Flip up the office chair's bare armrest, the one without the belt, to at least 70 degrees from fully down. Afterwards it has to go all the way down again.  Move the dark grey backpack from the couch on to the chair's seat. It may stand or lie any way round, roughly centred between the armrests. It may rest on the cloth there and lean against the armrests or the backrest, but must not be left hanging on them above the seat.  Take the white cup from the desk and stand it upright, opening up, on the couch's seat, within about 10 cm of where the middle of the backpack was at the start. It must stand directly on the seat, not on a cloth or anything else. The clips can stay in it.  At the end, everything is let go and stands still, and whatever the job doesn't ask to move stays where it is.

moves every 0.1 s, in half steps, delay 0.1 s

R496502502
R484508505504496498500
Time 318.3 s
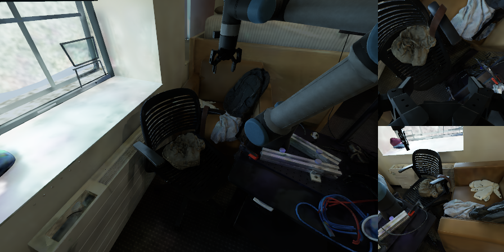C541 R545577434501600502598499522085

R467518511506494498500
R443532517512488495500
R417546519516484495500
R391564515520478494500
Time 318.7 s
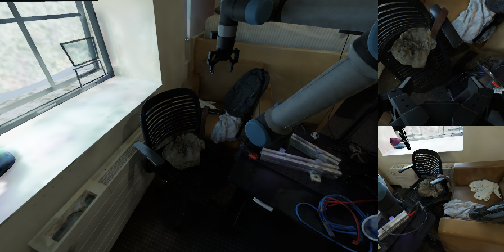C541 R542578436501600505597497524085

R362580505526474494500
R339594489530472496500
R317608467534470499500
R300620438536468503500
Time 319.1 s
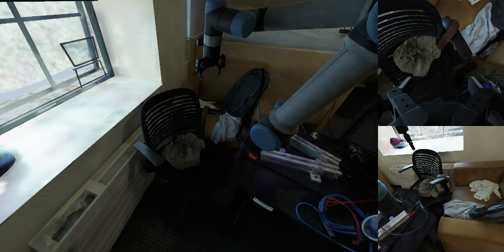C541 R526586437502599515594493533085

R292632404539466507500
R339606415529472506500
R342612386529472510500
R348616358529470514500
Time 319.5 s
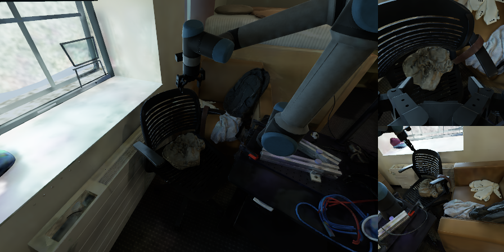C541 R501601428497595531589488545085

R347630322532468518500
R384606349525474516500
R394610326524474518500
R412614306522474522500
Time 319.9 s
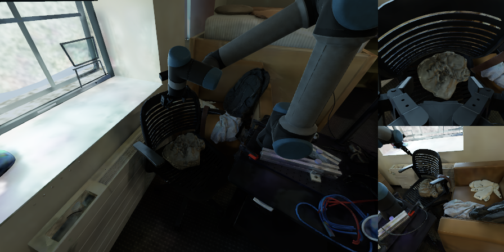C541 R485613412487590541584488553085

R424620281522472526500
R448598322518478521500
R465596312516476523500
R481594313514478523500
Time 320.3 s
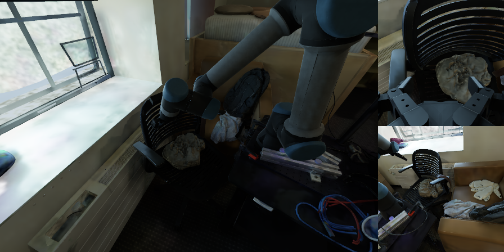C541 R475625390474585546579491560085

R495594308512476525500
R507590313510478525500
R519580332508480523500
R523566362506484520500
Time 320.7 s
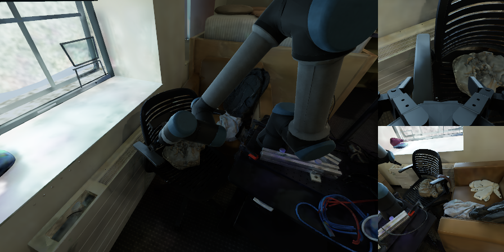C541 R472635368461579548574496567085

R524550398505488514500
R519534434503492508500
R515522463502496504500
R511514481
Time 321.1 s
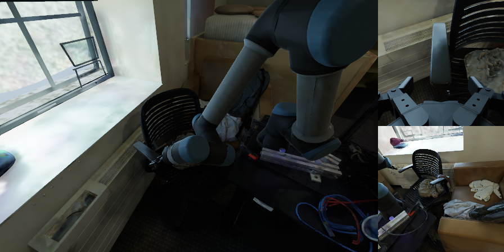C541 R474641354453575547570500571085

R507510491
R506508496
R506508498
R506506500
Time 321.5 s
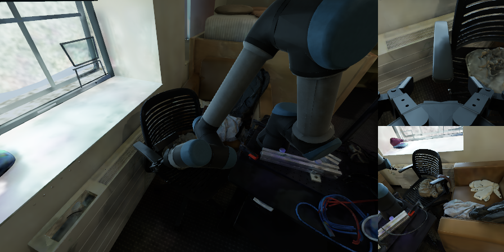C541 R475642352452574547570500572085

R504504500
hold
hold
hold
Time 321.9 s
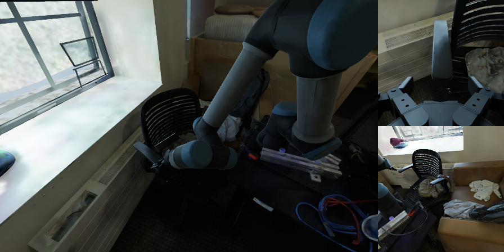C541 R475643352452574547570500572085

hold
R479532518
R448592552
R433624572
R441610565
R458580550
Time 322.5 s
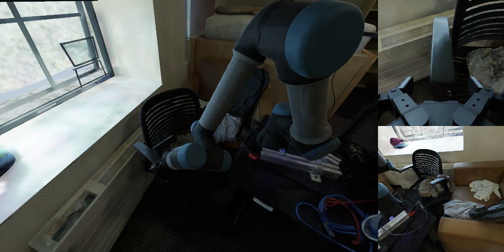C541 R471651356453574547570499572085

R476546530
R487522517
R493508509
R494502504
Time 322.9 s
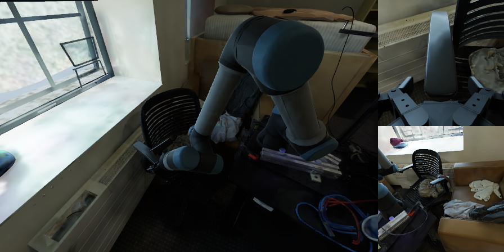C541 R468659361453574547570499572085

R494500502
R496498502
hold
hold
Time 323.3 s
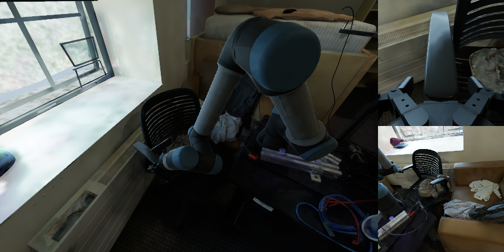C541 R467659361452574547570500572085

hold
hold
R502498498500498500460
R502498498500498500460
R502498498500498500460
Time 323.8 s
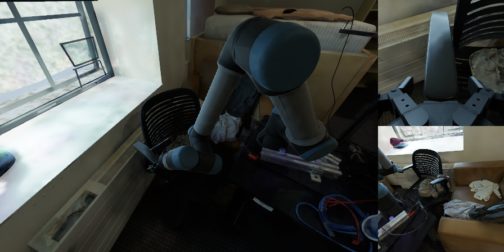C541 R467659361452574547570500572085

hold
R500498500500500500460
R500498500500500500460
R500500500500500500460
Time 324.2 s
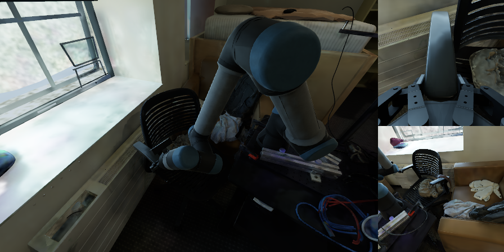C541 R467659361452574546569500572046

R500500500500500500460
R500500500500500500460
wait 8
R496482504491500493490
R494464506485500485490
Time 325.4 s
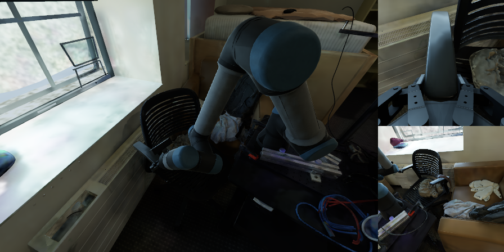C541 R467659361452575546569500572046

R487440513474500472490
R481420518465502463490
R472406524458502457490
R466398531454502454490
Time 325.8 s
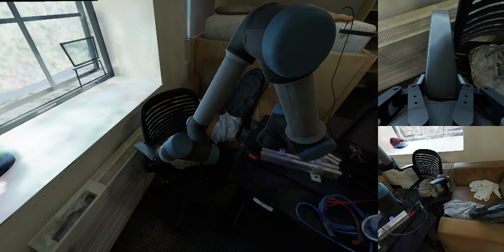C541 R466654362460583539569499572046

R461394535452502452490
R455394540450500452490
R449398544450500452490
R444402549450500452490
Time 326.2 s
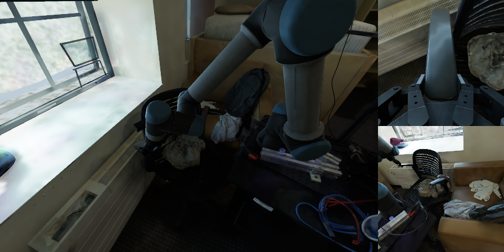C541 R462643367479595522570499572046

R438408553450500452490
R434412555450500452490
R440428549457500459490
R445442543463500467490
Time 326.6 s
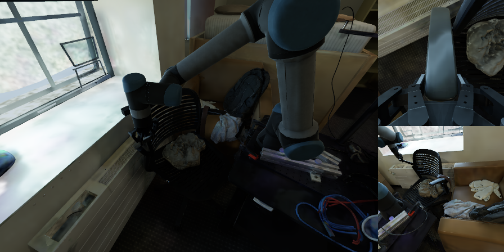C541 R456632373500600502569498572046

R453456534470502472490
R456464530474502476490
R460468527476502480490
R460472525478502482490
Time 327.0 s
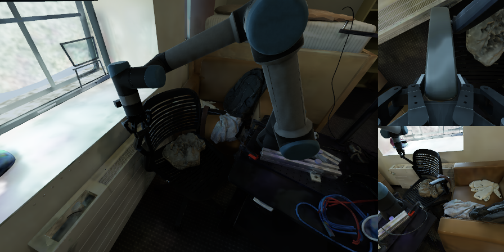C541 R450627378514598489569498572046

R462476523479500484490
R462478523481500483490
R464480521481500485490
R465482519483500487490
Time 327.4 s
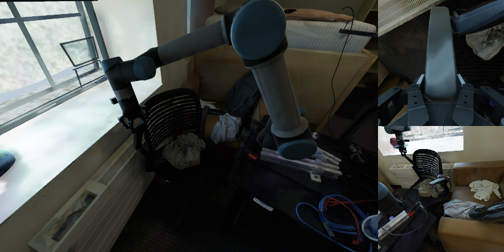C541 R447625381522596481569499572046

R467484517485500489490
R471486514487502491490
R473488512489502491490
R473490510489502493490
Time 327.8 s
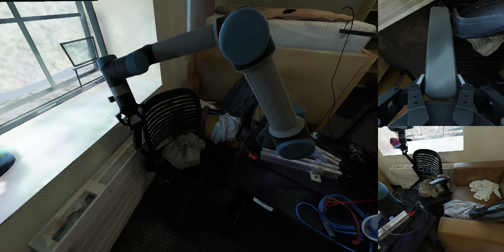C541 R444623384528593475569499572046

R475490510489502493490
R475492508490500495490
R477492508492500495490
R478494506492500497490
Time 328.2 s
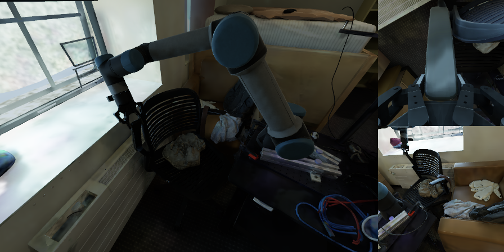C541 R443623386532590471569499572046

R478494506492500497490
R480494504494502496490
R480496504494502496490
R482496501494502498490
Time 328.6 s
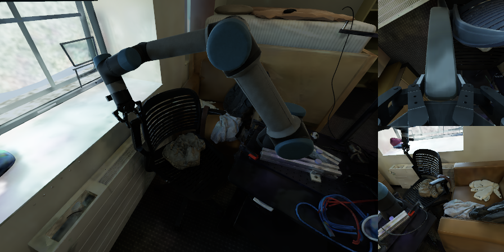C541 R441622387534589469569499572046

R482496501494502498490
R482496501
R484496501496500498490
R484496501496500498490
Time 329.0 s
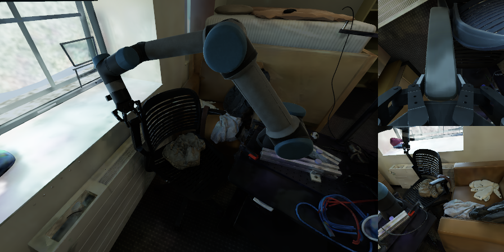C541 R440622388536587467569499572046

R484496499
R484496499496502498490
R484496499
R484496501494502498490
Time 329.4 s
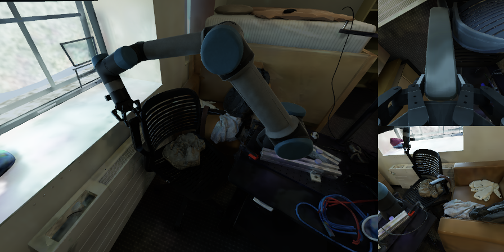C541 R440622389537586466569498572046

R484496501
R484496501
R486496499
R486498497
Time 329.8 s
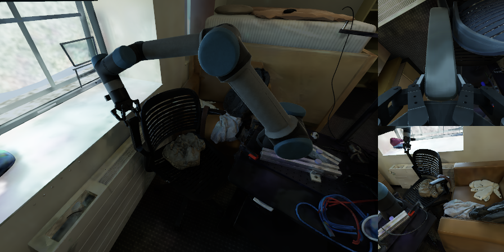C541 R439621389538585465569499572046

R488498497
R488498495
R490498495
R490498495
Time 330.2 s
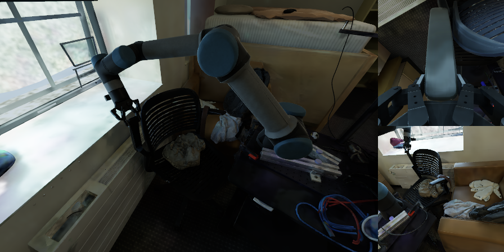C541 R439621390538585465569499572046

R490498495
R490498495
R490498495
R499500488502500506490
R509502483507500511490
R518504476511500517490
R526506472516500519490
R532506471518500519490
R534510469518500521490
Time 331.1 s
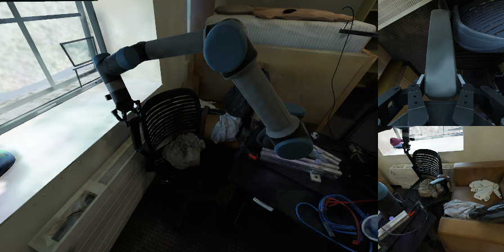C541 R441622387532589469569500572046

R533510467520500520490
R533512467520500520490
R533514467520500520490
R532512469520500518490
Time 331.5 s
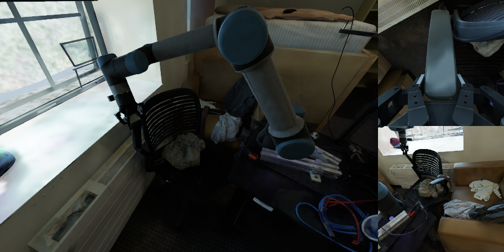C541 R444623384526593475569500572046

R532514469520500518490
R532516469520500518490
R534518469520500520490
R534520469520500520490
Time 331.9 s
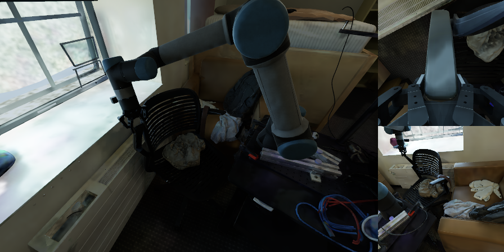C541 R448625380517597484569500572046

R532520471520500518490
R530522472520502518490
R530522472520502518490
R530524472520502520490
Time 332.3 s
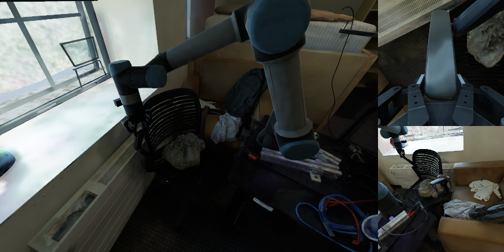C541 R451627377509599491569500572046

R532526471520500520490
R530526472520500518490
R528528474520500518490
R528528474520500518490
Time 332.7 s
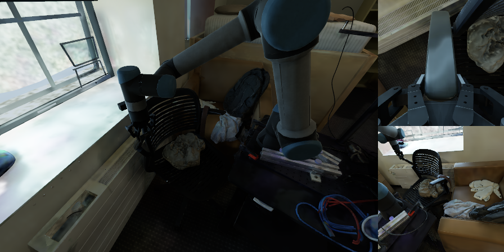C541 R454630374501600499569500572046

R528530474520500520490
R528532474520500520490
R526532476518500519490
R526534476518500519490
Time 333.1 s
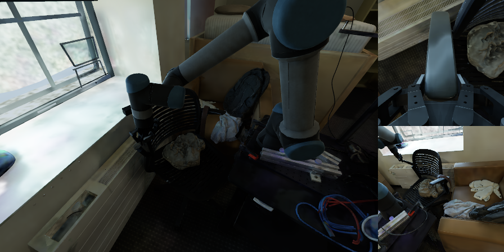C541 R457634371491599508569500572046

R524536478520500518490
R524538478520500520490
R524540478520500520490
R522538480520500518490
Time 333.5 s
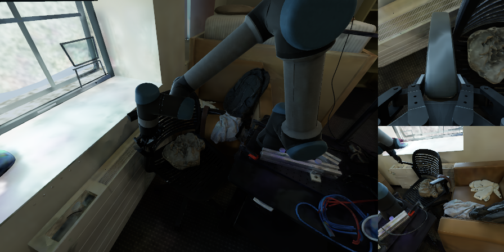C541 R460637368483597516569500572046

R522542480520502518490
R520544480520502518490
R520546480520502518490
R520548480520500518490
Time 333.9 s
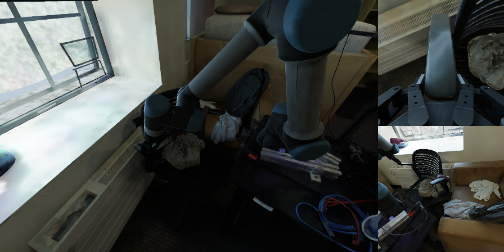C541 R462641366475594524569500572046

R521546482518500519490
R519548482518500519490
R519550482520500518490
R517552485520500518490
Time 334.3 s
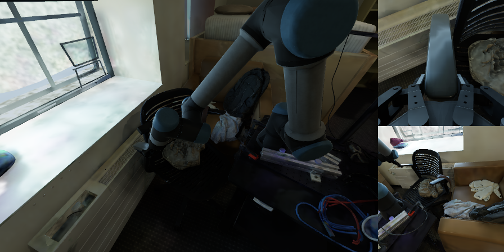C541 R464646364467589531569501572046

R517554485520500518490
R515550487519500517490
R515550487519500517490
R513550489517500517490
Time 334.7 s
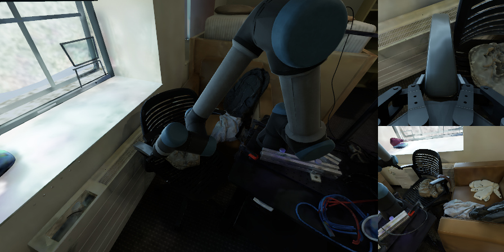C541 R465651363461584538570500572046

R511548489517500517490
R511548491515500515490
R509544491515500515490
R509542491513500513490
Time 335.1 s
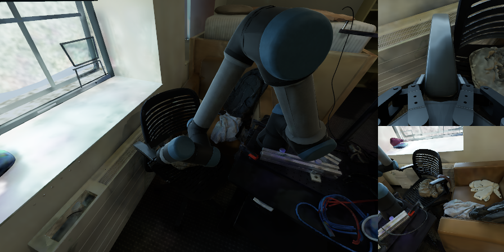C541 R466656362454577544570500572046

R507536493511500511490
R507534493511500509490
R506532496509500509490
R506530496509500507490
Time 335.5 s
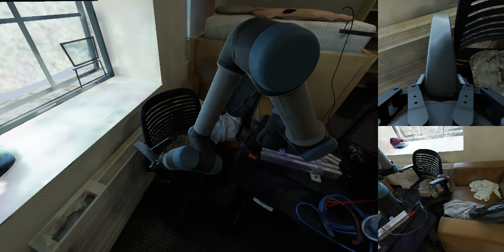C541 R467659362451573548570500572046

R506528496509500507490
R504528498508500505490
R504526498506500506490
R504524498506498506490
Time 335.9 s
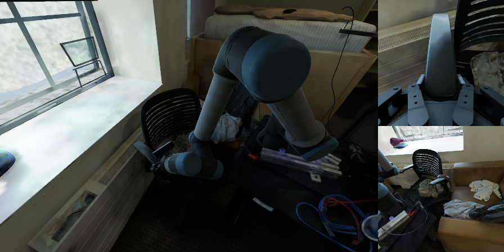C541 R467661361448569550570501572046

R504524498506498504490
R504522498506498504490
R504520498
R504520500504500502490
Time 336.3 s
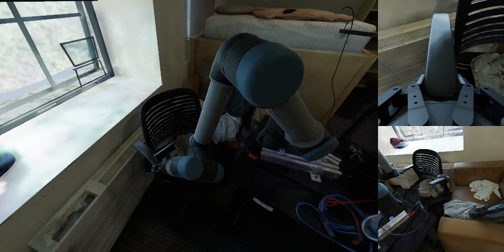C541 R467663361446567552570501572046

R504518500504500502490
R502518500
R502518500504500502490
R502518500
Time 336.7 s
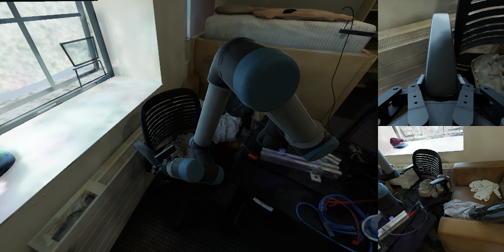C541 R467664361445565553569501572046

R504518500504500502490
R504518498
R504518498504500502490
R504518498504500502490
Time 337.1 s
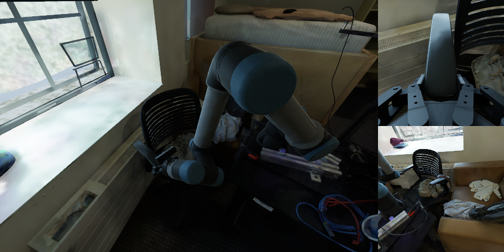C541 R467665361444564553570501572046

R504518500
R504516500
R504514500
R504512500
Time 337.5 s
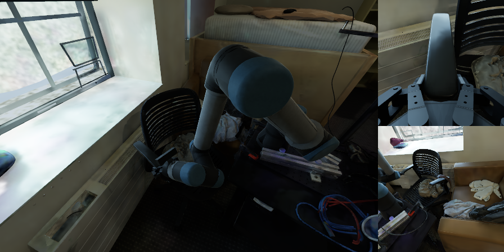C541 R467665361444562554570501572046

R504512500
R504512500
R504512500
R504512500
R504512500
R504510500502500500539
R504510500502500500539
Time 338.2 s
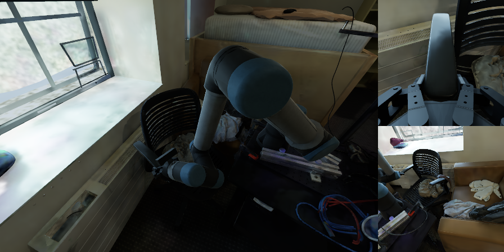C541 R467666361443562554570501572046

R504510500502500500539
R502508500502500500539
R502508500500500498537
R502506498500500498522
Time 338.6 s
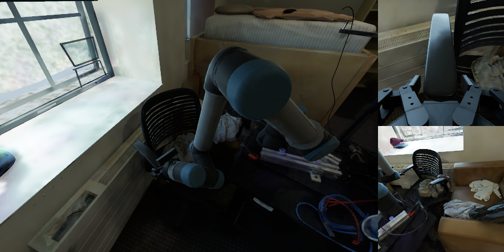C541 R468666361443561555570500572078

R502490498498500496507
R500474498496500494500
R500430498489500489500
R500390498483500483500
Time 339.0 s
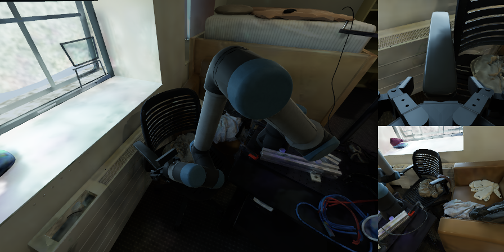C541 R468665361445563554570499572085

R509358511476502478500
R520340522474502476500
R542338549472506476500
R540374545478504482500
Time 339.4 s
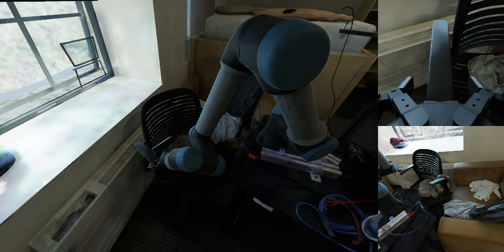C541 R468651361450571549570499572085

R555380562479506484500
R566384575479508484500
R577378590476510482500
R586372601476512482500
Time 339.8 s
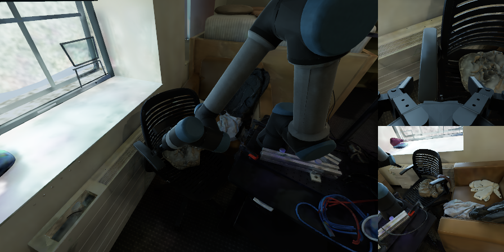C541 R474637368457579543571500570085

R571400581481510485500
R575398584481510485500
R577394586481510485500
R584384596479510484500
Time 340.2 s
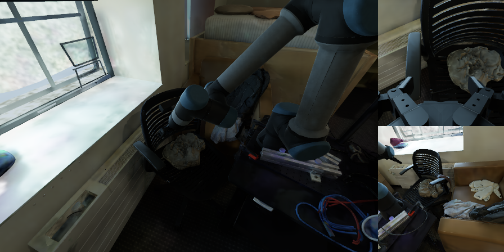C541 R483624379465586538574501567085

R568406577483508487500
R573400582481508485500
R577394586479508486500
R584382596477510484500
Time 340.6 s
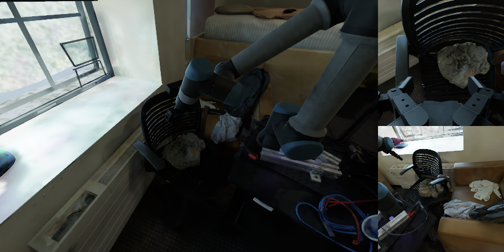C541 R492612389472591532577501564085

R566404577483508487500
R571398581481508487500
R575392584481510485500
R582382594479510484500
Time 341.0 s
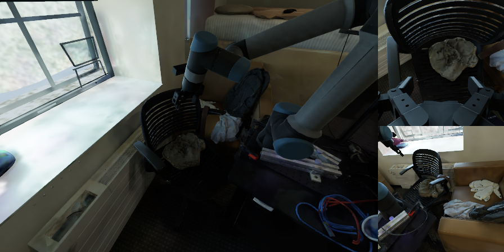C541 R500600399480595525579501562085

R566402575483508487500
R570400577483508487500
R572398578481508487500
R564408569483508489500
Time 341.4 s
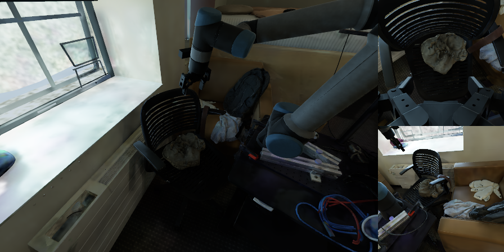C541 R510587410488598517581500559085

R557418562485508489500
R539442541489506493500
R526460526494504496500
R515476513
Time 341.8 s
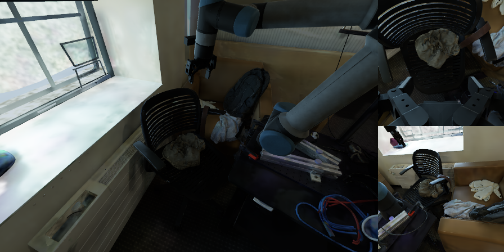C541 R515579417492599512583500557085

R509484507
R504490504
R502492502
R502494500
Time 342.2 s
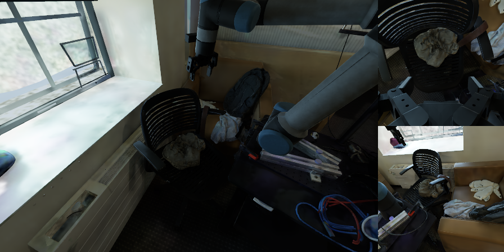C541 R516577418493599511583500556085

R502496500
hold
hold
hold
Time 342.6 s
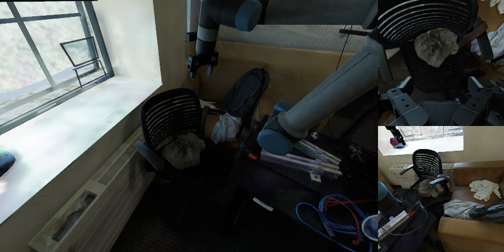C541 R517577418492599511583500556085

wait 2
R499502508
R495500537500502498500
R490496579500506498500
R487494635500512496500
R492492697498516494500
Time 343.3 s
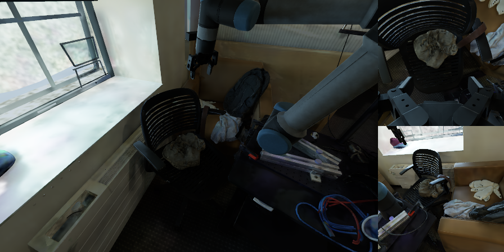C541 R516576422493599511583500555085

R506494756498520494500
R509496716498516494500
R535502756496520494500
R568510796496522494500
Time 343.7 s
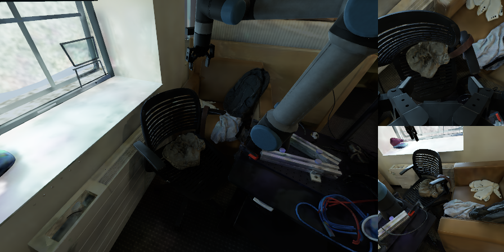C541 R516575447496599511587498549085

R562512744496518496500
R604522791496522496500
R586520718496516498500
R636530764496520496500
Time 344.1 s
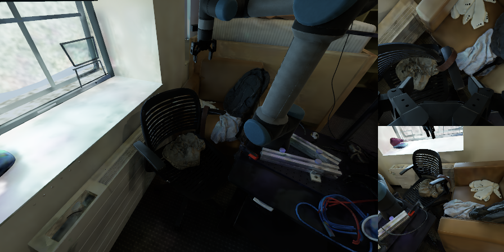C541 R524577478499600509591497542085

R610526702496516498500
R671540751494520498500
R638532692496516498500
R705548734494520498500
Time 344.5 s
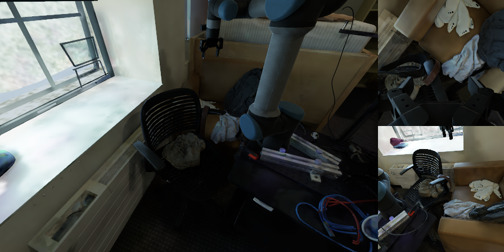C541 R538580506500600508594497535085

R665540677496516498500
R734558710494520498500
R685548658496516500500
R753566682494520500500
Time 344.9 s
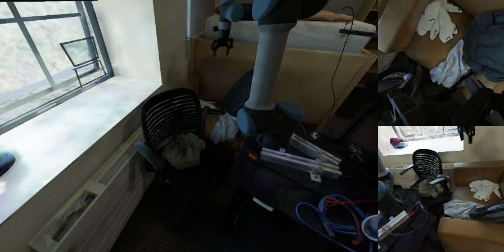C541 R560585530501600505596497528085

R701552634496516500500
R765570649494518500500
R707554608496514500500
R762570613496516502500
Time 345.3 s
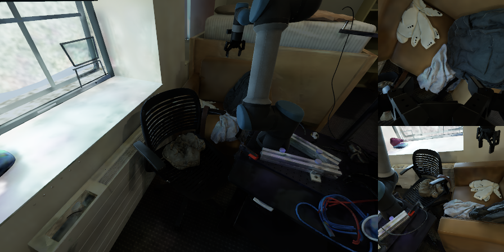C541 R591592551502600503598498520085

R703556580496512502500
R747570581496516502500
R689554557496512502500
R723564552496514502500
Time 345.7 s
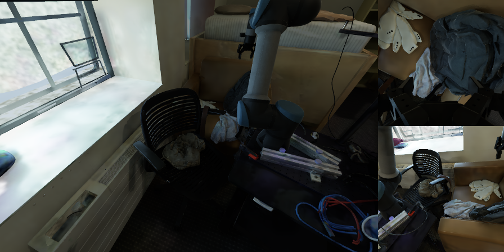C541 R615598560501600502599499515085

R730568544496514502500
R725568532496512502500
R686558523498510500500
R629542512498506500500
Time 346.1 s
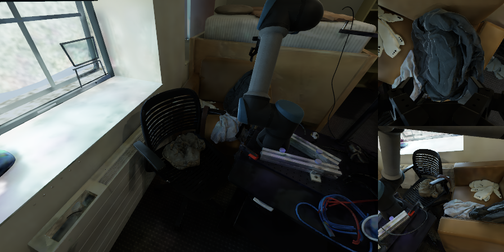C541 R641605566500600500600500509085

R579528506
R543516505
R520510502
R510508503
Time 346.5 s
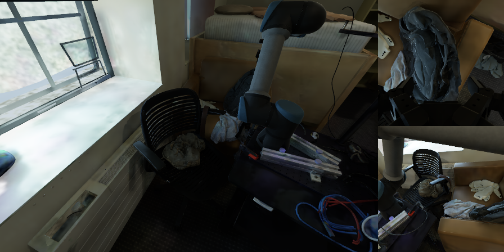C541 R653609566500600500600500507085

R504506502
R500504502
hold
hold
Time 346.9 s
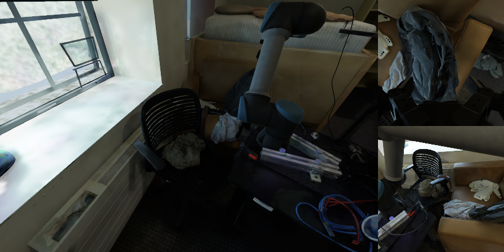C541 R654609567500600500600500507085

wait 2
R504548504
R515636507500502502500
R518682505
R516662503
R510618499
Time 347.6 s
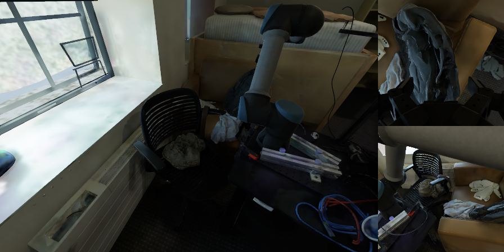C541 R655621568500600500600500507085

R506570496
R504536496
R502520496
R502510496
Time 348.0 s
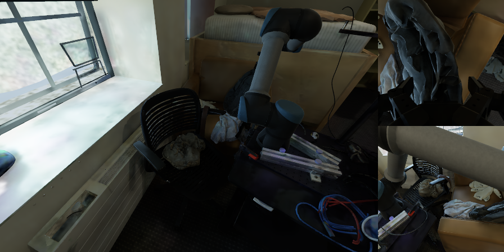C541 R656632568500600500600500506085

hold
hold
R500494500
R500494500
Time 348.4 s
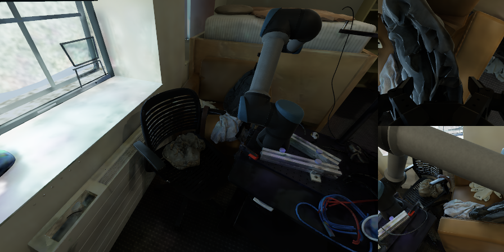C541 R656633567499600500600501506085

R498494500
R500494502
R500492502
R500492502
R500494502
R500494502
R500496502
hold
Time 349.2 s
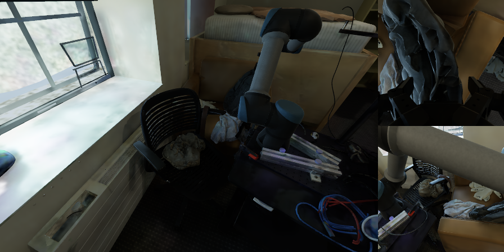C541 R656633567499600499600501506085

hold
hold
hold
R498500500502500500460
R498500500502500500460
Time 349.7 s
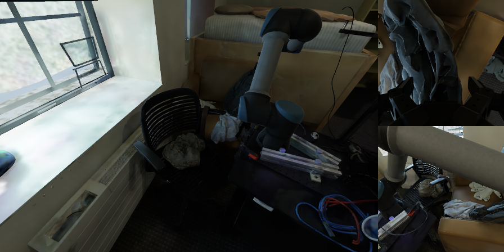C541 R656633568499600500600501506085

R498502500500500500460
hold
R498502498500500500460
R500502498500500500460
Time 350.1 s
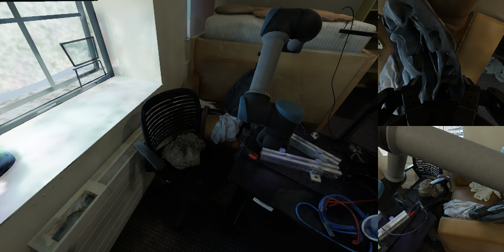C541 R656632568500600500600500506056

R498504498500500500460
R498504498500500500460
R500504498498500500460
R500504498498500500460
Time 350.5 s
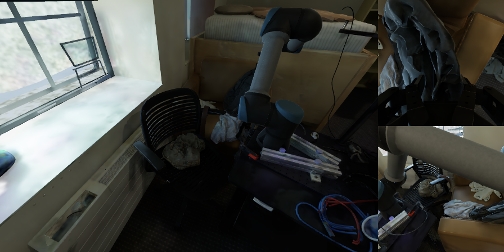C541 R656632568500600501600500506051

R500504498
R500506498
R500506498
R500506500
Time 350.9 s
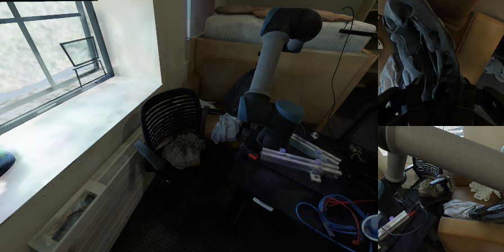C541 R656632568500600500600500506051

R500506500
R500506500
R500506500
R500506498
R500506498
R500506498
R500506498
R500506498
R500498498
R498490498
R494468498
R490446499
R476414504
R464388507502500500460
R445360512502500500460
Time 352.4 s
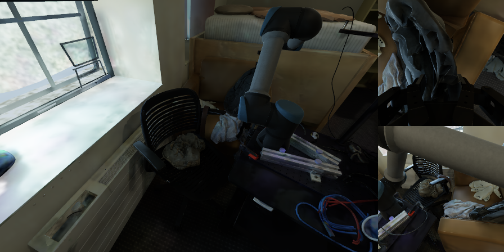C541 R655628567499600499600501506047

R427340516502500500460
R439368515504500500460
R431360514504500498460
R425354514504500498460
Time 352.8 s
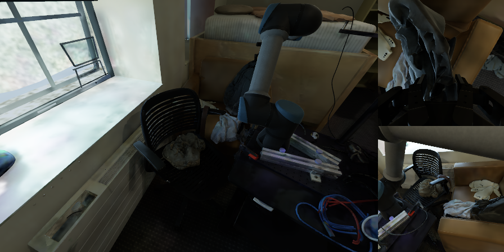C541 R648613569499600499600501506044

R414342507
R430370504
R424366498502498500490
R418362482502496500490
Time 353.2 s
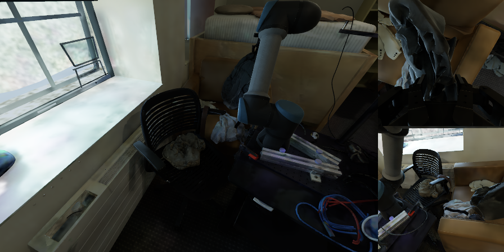C541 R639597570500600499600500506044

R407352469502494500490
R426380472502494500490
R419376460504492500490
R414372451504492500490
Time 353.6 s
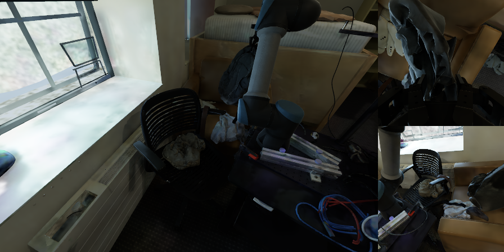C541 R629583567500600498600500508044

R405362439504490500490
R422386448504492500490
R417380444502492500490
R413374441502490500490
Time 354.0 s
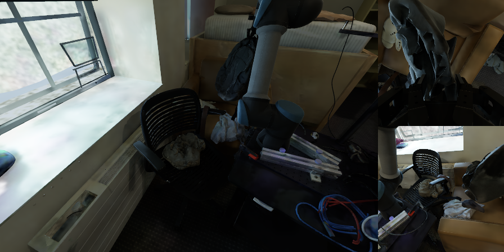C541 R619570561500600499599500512044

R404362433502490500490
R421386446502492500490
R417380442504492500490
R413376439504492500490
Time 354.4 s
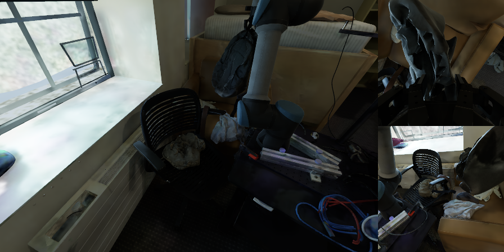C541 R609556554500600498599500516044

R404366433504488500490
R423390446504490500490
R419386442504488500490
R421388440504484500490
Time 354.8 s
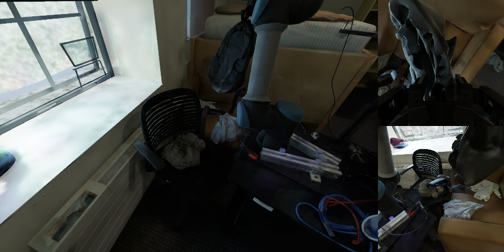C541 R599543547500600499598500520044

R415382435504478498490
R414382429506470496490
R414386427508462495490
R420396428509454493490
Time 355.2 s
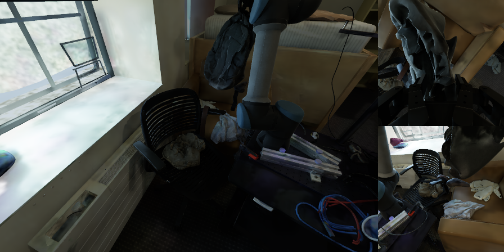C541 R590531540501600499596499528044

R426404428509446491490
R430412429511440489490
R434418431511436489490
R436420431511434489490
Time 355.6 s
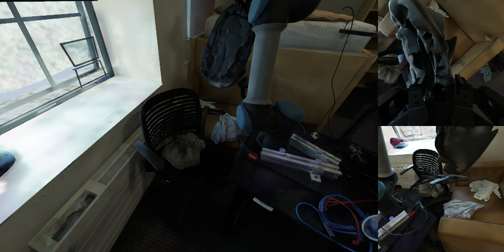C541 R580520532505600503588494547044

R436422431511434489490
R438424433511434489490
R441426435511436489490
R449436444509446489490
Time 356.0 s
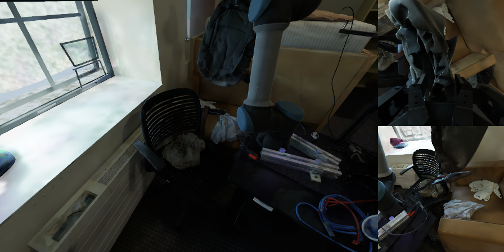C541 R573512525508599508571489569044

R460446453509456491490
R473460468508472495490
R484472479506482498490
R491480487504490500490
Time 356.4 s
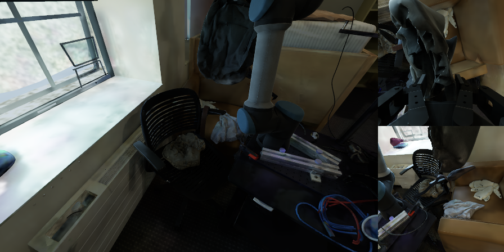C541 R568506519510599513556484582043

R495486492
R498488494
R498490496
R498490496
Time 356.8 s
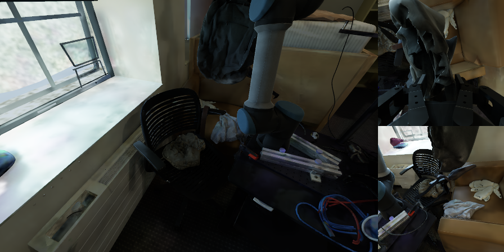C541 R567505518510599513554483583043

R498492498
R500494498
R500498500
hold
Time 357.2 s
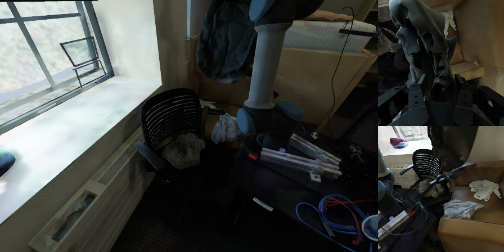C541 R567504518509599514553483583043

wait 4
R492504497
R469506486500494500490
R431508467500484498490
R387510441500472498490
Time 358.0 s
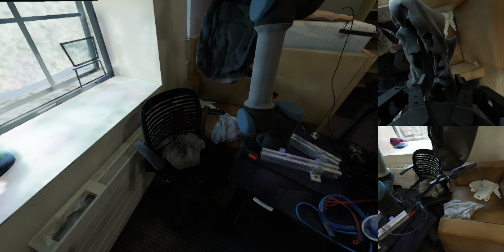C541 R565505517509599515553483583043

R340514410500460498490
R301518373500450498490
R270522336500438498490
R316518360500450498490
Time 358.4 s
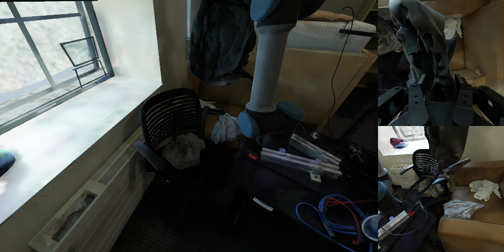C541 R548506508508598516540483590043

R306522329500442498490
R301526291500436498490
R342522326500448498490
R330528281500438498490
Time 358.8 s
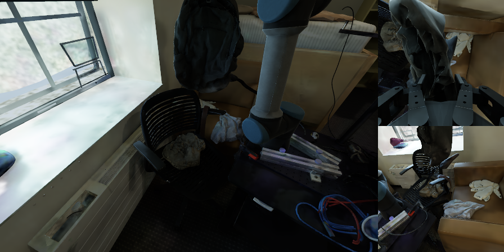C541 R524509488504598517518482597043

R380520333500454498490
R368528284500442498490
R368534234500432498490
R396528276500442498490
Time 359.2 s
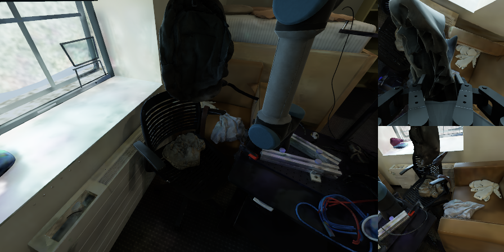C541 R506512465501598517495483598043

R400534231500434498490
R434526299500450498490
R440534254502440498490
R455540215502432498490
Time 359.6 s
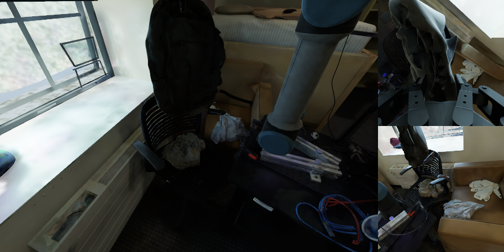C541 R494515435497598517470483594043

R469534264502444500490
R489538232502436500490
R510542220502432500490
R516534278502446498490
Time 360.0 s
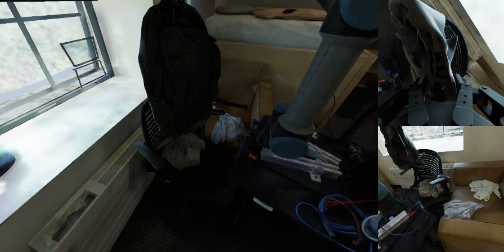C541 R489520405493598516448482583043

R533538265502442498490
R551540265502440498490
R567542262502438498490
R578542271502440500490
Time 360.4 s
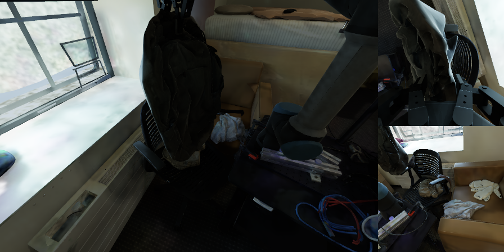C541 R492524376490598515429482568043

R580538299502446500490
R573532338500456500490
R559524383500466500490
R540516427500478500490
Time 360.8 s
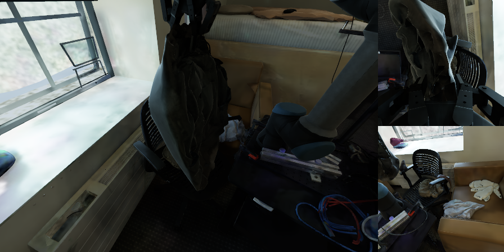C541 R502529349487598512414482548043

R525510458500486500490
R512506479500494500490
R505502490
R504502496
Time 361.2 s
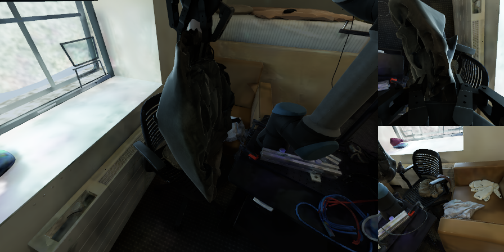C541 R505530344486598512412482544043

hold
hold
R489520513500500498490
R458570552502504494490
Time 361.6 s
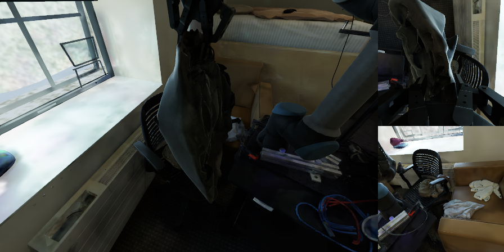C541 R505531344486598512412482544043

R425644612501510486490
R402728682498516480490
R417702665499514482490
R442656629499510486490
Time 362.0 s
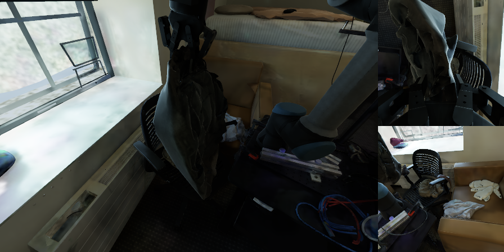C541 R498544354490599512412486546043

R459692662497512484490
R482738700494516480490
R490708673495514482490
R499660635495512486490
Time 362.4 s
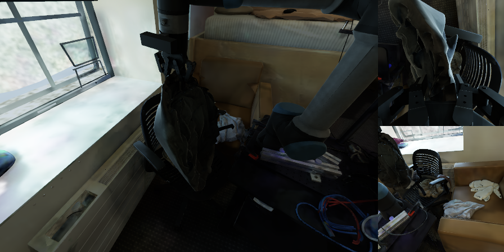C541 R491572377499599511415493552043

R521672641493512487490
R537676641491512487490
R543666631491512489490
R536626599493510491490
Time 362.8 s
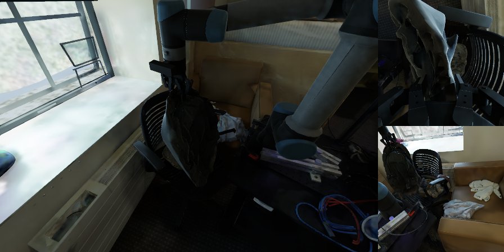C541 R493589391504600509417498555043

R527582564496506494490
R517546535498504496490
R507524517
R505514510
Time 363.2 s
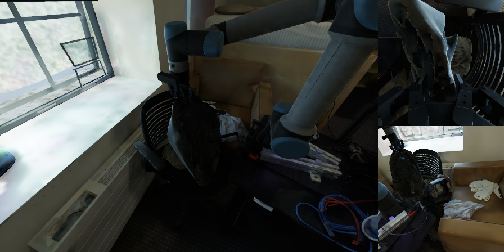C541 R497600400506600507418501558043

R502508506
R500506504
R500504504
hold
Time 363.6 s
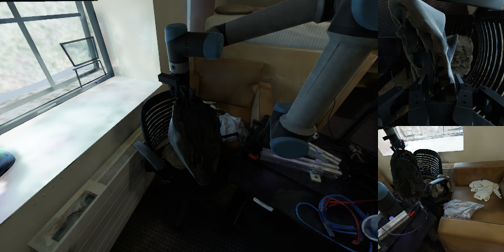C541 R497602401507600506419502558043

hold
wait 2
R492502505500500498490
R476512522499504490490
R452528546500508480490
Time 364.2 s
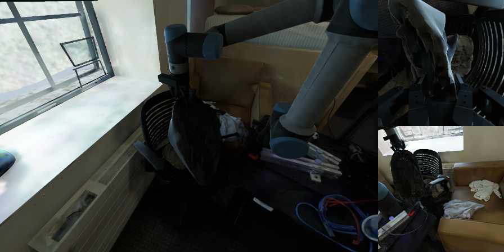C541 R497602401508600506419503558043

R426550574499512468490
R408574598501516458490
R398596610500518452490
R403610614500518450490
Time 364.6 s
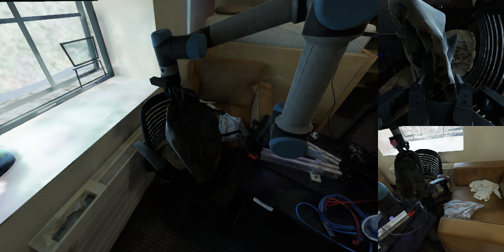C541 R489607408519598505422512561043

R416612603500516454490
R436594581501512464490
R458566556502508476490
R476540532501504486490
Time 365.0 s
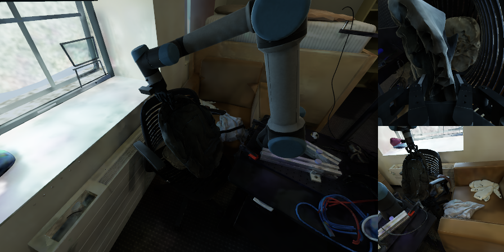C541 R479620421537593503430526566043

R489520517501502492490
R495508508
R496504504
R498500504
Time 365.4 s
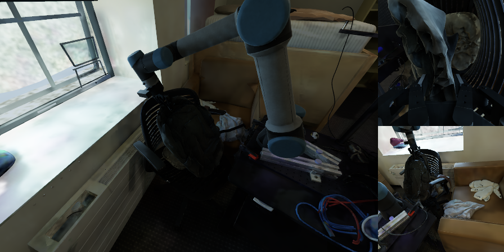C541 R477624424542591503432529567043

hold
hold
hold
R502502500
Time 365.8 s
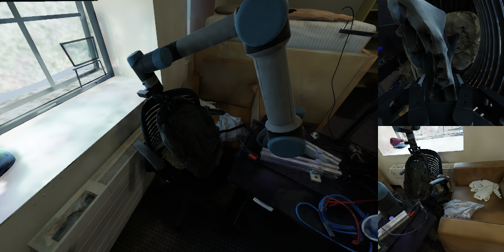C541 R477624424542591504432529567042

R502504498
R502506498
R504508498
R504508496
R504510496
R504510496
R504510496
R504510496
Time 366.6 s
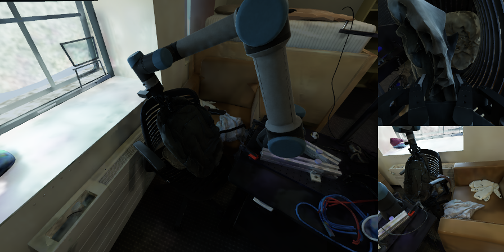C541 R477624424542591504432529568042

R500500500
hold
hold
hold
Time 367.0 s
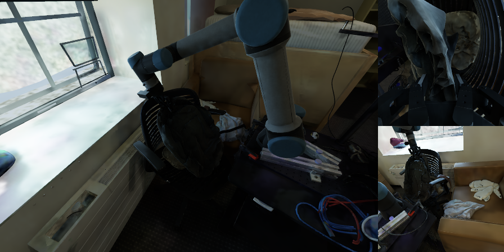C541 R477625424542591504432529568042

hold
R500502500500500500540
R500500500500500500540
R500500500500500500540
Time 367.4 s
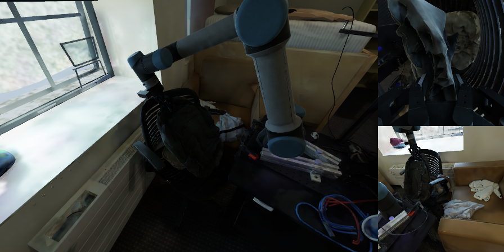C541 R477625424542591504432529568042

R500500500500500500540
R500500500500500500539
R500498500500500500524
R500484498500500500510
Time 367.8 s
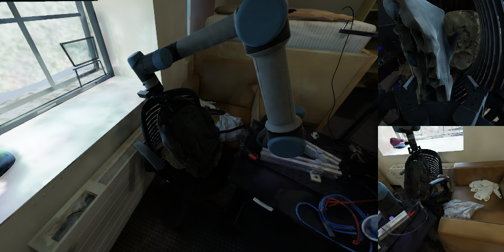C541 R477625424542591504432529568082

R498470498
R496428494
R491388493
R491364485498494502500
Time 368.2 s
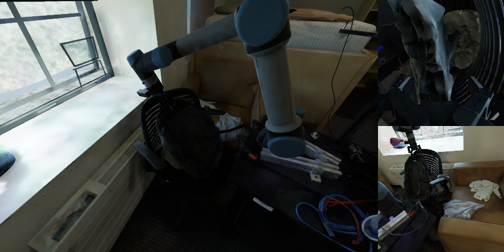C541 R477621424543590504432529568085

R492352479498488504500
R495370464495474508500
R500392454491462511500
R504416446489450513500
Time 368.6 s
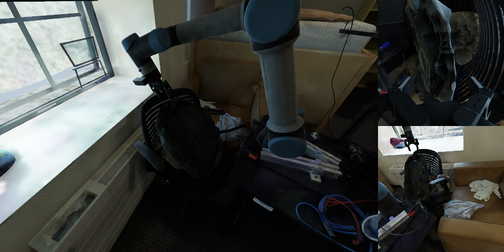C541 R476606422541591504429529564085

R505430439487442513500
R507440437485438515500
R509446435485436515500
R509448433485436515500
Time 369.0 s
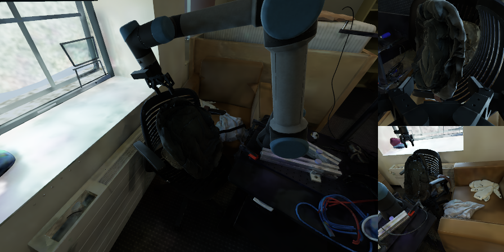C541 R476597416535593508415528545085

R509450433485436515500
R509450433485436515500
R509450433485436515500
R511450433483436515500
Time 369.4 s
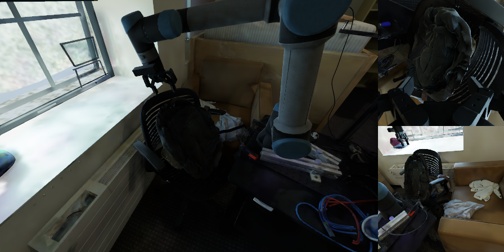C541 R477591409527596510405525520085

R511450433483434515500
R511450433483434515500
R511450433485434517500
R509450433485434517500
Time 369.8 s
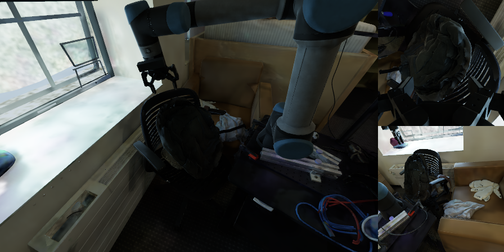C541 R478586401518598509402519492085

R509450433485436517500
R511450431485436515500
R511450431485436515500
R511452433485436515500
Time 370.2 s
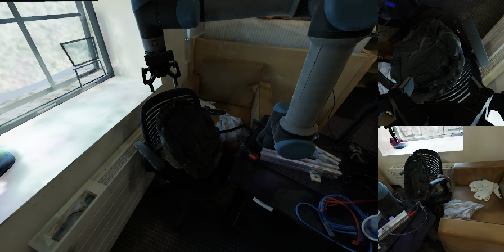C541 R479580394510599507407512465085

R511452435485438515500
R508460445487448513500
R506466453489458511500
R505478467493472507500
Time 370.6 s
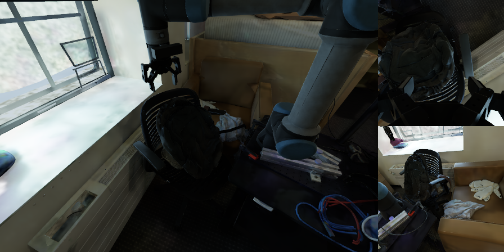C541 R480575387503600502418504443085

R504486478496482504500
R505492486498490502500
R503494490
R503496492
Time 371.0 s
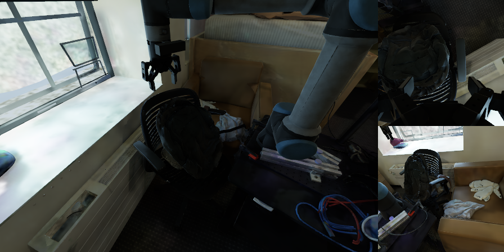C541 R480573384501600500424501435085

R504498494
R504498496
R502498496
hold
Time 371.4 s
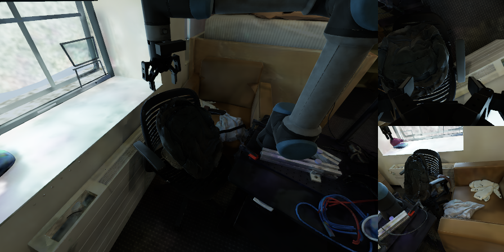C541 R480572384500600500424500435085

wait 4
R500502494500498502500
R502508470498488502500
R505518433498474502500
R511528385496456504500
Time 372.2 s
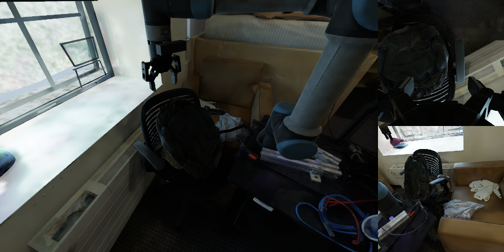C541 R480573382500600500425500434085

R521540336496436504500
R539550288494418506500
R562562246495400508500
R556550295494418506500
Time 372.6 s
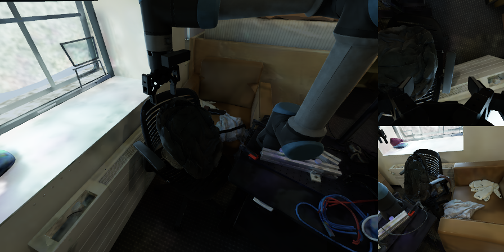C541 R483578361499600498447497415085

R582556271494406506500
R614564248493394509500
R598552298494414506500
R638562268493398509500
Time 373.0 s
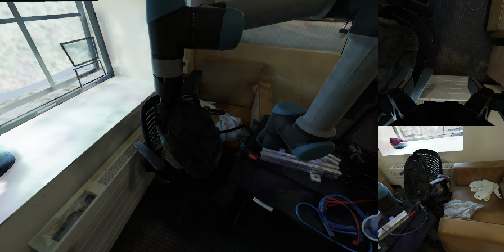C541 R494585332497600494485494401085

R609546331494424506500
R655556301493404507500
R705566279491384509500
R676556319493402507500
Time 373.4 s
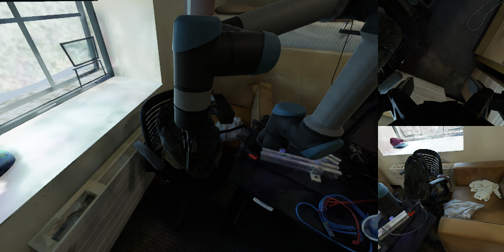C541 R507591312497600491517492402085

R727566307489384509500
R674548364493414507500
R727558353489396509500
R676544396493420507500
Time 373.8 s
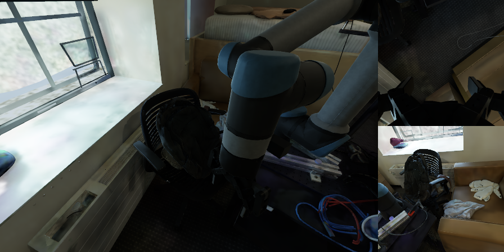C541 R534599287500599486561489422085

R734556387489400507500
R682542419493422507500
R740554417489400507500
R791562429487382509500
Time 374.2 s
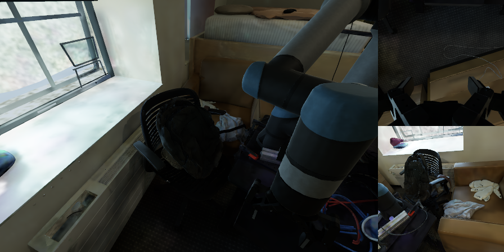C541 R555604276502599483583489446085

R743550446489402507500
R780556466487388507500
R707540483488418505500
R741546501486406505500
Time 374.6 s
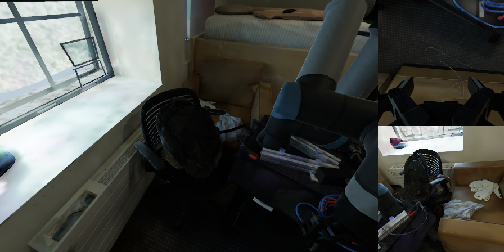C541 R587611269508598480599490487085

R765552523484396505500
R715542525486414505500
R730544546486406505500
R730544564484404503500
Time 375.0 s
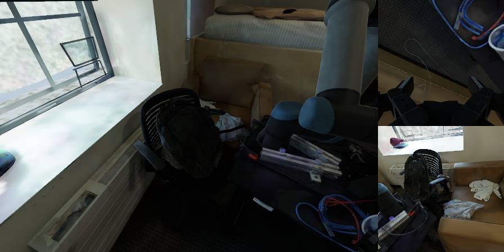C541 R615616270514597479596492526085

R733544580484400503500
R722544591484404503500
R694538593486414503500
R655532584488428501500
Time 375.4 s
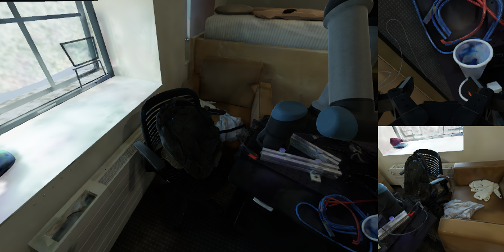C541 R642621278520596480579496562085

R612522565490448501500
R570514543494466500500
R538508525496480500500
R519504513498490500500
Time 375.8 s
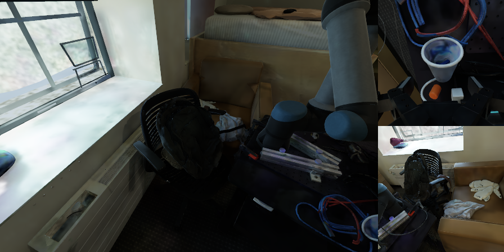C541 R658624286525595482561499579085

R508502505
R504500502
hold
hold
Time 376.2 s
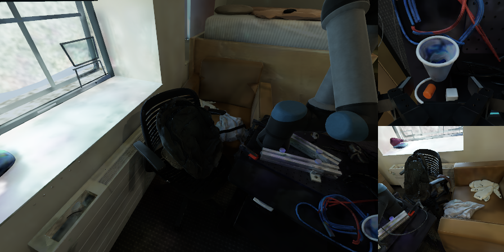C541 R659625287525595482559500581085

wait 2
R504512494
R511546481
R522590468
R531630461500502502500
R535648463
R532634473
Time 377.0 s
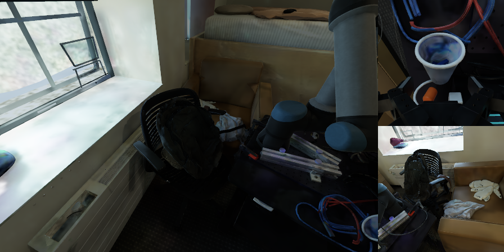C541 R662633284525595482559500581085

R523600484
R513564493
R508536497
R502520500
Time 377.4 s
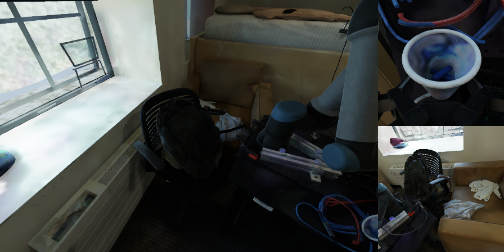C541 R665646281525595481559501581085

R500512500
R500508502
R500506502
hold
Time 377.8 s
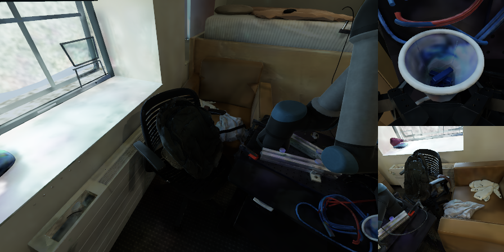C541 R665647281524595481559501581085

hold
hold
hold
hold
R500498500500502500460
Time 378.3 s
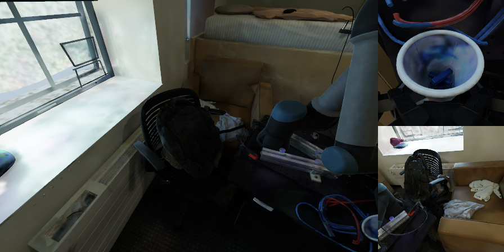C541 R665648281524595482559500580085

R500498500500502500460
R500498500500502500460
hold
R500498498500500500460
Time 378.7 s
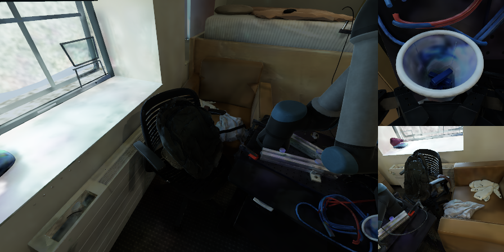C541 R665648281524595482560500580070

R500498500500500500460
R500498498500500500460
R500498498500500500460
hold
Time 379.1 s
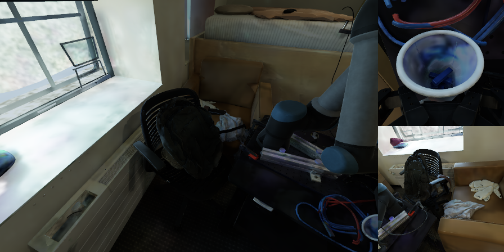C541 R665648281524595482560500580065

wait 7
R501494508
R503486514
R509468533
R514450551
R513434565
R510424573502502500490
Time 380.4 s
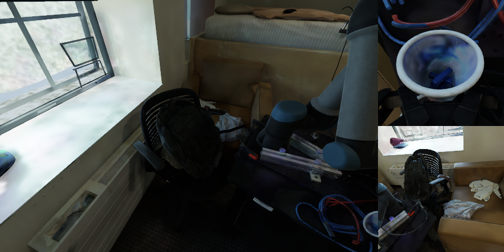C541 R666643285524595481560500580065

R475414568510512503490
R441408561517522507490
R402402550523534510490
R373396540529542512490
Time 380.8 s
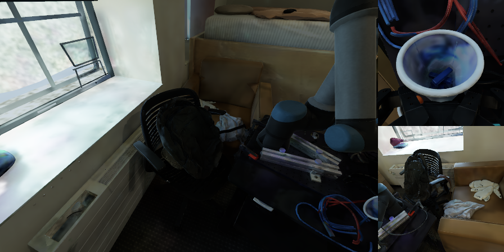C541 R663632292522596484564498576065

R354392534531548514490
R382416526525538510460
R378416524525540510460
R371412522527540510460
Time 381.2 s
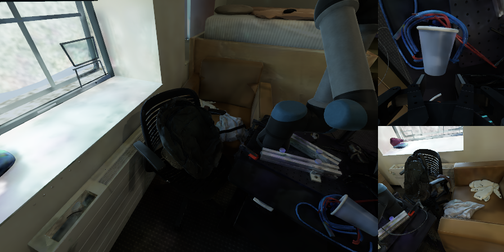C541 R647621296515599492577493564042

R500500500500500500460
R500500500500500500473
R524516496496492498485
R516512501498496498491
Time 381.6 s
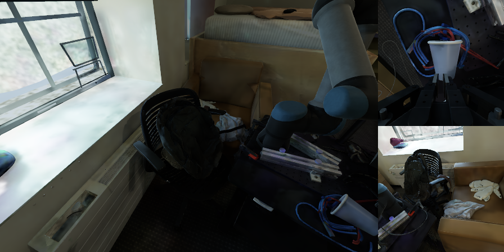C541 R642617296513599495580493559006

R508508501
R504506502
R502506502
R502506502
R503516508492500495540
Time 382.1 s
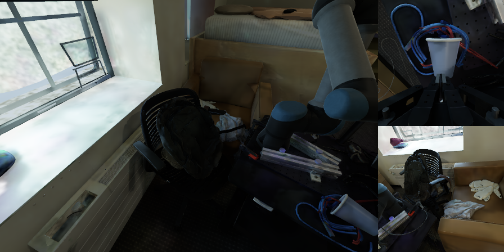C541 R643618296513599494580493560001

R501524514483500491540
R501526516479500490540
R499528516475500488540
R499526516475502488540
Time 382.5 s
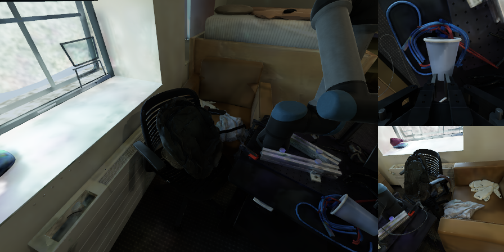C541 R644620298516598489579493560019

R497524516475502488540
R497522514477502488540
R497520512477502490540
R497518510479502490537
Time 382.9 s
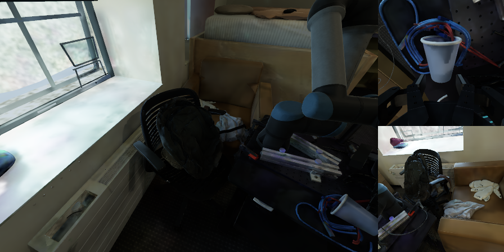C541 R644624300521596480579495561055

R497516510481500491524
R499516508483500491510
R499514508483500493500
R499512508485502493500
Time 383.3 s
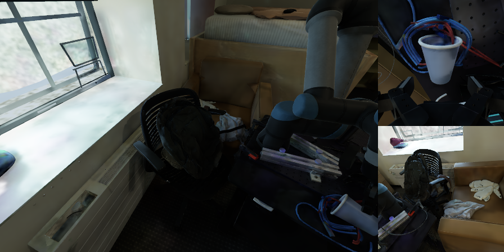C541 R644626301525593472579497561085

R496510506488502495500
R496508504490502495500
R496508504490500497500
R496506504492500497500
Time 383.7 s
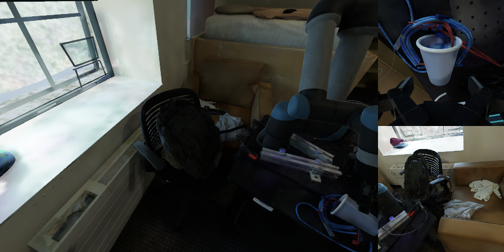C541 R644628302528590467580498560085

R498506504492500497500
R498506504492500497500
R498504502492502497500
R496504502492502497500
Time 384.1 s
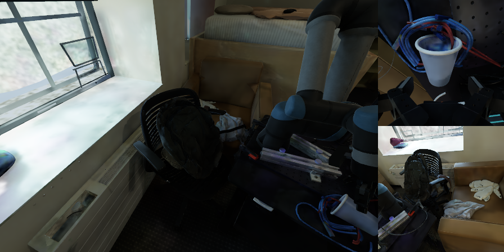C541 R644629303529589464580498561085

R496504502492502497500
R496504502494500496500
R496504502494500498500
R498504502494500498500
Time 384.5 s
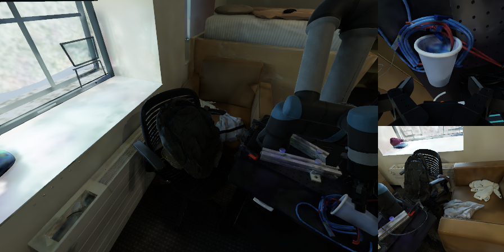C541 R644630303530587462580499560085

R498506502494500498500
R498506502492500497500
R496504502492500497500
R496502502494502498500
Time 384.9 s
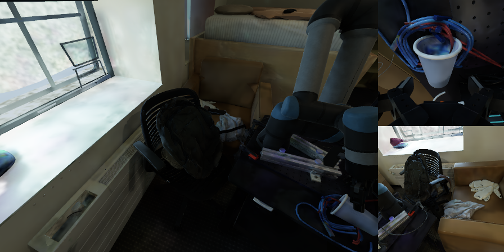C541 R644630304531586460580499561085

hold
hold
hold
hold
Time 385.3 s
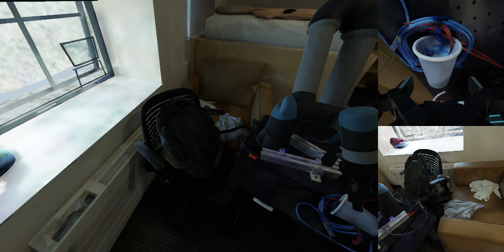C541 R644631304532585459580500560085

hold
hold
hold
hold
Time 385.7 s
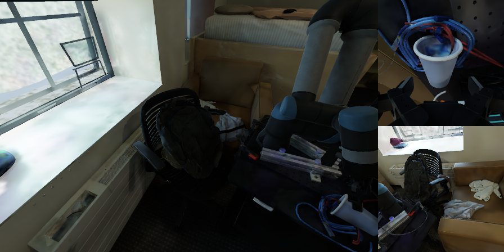C541 R644630304531585458580500560085

hold
R504512494
R507522489
R511532485
R513536483
R515538483
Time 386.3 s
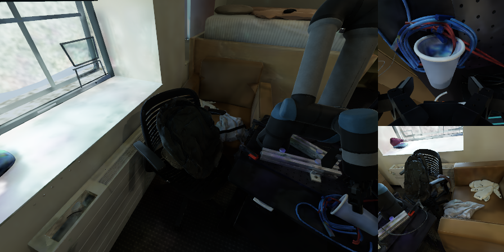C541 R644632302531585458580500559085

R513536485
R513532487
R511530489
R511528489
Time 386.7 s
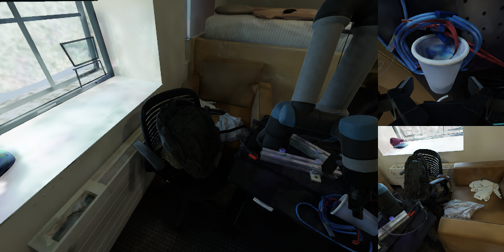C541 R645636300531585458580501559085

R511526491
R509524491
R509522493
R509520493
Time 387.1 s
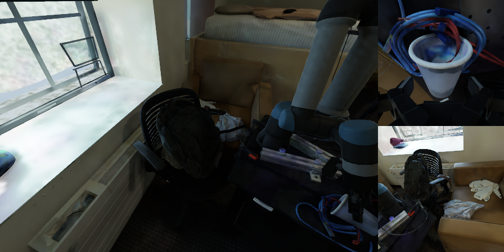C541 R646639299531585458580500559085

R507518493
R507516493
R507514493
R506512494
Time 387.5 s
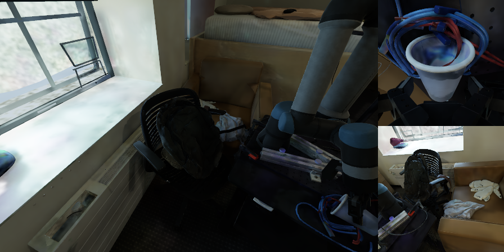C541 R647641298531585458580500559085

R506512494
R506510496
R506510496
R506510496
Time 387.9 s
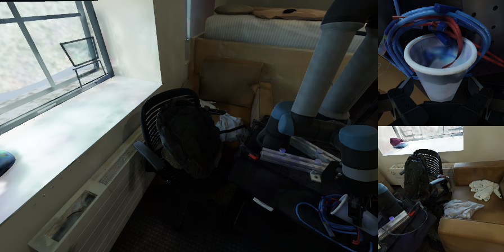C541 R647643297531585458580500559085

R506508496
R506508496
R504508496
R504508496
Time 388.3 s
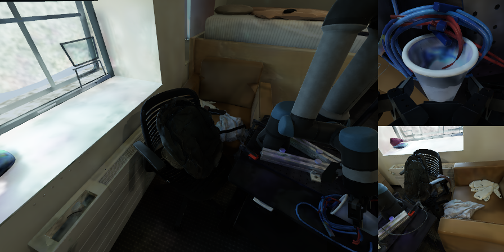C541 R647644297531585458580500559085

R504508496
R504508496
R506508496
R506508496
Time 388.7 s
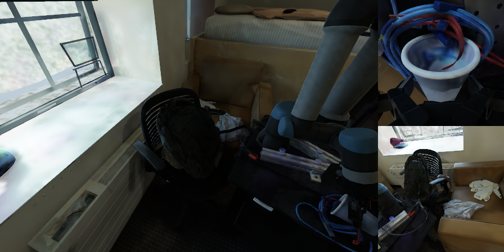C541 R648644297531585458580500559085

R504506498
R504504498
R502502498
hold
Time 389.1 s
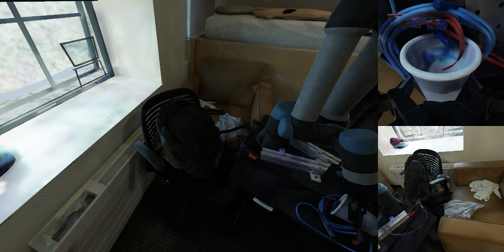C541 R648645296531585458580500559085

hold
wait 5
R500502502500500500460
R500500502500500500460
R500500502500500500460
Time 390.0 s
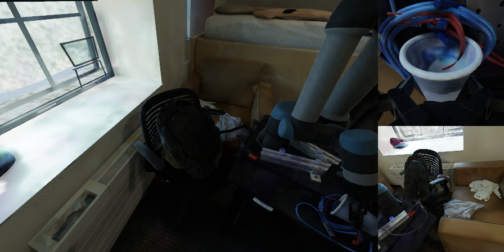C541 R648645296531585458580500560085

hold
R500500500500500500460
R500500500500500500460
R500500500500500500460
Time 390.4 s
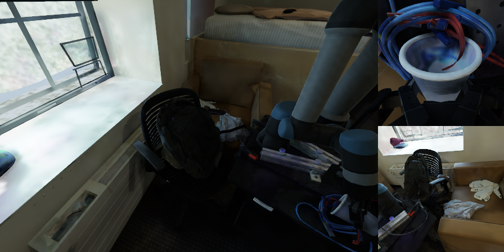C541 R648645296531585458580500560065

R500500500500500500460
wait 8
R500498500
R502496500
R502494500
R502492498
R502492498
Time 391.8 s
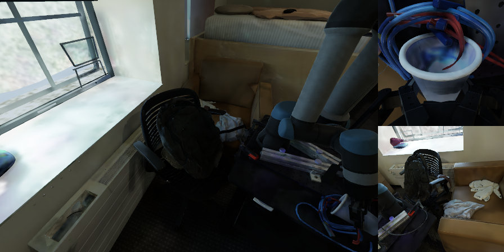C541 R648645296531585458580500560065

R500490496
R500490496
R500490496
R500490496
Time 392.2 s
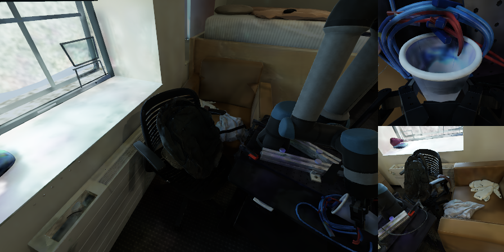C541 R648644296531585458580500560065

R502490496
R502490496
R502490494
R502490494
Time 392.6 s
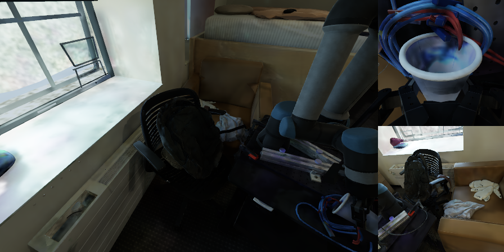C541 R649643296531585458580500560065

R500490494
R500490496
R500490496
R502490496
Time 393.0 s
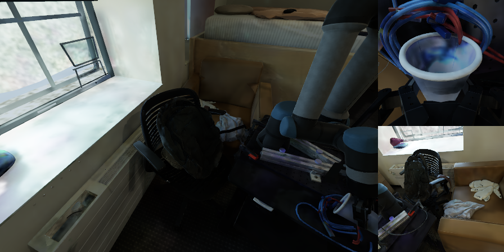C541 R649642296531585458580500560065

R502490496
R502490496
R502490496
R500490496
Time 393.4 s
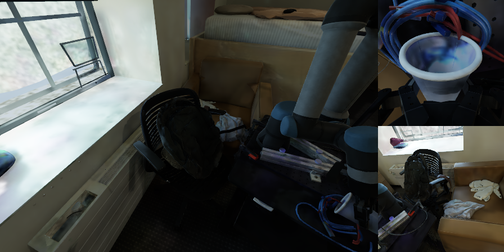C541 R649641296531585458580500560065

R500490494
R500490494
R500490494
R502490496
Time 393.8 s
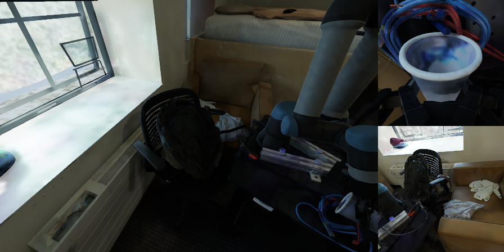C541 R649641295531585458580500560065

R502490496
R502490496
R500500500
R500500500
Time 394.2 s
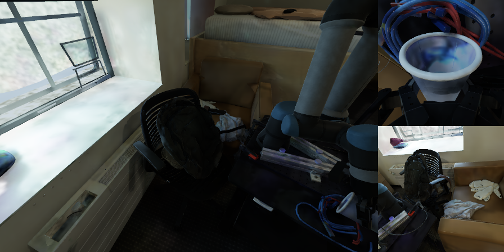C541 R649640295531585458580500560065

hold
hold
hold
hold
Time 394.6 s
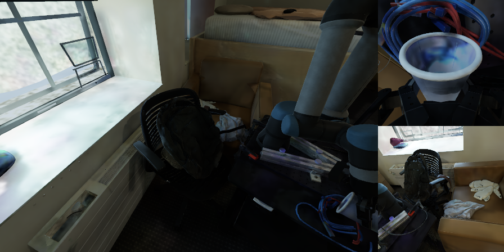C541 R649640295531585458580500560065

R498488496506500504490
R494474494511500507490
R485442489523502516490
R475412484532502524490
R445394492540510525490
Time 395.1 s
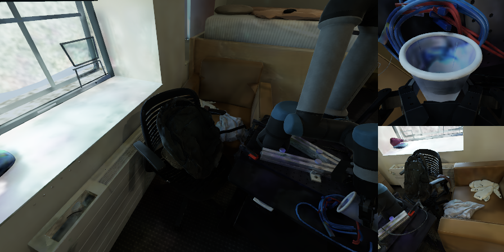C541 R648637294528589464580499560065

R420382504546518524490
R393378519550528520490
R372380530550534518490
R396406528539528513490
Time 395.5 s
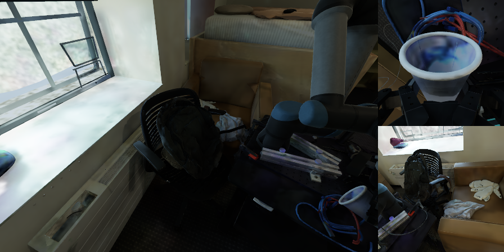C541 R640625294518596478584497554065

R388408533537532513490
R382408535539534513490
R369402537543538515490
R357394540547540514490
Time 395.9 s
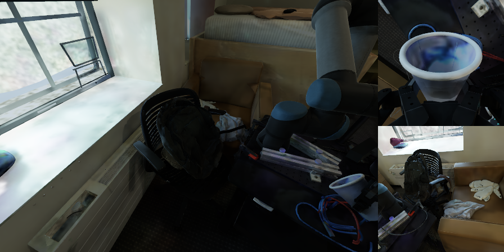C541 R626614298510599493591494542065

R388416531537532511490
R384414533537532511490
R382412534539534511490
R369404537543538513490
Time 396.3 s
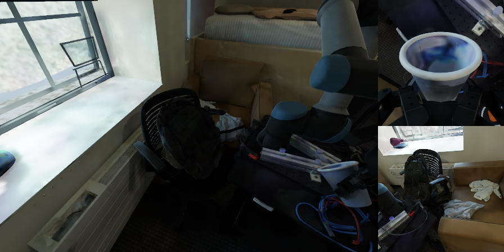C541 R611604302505599509596493527065

R359396539547542514490
R388418531537532511490
R388418531537532511490
R386416531537532511490
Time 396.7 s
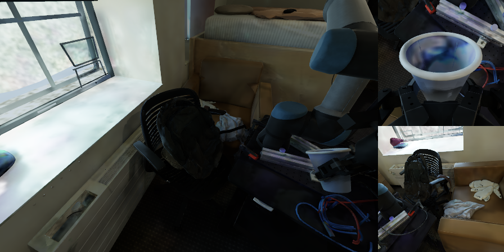C541 R596593306503597526599495511065

R398426528533528511490
R412434525529526510490
R437454519521518506490
R461470511512512505490
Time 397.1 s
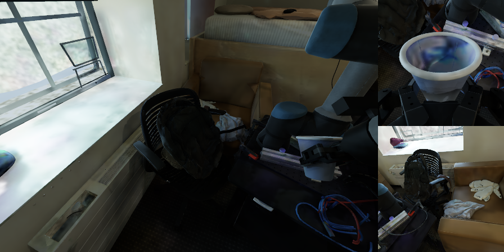C541 R583584310502592540600499497065

R479482508506506502490
R488490503
R494494502
R496496500
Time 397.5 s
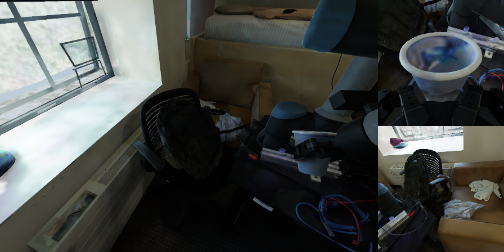C541 R581582310502591542600500495065

hold
hold
hold
hold
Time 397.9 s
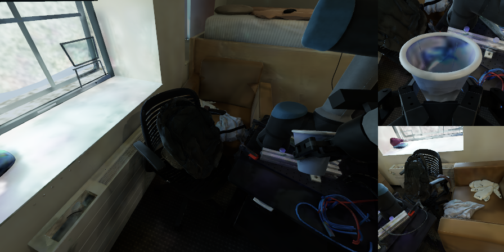C541 R580581310503591542600500495065

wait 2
R496502502
R479502510500502502490
R452506522502506504490
R417508541502510504490
R385512561504514506490
R355514588506518506490
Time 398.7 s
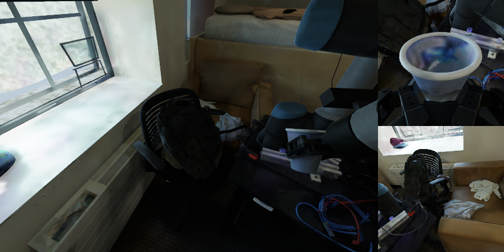C541 R575582312503590543600501493065

R331516618509522507490
R315516651511526507490
R310516686515530507490
R354512654510524505490
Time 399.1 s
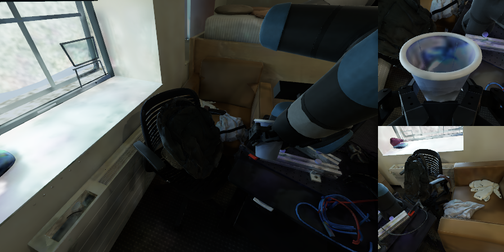C541 R555584325504589545599503484065

R360512680514526503490
R370510709516528503490
R376510751520534500490
R408508708516528499490
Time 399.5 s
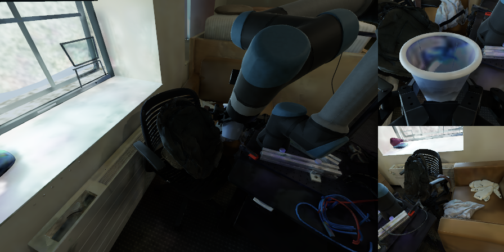C541 R537585346508586550596506474065

R425506735518530497490
R448502755518532495490
R466502705516526495490
R484500732517530493490
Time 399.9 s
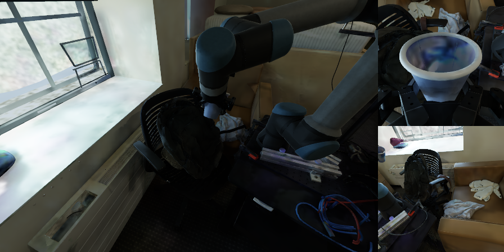C541 R526586375516582555592508462065

R508498748517534489490
R534496772519538484490
R536496718515530487490
R558494718515532485490
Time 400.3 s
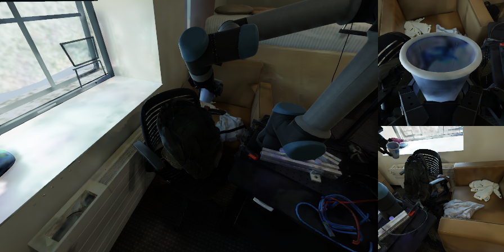C541 R525586404527577558587507451065

R577492711515532485490
R597490711513534483490
R611490704513534481490
R617490681511532481490
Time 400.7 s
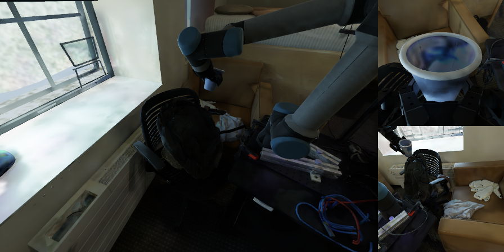C541 R533585430539572558580504440065

R610490652509528481490
R598492619507524485490
R575492582503518488490
R550496552504512494490
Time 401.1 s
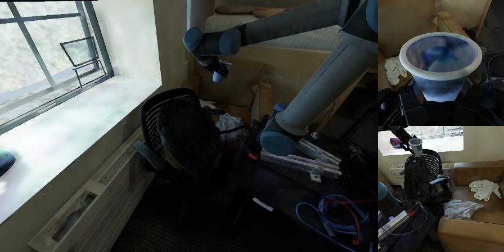C541 R546584449552566555572501431065

R530496528502506496490
R515498513
R508498505
R504500502
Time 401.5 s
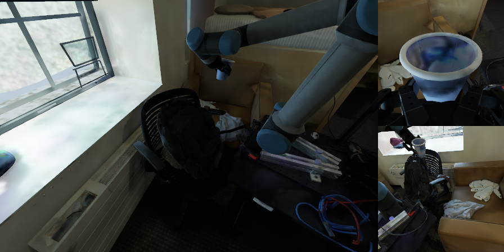C541 R550583454555564553569500428065

hold
hold
R500500504
R496502520500506500490
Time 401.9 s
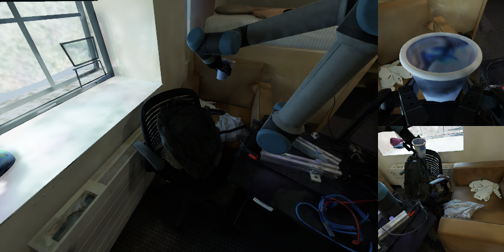C541 R550583454555564553569500428065

R488506545500510498490
R480514578502518498490
R475526614502526496490
R474540651502532494490
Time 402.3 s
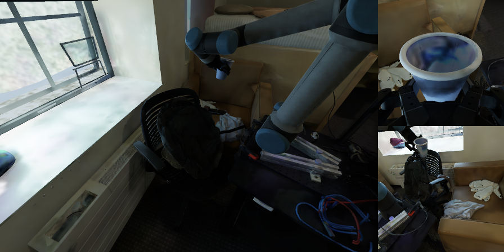C541 R550584459558564551567500426065

R477560684504540494490
R487582716503544492490
R504610744503550492490
R508594694503540492490
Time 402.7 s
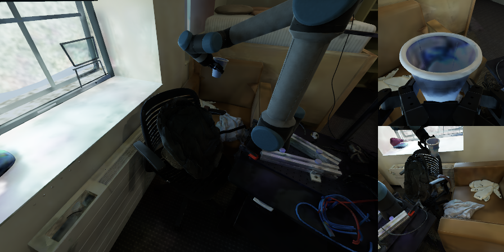C541 R547590479566562542555499416065

R527618711503542492490
R552648723503546492490
R546624679502536494490
R574658697501542492490
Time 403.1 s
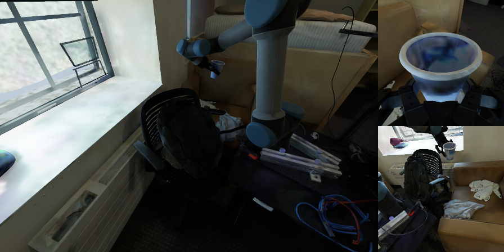C541 R550603505575559530538499408065

R603692706501546490490
R587662664501536492490
R618698673501542490490
R592652623501530492490
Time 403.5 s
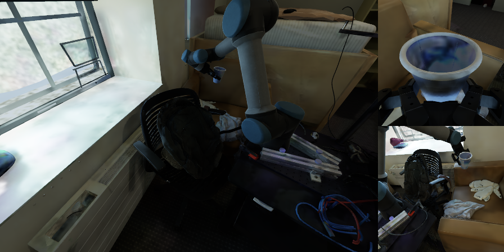C541 R559622528581556517522498402065

R625690632501536492490
R598648596502526494490
R633692604501534492490
R665730601501538490490
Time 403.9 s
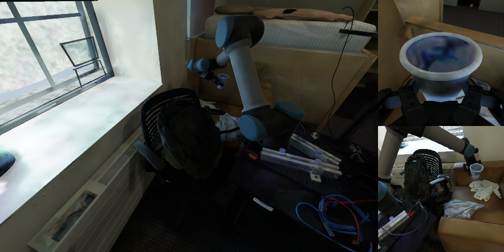C541 R572642543585553506508498400065

R639692579499532492490
R666722571499536492490
R624666544500526494490
R645692537499530492490
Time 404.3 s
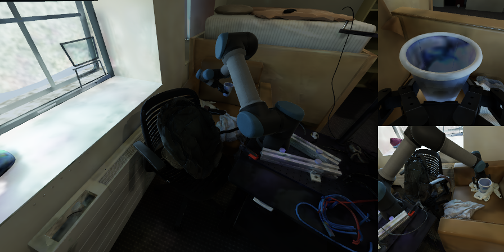C541 R590666554586550494494498400065

R660712523499532492490
R630674514500526494490
R639686503500526494490
R636682491500526494490
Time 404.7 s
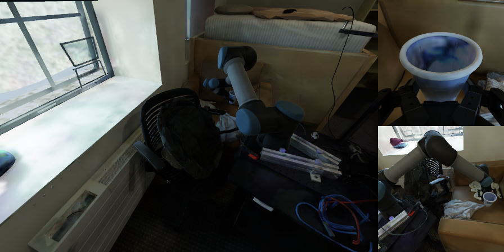C541 R607688557587547484482499402065

R631678481500524494490
R617658477500522494490
R588624477500516494490
R557584483500510496490
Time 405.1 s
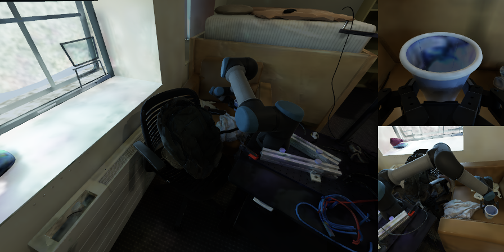C541 R623707556586545475472499404065

R533552487500506498490
R515530493
R508518495
R502512498
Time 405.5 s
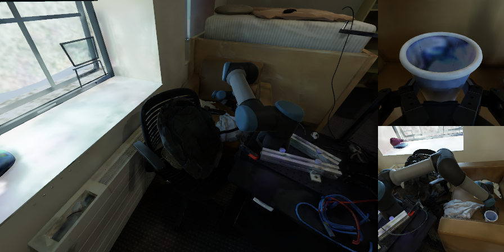C541 R628715555585544472469499405065

R500510498
R500508498
R500506498
R500504498
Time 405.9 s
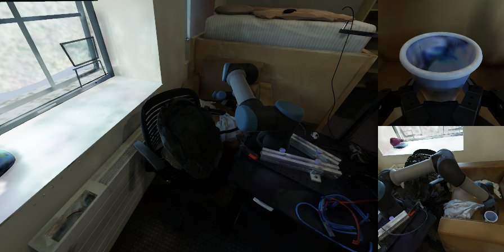C541 R629716555585544472469500405065

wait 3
R500500500
R500502500
R500504500
R500506500
R500508500
R500508500
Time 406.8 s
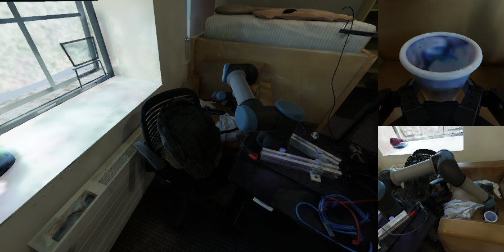C541 R629717554585544472469499405065

R500508500
R500506500
R500508502
R500508502
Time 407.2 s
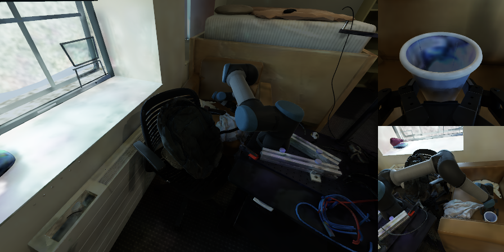C541 R629717554585544472469499405065

R500508502
R500508502
R500508500
R500508500
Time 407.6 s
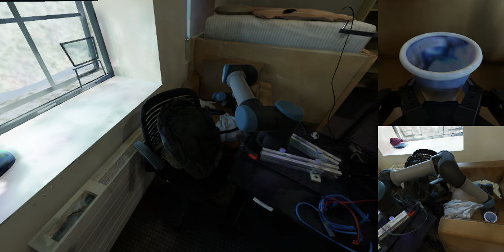C541 R629718554585544472469499405065

R500500500
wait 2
R500496498
R500494498
R500492500
R498490500
R498490502
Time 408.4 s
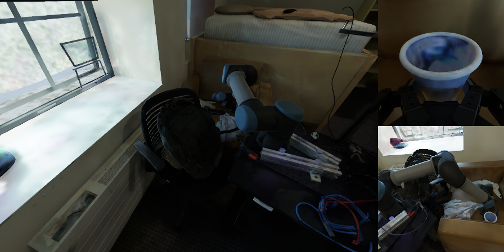C541 R629719554585544472469499405065

R498490502
R498490504
R498490504
R498490504500500500520
R498490504500500500520
R498490504500500500520
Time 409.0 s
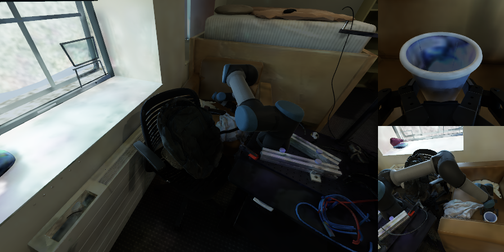C541 R629718554585544472469499405065

R498492504502500500520
R498494504502500500519
R500496502
R490496503
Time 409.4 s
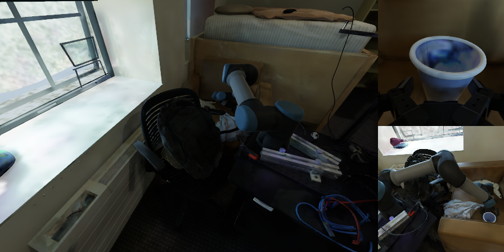C541 R629717554585544472469499405085

R482494505
R473490508
R467486511
R461484511
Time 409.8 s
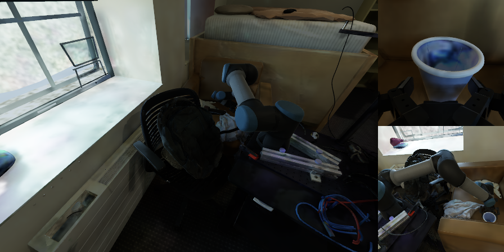C541 R627716555585544472469500405085

R459482513
R461482511
R459482513
R459480513
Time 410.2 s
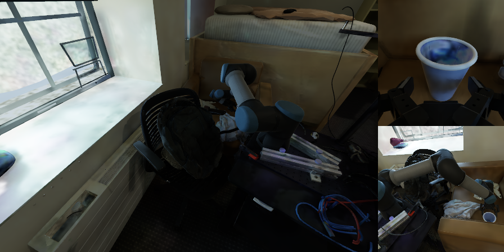C541 R622714557585544472469500405085

R457480513
R457478513
R457478513
R463482511
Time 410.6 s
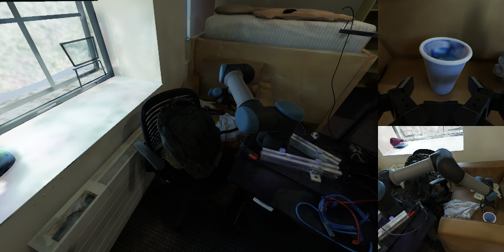C541 R618711558585544472469500405085

R455460514
R445440518
R445404518
R449376516
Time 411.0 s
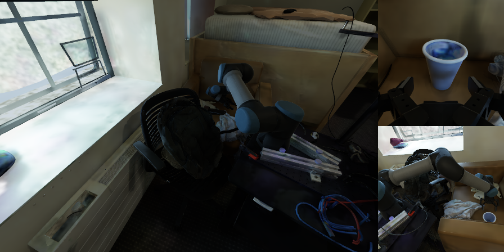C541 R612706560585544472469500405085

R457360513
R465350511
R472374506
R480398504
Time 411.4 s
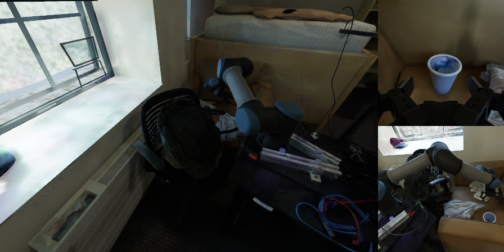C541 R607691562585544472469500405085

R486432501
R492460499
R496480498
R498494498
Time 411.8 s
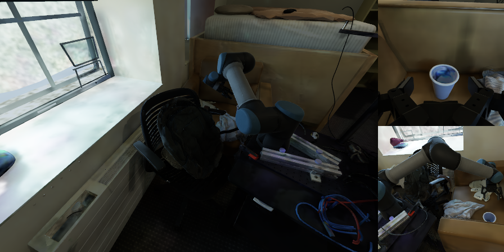C541 R605680563585544472469500405085

hold
hold
R498502498
hold
R493494489498498500460
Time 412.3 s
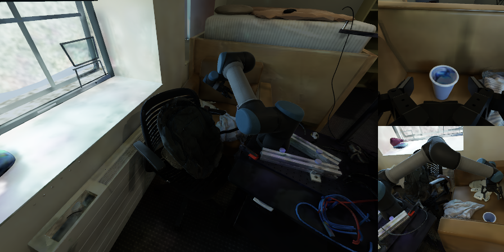C541 R605680562585544472469500405085

R490484477498496502460
R476458450500492504460
R464432425501488508490
R452410402501484510461
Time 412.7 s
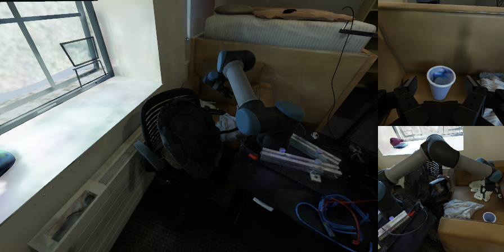C541 R604678560585545473470499405067

R443394386501480510476
R438386375501478512490
R452412402501482508490
R452410400501482510500
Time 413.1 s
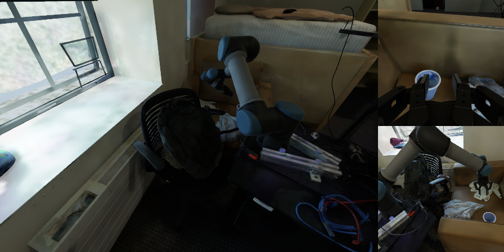C541 R597666547585548479478498403037

R450406396501482510500
R445396386501480510500
R440388376501480510500
R437384371501478512500
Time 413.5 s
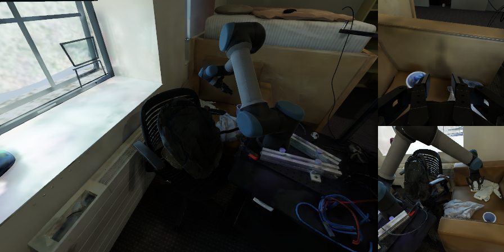C541 R590653533584552487486497401035

R452410402501484508500
R452410400501484510500
R450408398501482510500
R445398386501480510500
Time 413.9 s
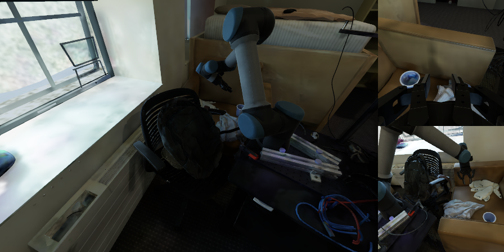C541 R584642519583555493494497400035

R438390377501478512500
R435384371501478512500
R452410400501484510500
R452410400501484510500
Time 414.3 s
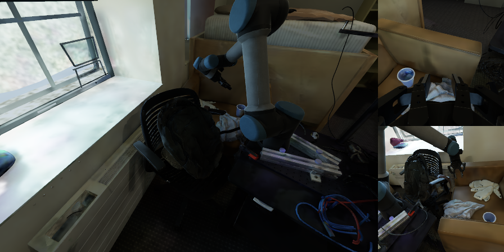C541 R577630507581559499502497400035

R450408396501482510500
R445398386501480510500
R440390376499478510500
R437384371499478510500
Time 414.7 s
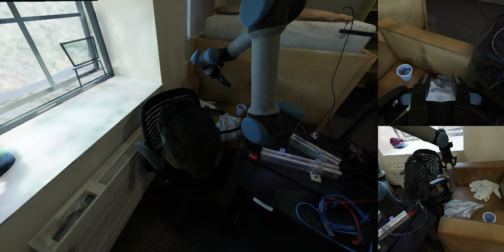C541 R571619494578562506509498400035

R452412400499484508500
R452410398499482508500
R450408396501482510500
R445398384501480510500
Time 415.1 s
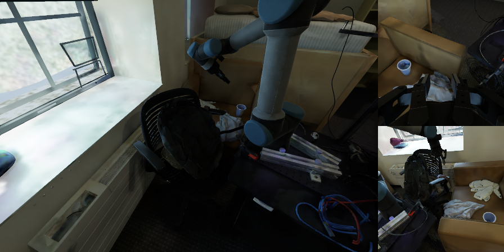C541 R564606481575565511517498401035

R438390375501480512500
R438388373501480512500
R438386373501480512500
R447404394501482510500
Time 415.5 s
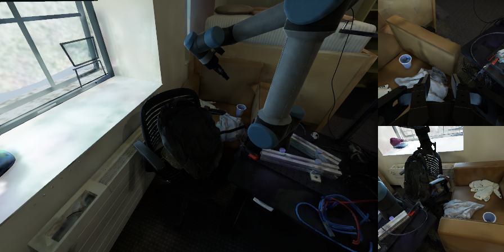C541 R557594466571568518525499403035

R459422415501486508500
R473448444500490504500
R483468467500494502500
R491482485
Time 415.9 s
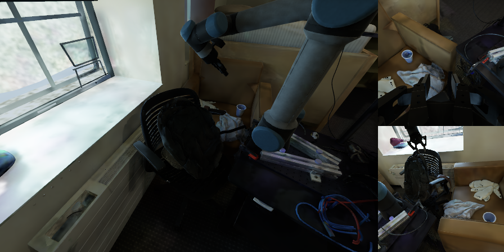C541 R552584454567570522532500405035

R494490494
R496494498
R498496500
R498496502
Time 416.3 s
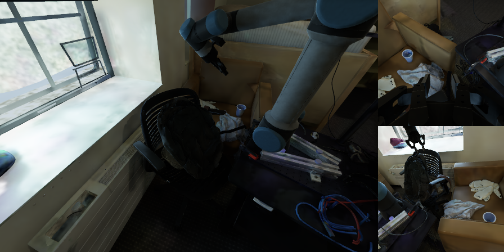C541 R551583453567570523532500405035

hold
hold
R496500496500500502500
R480504480500496504500
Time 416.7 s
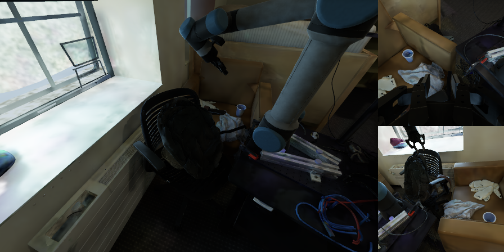C541 R551582454567571523532500405035

R458510453503490508500
R431516419503482512500
R408522381505476516500
R393528342504468522500
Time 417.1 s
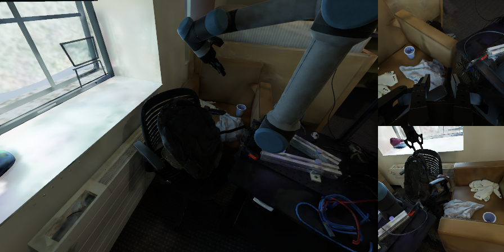C541 R546583449564572526536502407035

R384532303504462526500
R387536266500458528500
R417528310500466522500
R427530285498464524500
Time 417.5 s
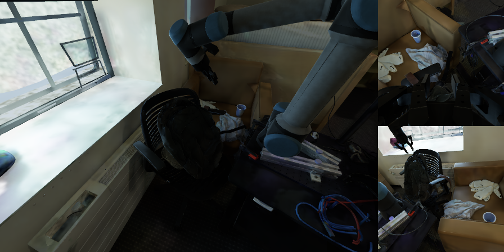C541 R532586428552577536549508413035

R443532262494460525500
R458536224492456529500
R476530275492464523500
R497530257490462523500
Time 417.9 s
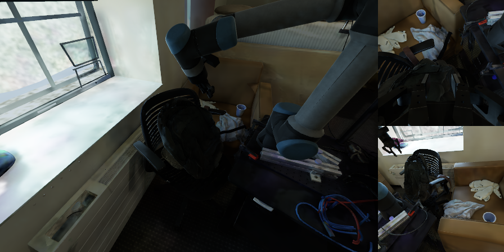C541 R523590396535584542562513423035

R522530247488460521500
R524524299489468517500
R545524284487464517500
R566524278483464515500
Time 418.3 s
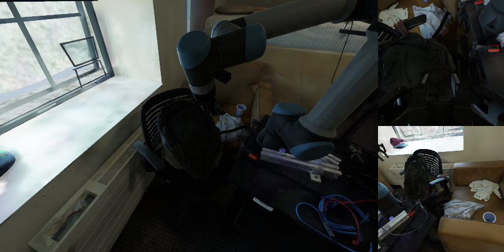C541 R524592372523587543571515431035

R590526268481460516500
R608526271481460514500
R618524292481462512500
R616520322483466507500
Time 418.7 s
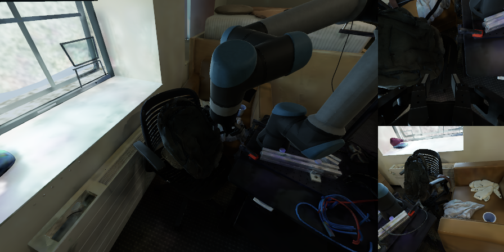C541 R533595345510592539580515442035

R603516359484472505500
R580514401488480503500
R553510440492488503500
R531508467496494500500
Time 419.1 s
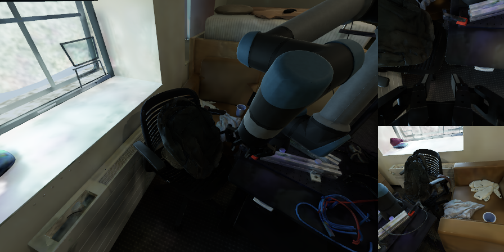C541 R545596326503594534586514451035

R517506485
R509506493
R506504498
R504504500
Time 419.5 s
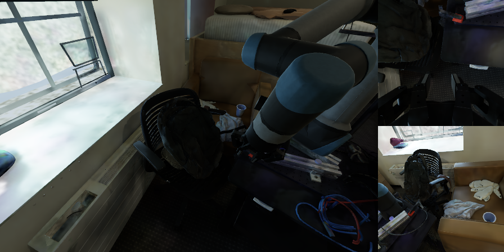C541 R548597323502595532587514453035

R502504500
R502504500
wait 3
R502504496500498502500
R513512483500494504500
R529524466501488508500
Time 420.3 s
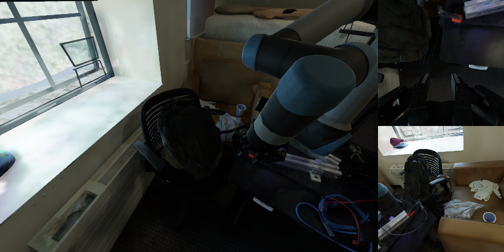C541 R549597323502595532587514453035

R552538444499478512500
R580554423499470516500
R609568407498462520500
R638580399494456525500
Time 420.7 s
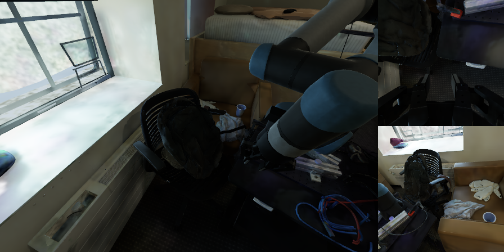C541 R556603316494595532590519462035

R666590396490450527500
R695596404486444529500
R718598416482440530500
R736598437478438530500
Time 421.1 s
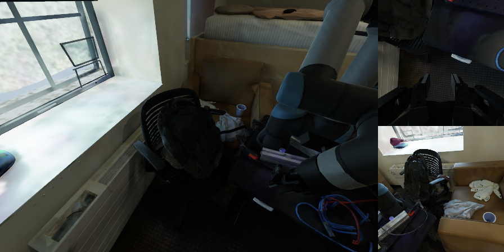C541 R573612305480594527594527478035

R685574461482452522500
R691570481480452520500
R695568502477452518500
R708568521473448516500
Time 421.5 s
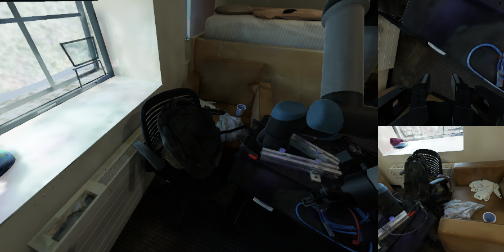C541 R598622298465593513593535497035

R714568541471444516500
R705562560469446513500
R686554571471448508500
R661546577472454506500
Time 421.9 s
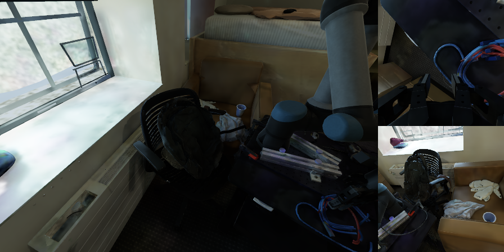C541 R626631303458590491589543514035

R632536576476460504500
R602528568480468502500
R570518553486476501500
R543512535490484501500
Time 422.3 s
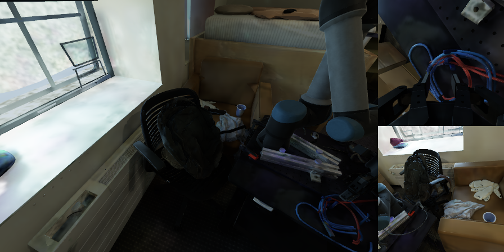C541 R640635311459588477586546523035

R524506520494490500500
R513502509
R506500504
hold
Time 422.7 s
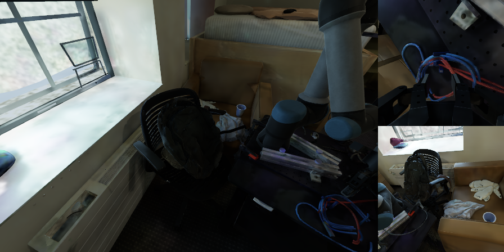C541 R644637314461588472585546527035

hold
hold
hold
hold
R494510496500502500485
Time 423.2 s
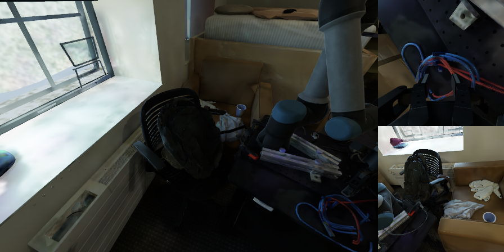C541 R645637314461587472584547527035

R489520493500502500485
R487528491500500500485
R485532489
R483532489500500500495
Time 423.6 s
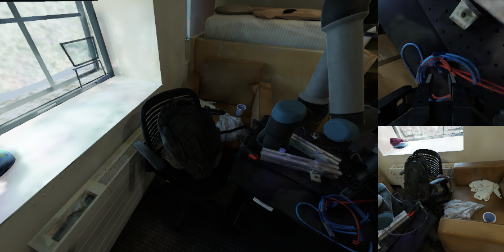C541 R644638314460587472584547526023

R485530489
R487526491
R487524493
R489522493
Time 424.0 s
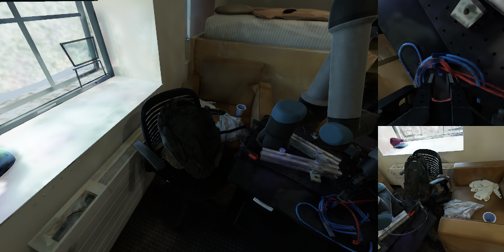C541 R642642312460587471584547526020

R490522495
R490520495
R490518495
R492516495
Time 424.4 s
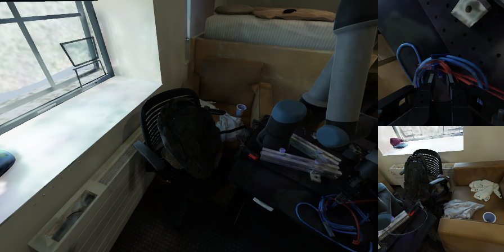C541 R641645312460587471584547526020

R492516495
R494514496
R494514496
R494512496
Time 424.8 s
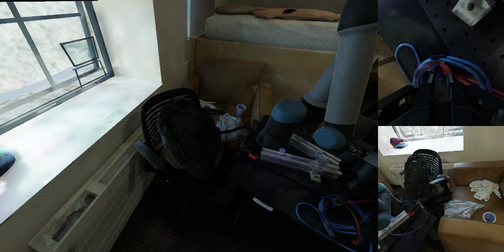C541 R640646311460587471584547526020

R494510496
R494510496
R496508496
R496508498
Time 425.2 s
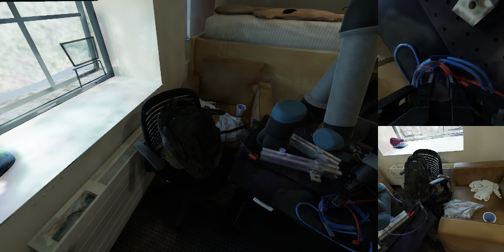C541 R640647311460587471584547526020

R496508498
R496508498
R496508498
R496508496
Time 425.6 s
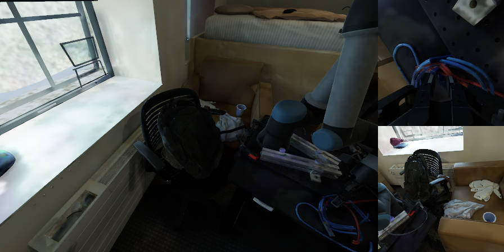C541 R639648310460587471584547526020

R494508496
R494508496
R496508498
R496506498
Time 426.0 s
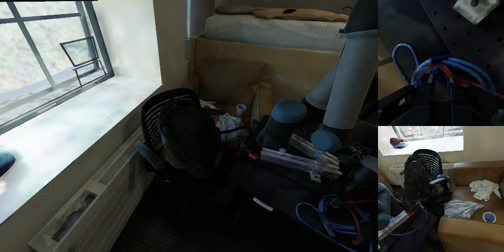C541 R639649310460587471584547526020

R498504500
hold
hold
hold
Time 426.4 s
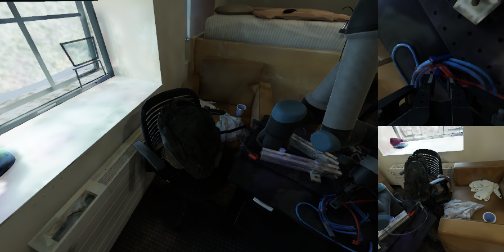C541 R639649310460587471584547526020

R498502500502500500480
R498500500500500500480
R500500500500500500480
hold
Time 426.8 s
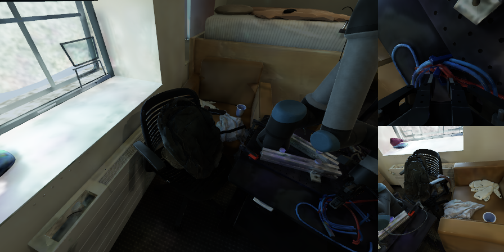C541 R638650310460587472584547526013

R500500500500500500487
R500500500500500500487
R500500500500500500487
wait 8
R502496502
R502492502
R502488502
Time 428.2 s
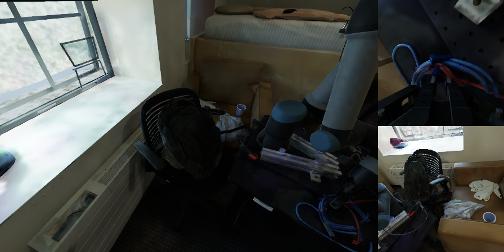C541 R638649310460587472584547526013

R502484500
R502486500
R502488498
R502492498
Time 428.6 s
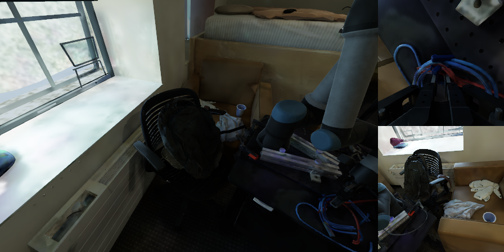C541 R638648310460587472584547527011

R502494498
R502496498
R502496498
R502496498
R502496498
hold
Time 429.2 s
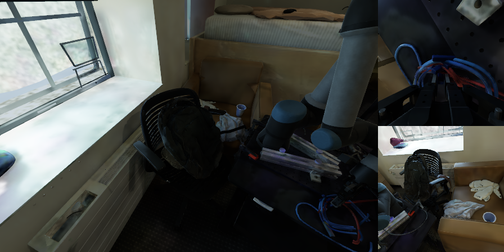C541 R638648310460587472584547526010

hold
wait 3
R500486500
R498470498
R490436497502504498490
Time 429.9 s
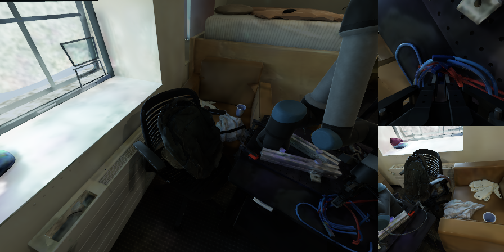C541 R638647310461587472584547526010

R481406493502506496490
R453394494503518490490
R427390496503530482490
R404394500504542476490
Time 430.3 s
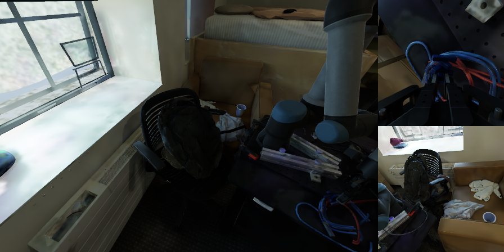C541 R636638309461588473586545524010

R386400501504550472490
R378404504506554469490
R372406504505558467490
R370408504505558467490
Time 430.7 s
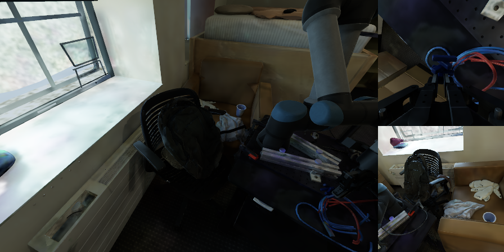C541 R624625309467593482593535508010

R370408504505560467490
R368408505505560467490
R368408505505560467490
R368406505505558465490
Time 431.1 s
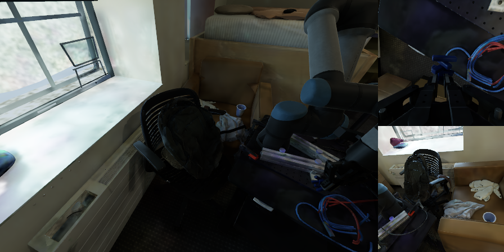C541 R606613309478597492596520482010

R368406503503558466490
R372408502503558468490
R374410502503556468490
R394426502504548474490
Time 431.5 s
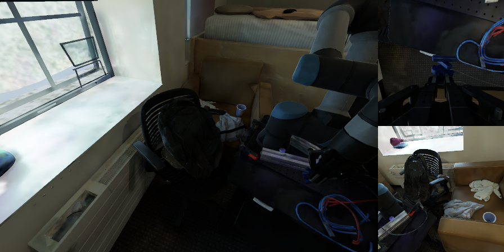C541 R593603309489599497592509462010

R414442503504538478490
R442462503503526486490
R464478501501516490490
R480490502502510494490
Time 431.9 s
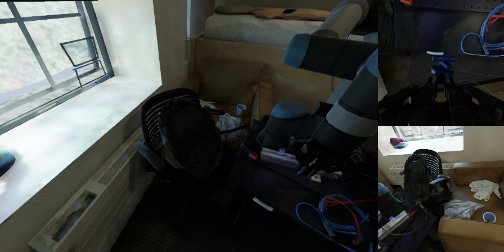C541 R582595309498600500585501447010

R490496501
R494500500
R496500500
hold
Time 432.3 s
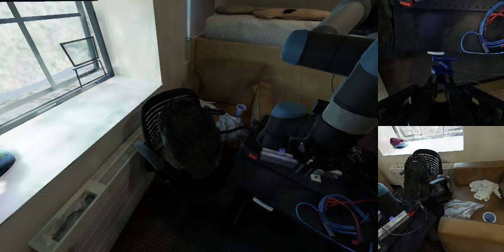C541 R581594309500600500583500445010

hold
hold
R492500503500504500490
R472498506500514502490
R441494517500534502490
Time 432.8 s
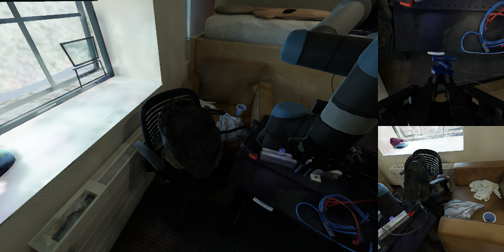C541 R580594309501600500583500444010

R402488530502556504490
R361482549504582506490
R325476574504604506490
R296474607507626507490
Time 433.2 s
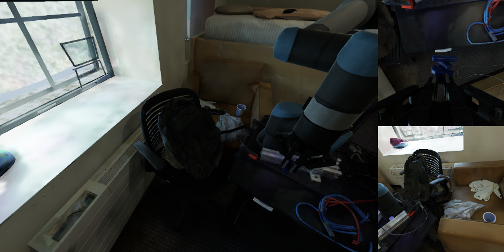C541 R570593312500600501569501428010

R277470642507642507490
R325476622506614506490
R322476653506624506490
R322474685507634507490
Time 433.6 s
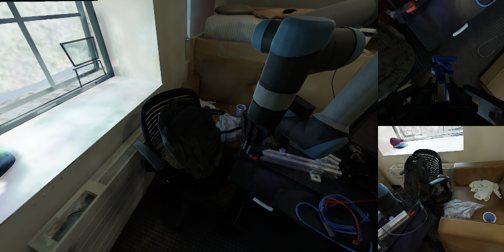C541 R545590326499600504523505403010

R360480654506608506490
R355478694509624507490
R362476730509636507490
R395480691506610506490
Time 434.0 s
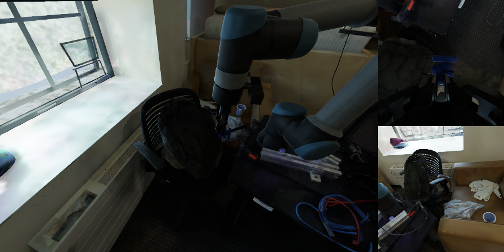C541 R526587346499600508473507404010

R400478727508624505490
R416478754510630505490
R440482705508604505490
R452482733510614505490
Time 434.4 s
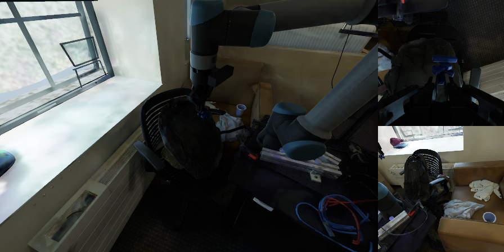C541 R513585373502599511429509430010

R471482743510616505490
R487482760510622505490
R496486705508596505490
R512488696508592503490
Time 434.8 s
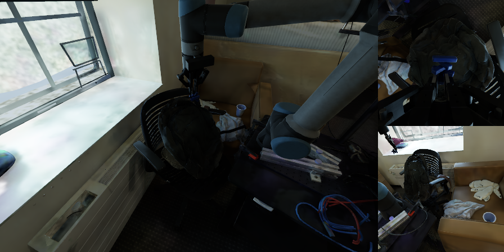C541 R508583401506599513405509471010

R520488675508582503490
R525490657508572503490
R524492624506558502490
R519494583504538502490
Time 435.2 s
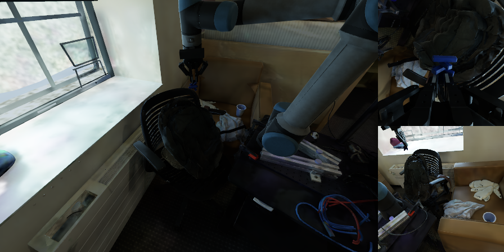C541 R510581423509599514401508507010

R512496549502522500490
R506498524502510500490
R503500512
R500500504
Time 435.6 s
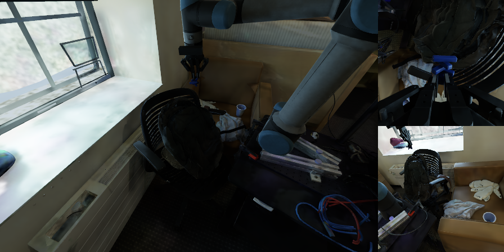C541 R512581431510599514402508519010

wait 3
R499504512500504500490
R496516548502516498490
R497534607504536496490
R502560678507558493490
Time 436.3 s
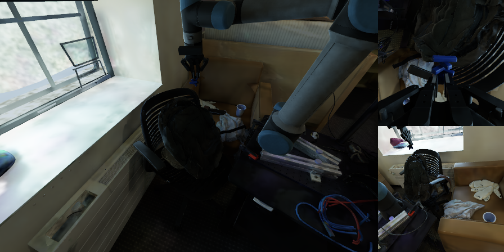C541 R512582434512598514403508523010

R520592751509582489490
R521580715509570491490
R551608763511584489490
R546584697507564491490
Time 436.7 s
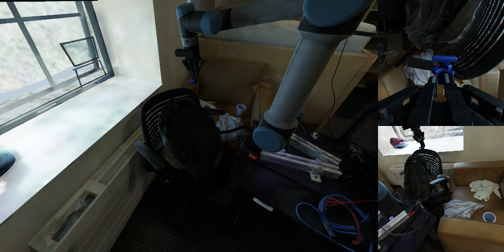C541 R513591460519597513415510551010

R586620750511582489490
R574594693507564491490
R624636749511584487490
R604610692509566489490
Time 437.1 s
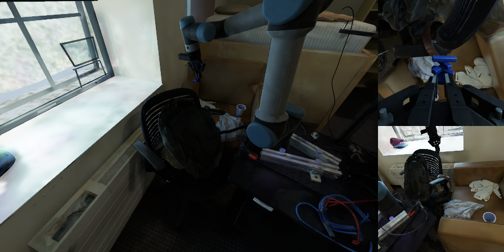C541 R521604487527596510434511575010

R664656742511586485490
R635624684509568487490
R702670721511588483490
R664634665509568487490
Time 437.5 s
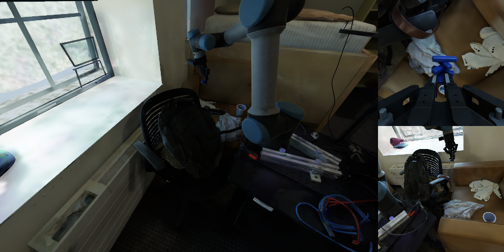C541 R536618510534594505458510590010

R628602620507550489490
R686642640509568485490
R647612603507552489490
R727670630511576483490
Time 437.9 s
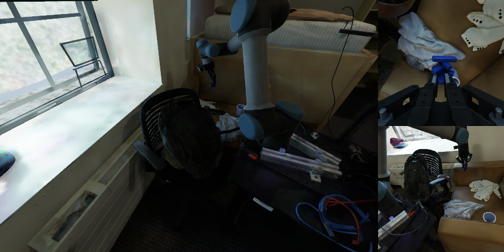C541 R555633529539592498484508598010

R684636598507560487490
R747680603511576481490
R694640573507558485490
R742672567509570481490
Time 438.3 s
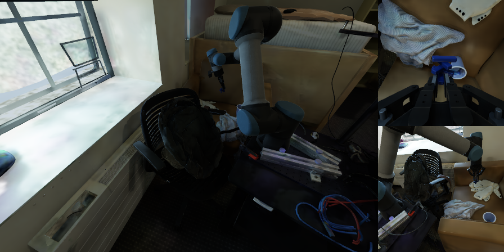C541 R579651542543590490513505599010

R684632543507552487490
R717656533507562483490
R662618519505546488490
R679630510505550486490
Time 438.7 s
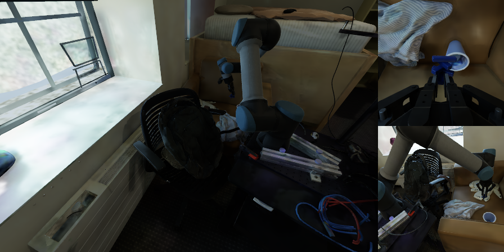C541 R604669549546587482537500593010

R672626498505548488490
R648608494503540490490
R606580494503528492490
R566550493502518496490
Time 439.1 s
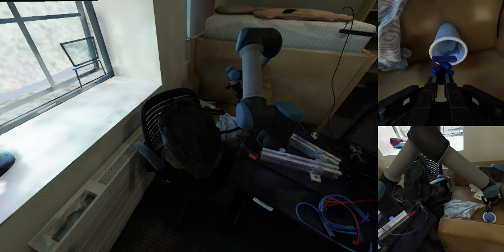C541 R624683550546585475554496584010

R536528495502510498490
R518514497
R508508499
R504504500
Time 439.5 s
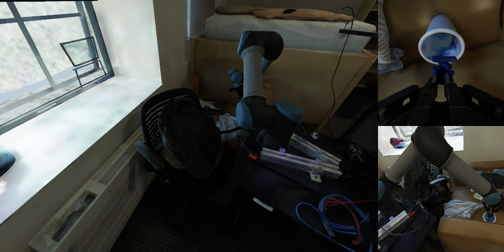C541 R630688549546585473559494581010

hold
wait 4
R498512500
R498522502
R498534502
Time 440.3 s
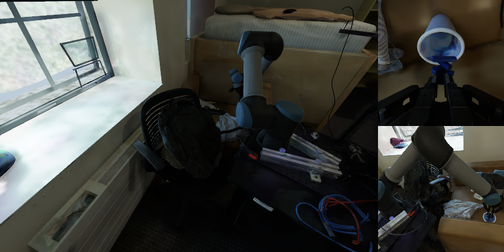C541 R630689549546585473559494580010

R496542504
R496546504
R496546506
R496544506
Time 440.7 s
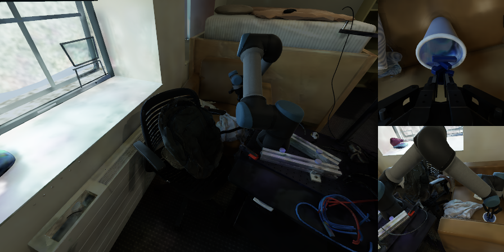C541 R631693549546585472559494580010

R496542504
R496538504
R496532504
R496528504
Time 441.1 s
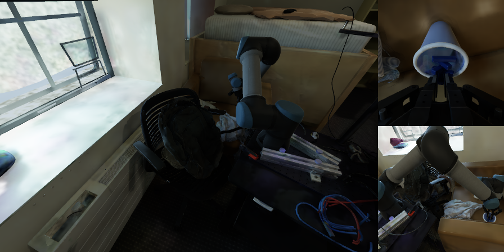C541 R631699550546585472559494580010

R496526502
R494524502
R494524502
R494522502
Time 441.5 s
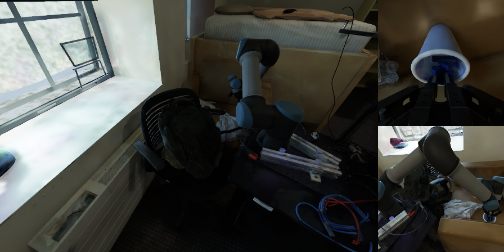C541 R631702550546585472559494580010

R494520502
R496518502
R496516502
R496514502
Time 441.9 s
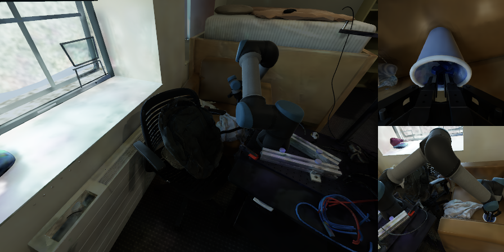C541 R630704550546585472560494580010

R496514502
R496512502
R496510502
R496510502
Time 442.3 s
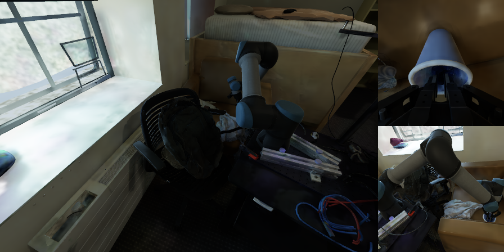C541 R630706551546585472560494580010

R496510500
R496508500
R494508500
R494508502
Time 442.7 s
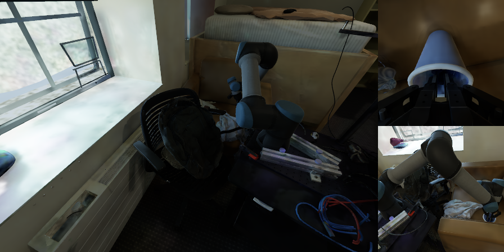C541 R631707551546585472560494580010

R494508502
R496508502
R496508502
R496508500
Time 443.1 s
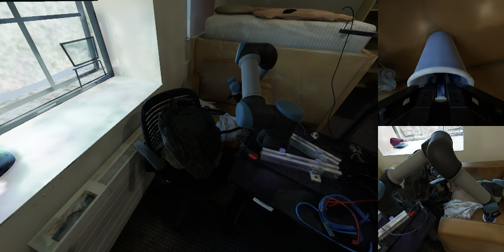C541 R630708551546585472560494580010

R496508500
R496506500
R496504500
R496502500
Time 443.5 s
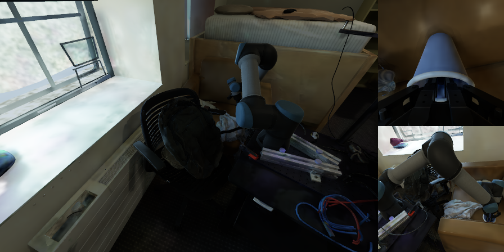C541 R630709551546585472560494580010

R496502500
R496500500
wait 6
R500500500498500498514
R500500500498500498508
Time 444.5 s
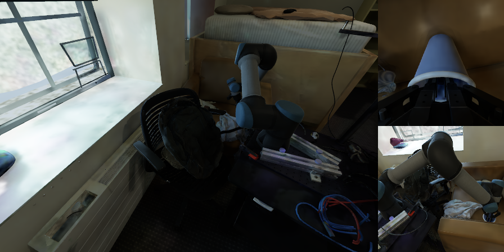C541 R630709551546585473559494580010

R500500500500500500508
R500500500500500500508
hold
R500498500
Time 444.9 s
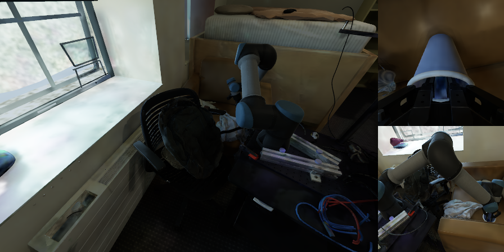C541 R630709551546584472559494580017

R502474498
R502452496
R501412492
R503378490
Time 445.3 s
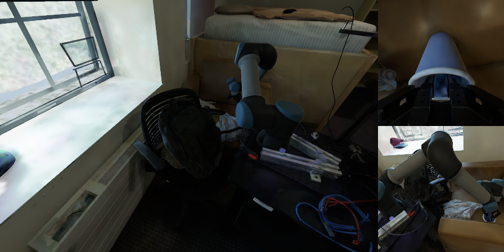C541 R630707551546584472559494580018

R503394492
R504420496
R504450498
R504472500
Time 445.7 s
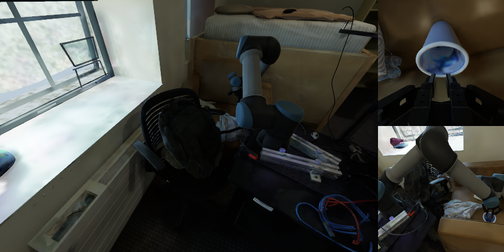C541 R630696550546584472559494581018

R504482500
R504488500
R504490502
R502494502
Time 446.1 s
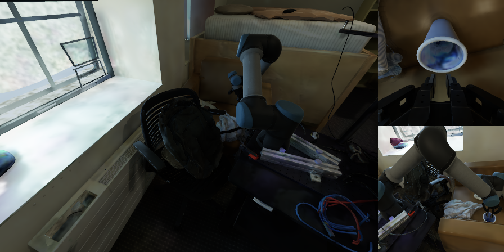C541 R630693549546584472559494580018

hold
hold
hold
R500492500502500504540
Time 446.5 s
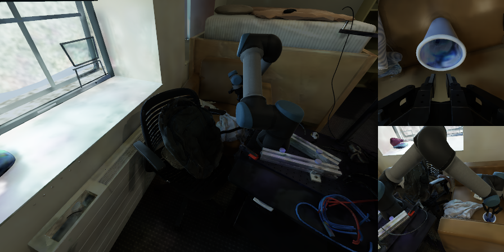C541 R630692550546584472559494580018

R500480500505500508540
R502448502510498519540
R502420502514498529540
R504392502521498538540
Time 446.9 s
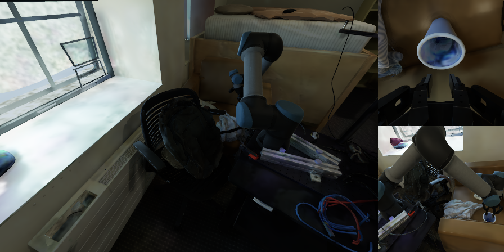C541 R630690550543586474559495580036

R504372502524498544540
R504364502526498546528
R502360502528498548527
R502382502523498540520
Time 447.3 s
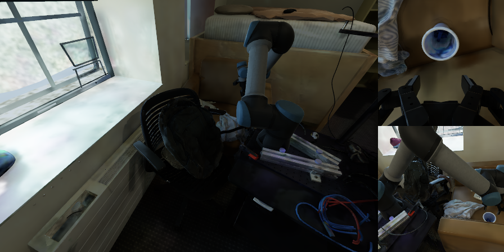C541 R631676550527595482559498580072

R502406502519498533507
R500438500512498521500
R500464500507500513500
R500482500504500506500
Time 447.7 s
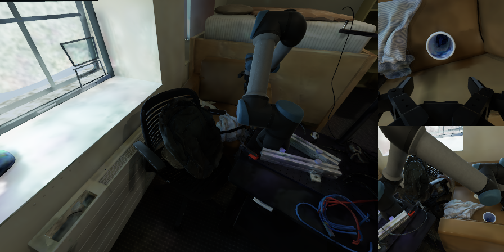C541 R631663550513599490559500581085

R500492500
hold
hold
hold
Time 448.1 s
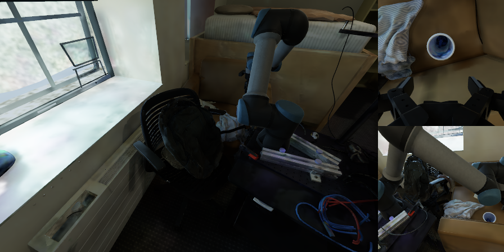C541 R631662550511599492559500581085

hold
hold
hold
hold
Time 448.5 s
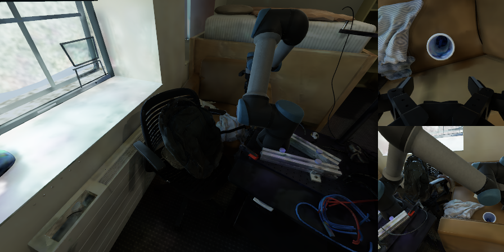C541 R631662550511599492559500581085

hold
hold
hold
hold
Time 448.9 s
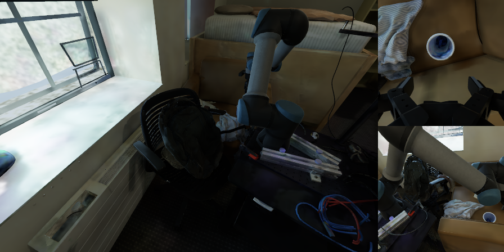C541 R631662550512599492559500581085

hold
hold
hold
hold
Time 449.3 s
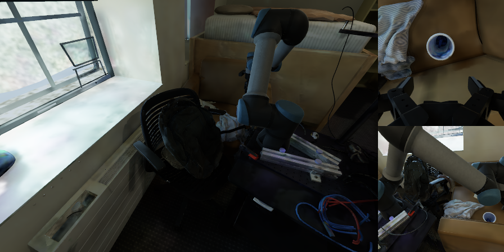C541 R631662550512599492559500581085

done
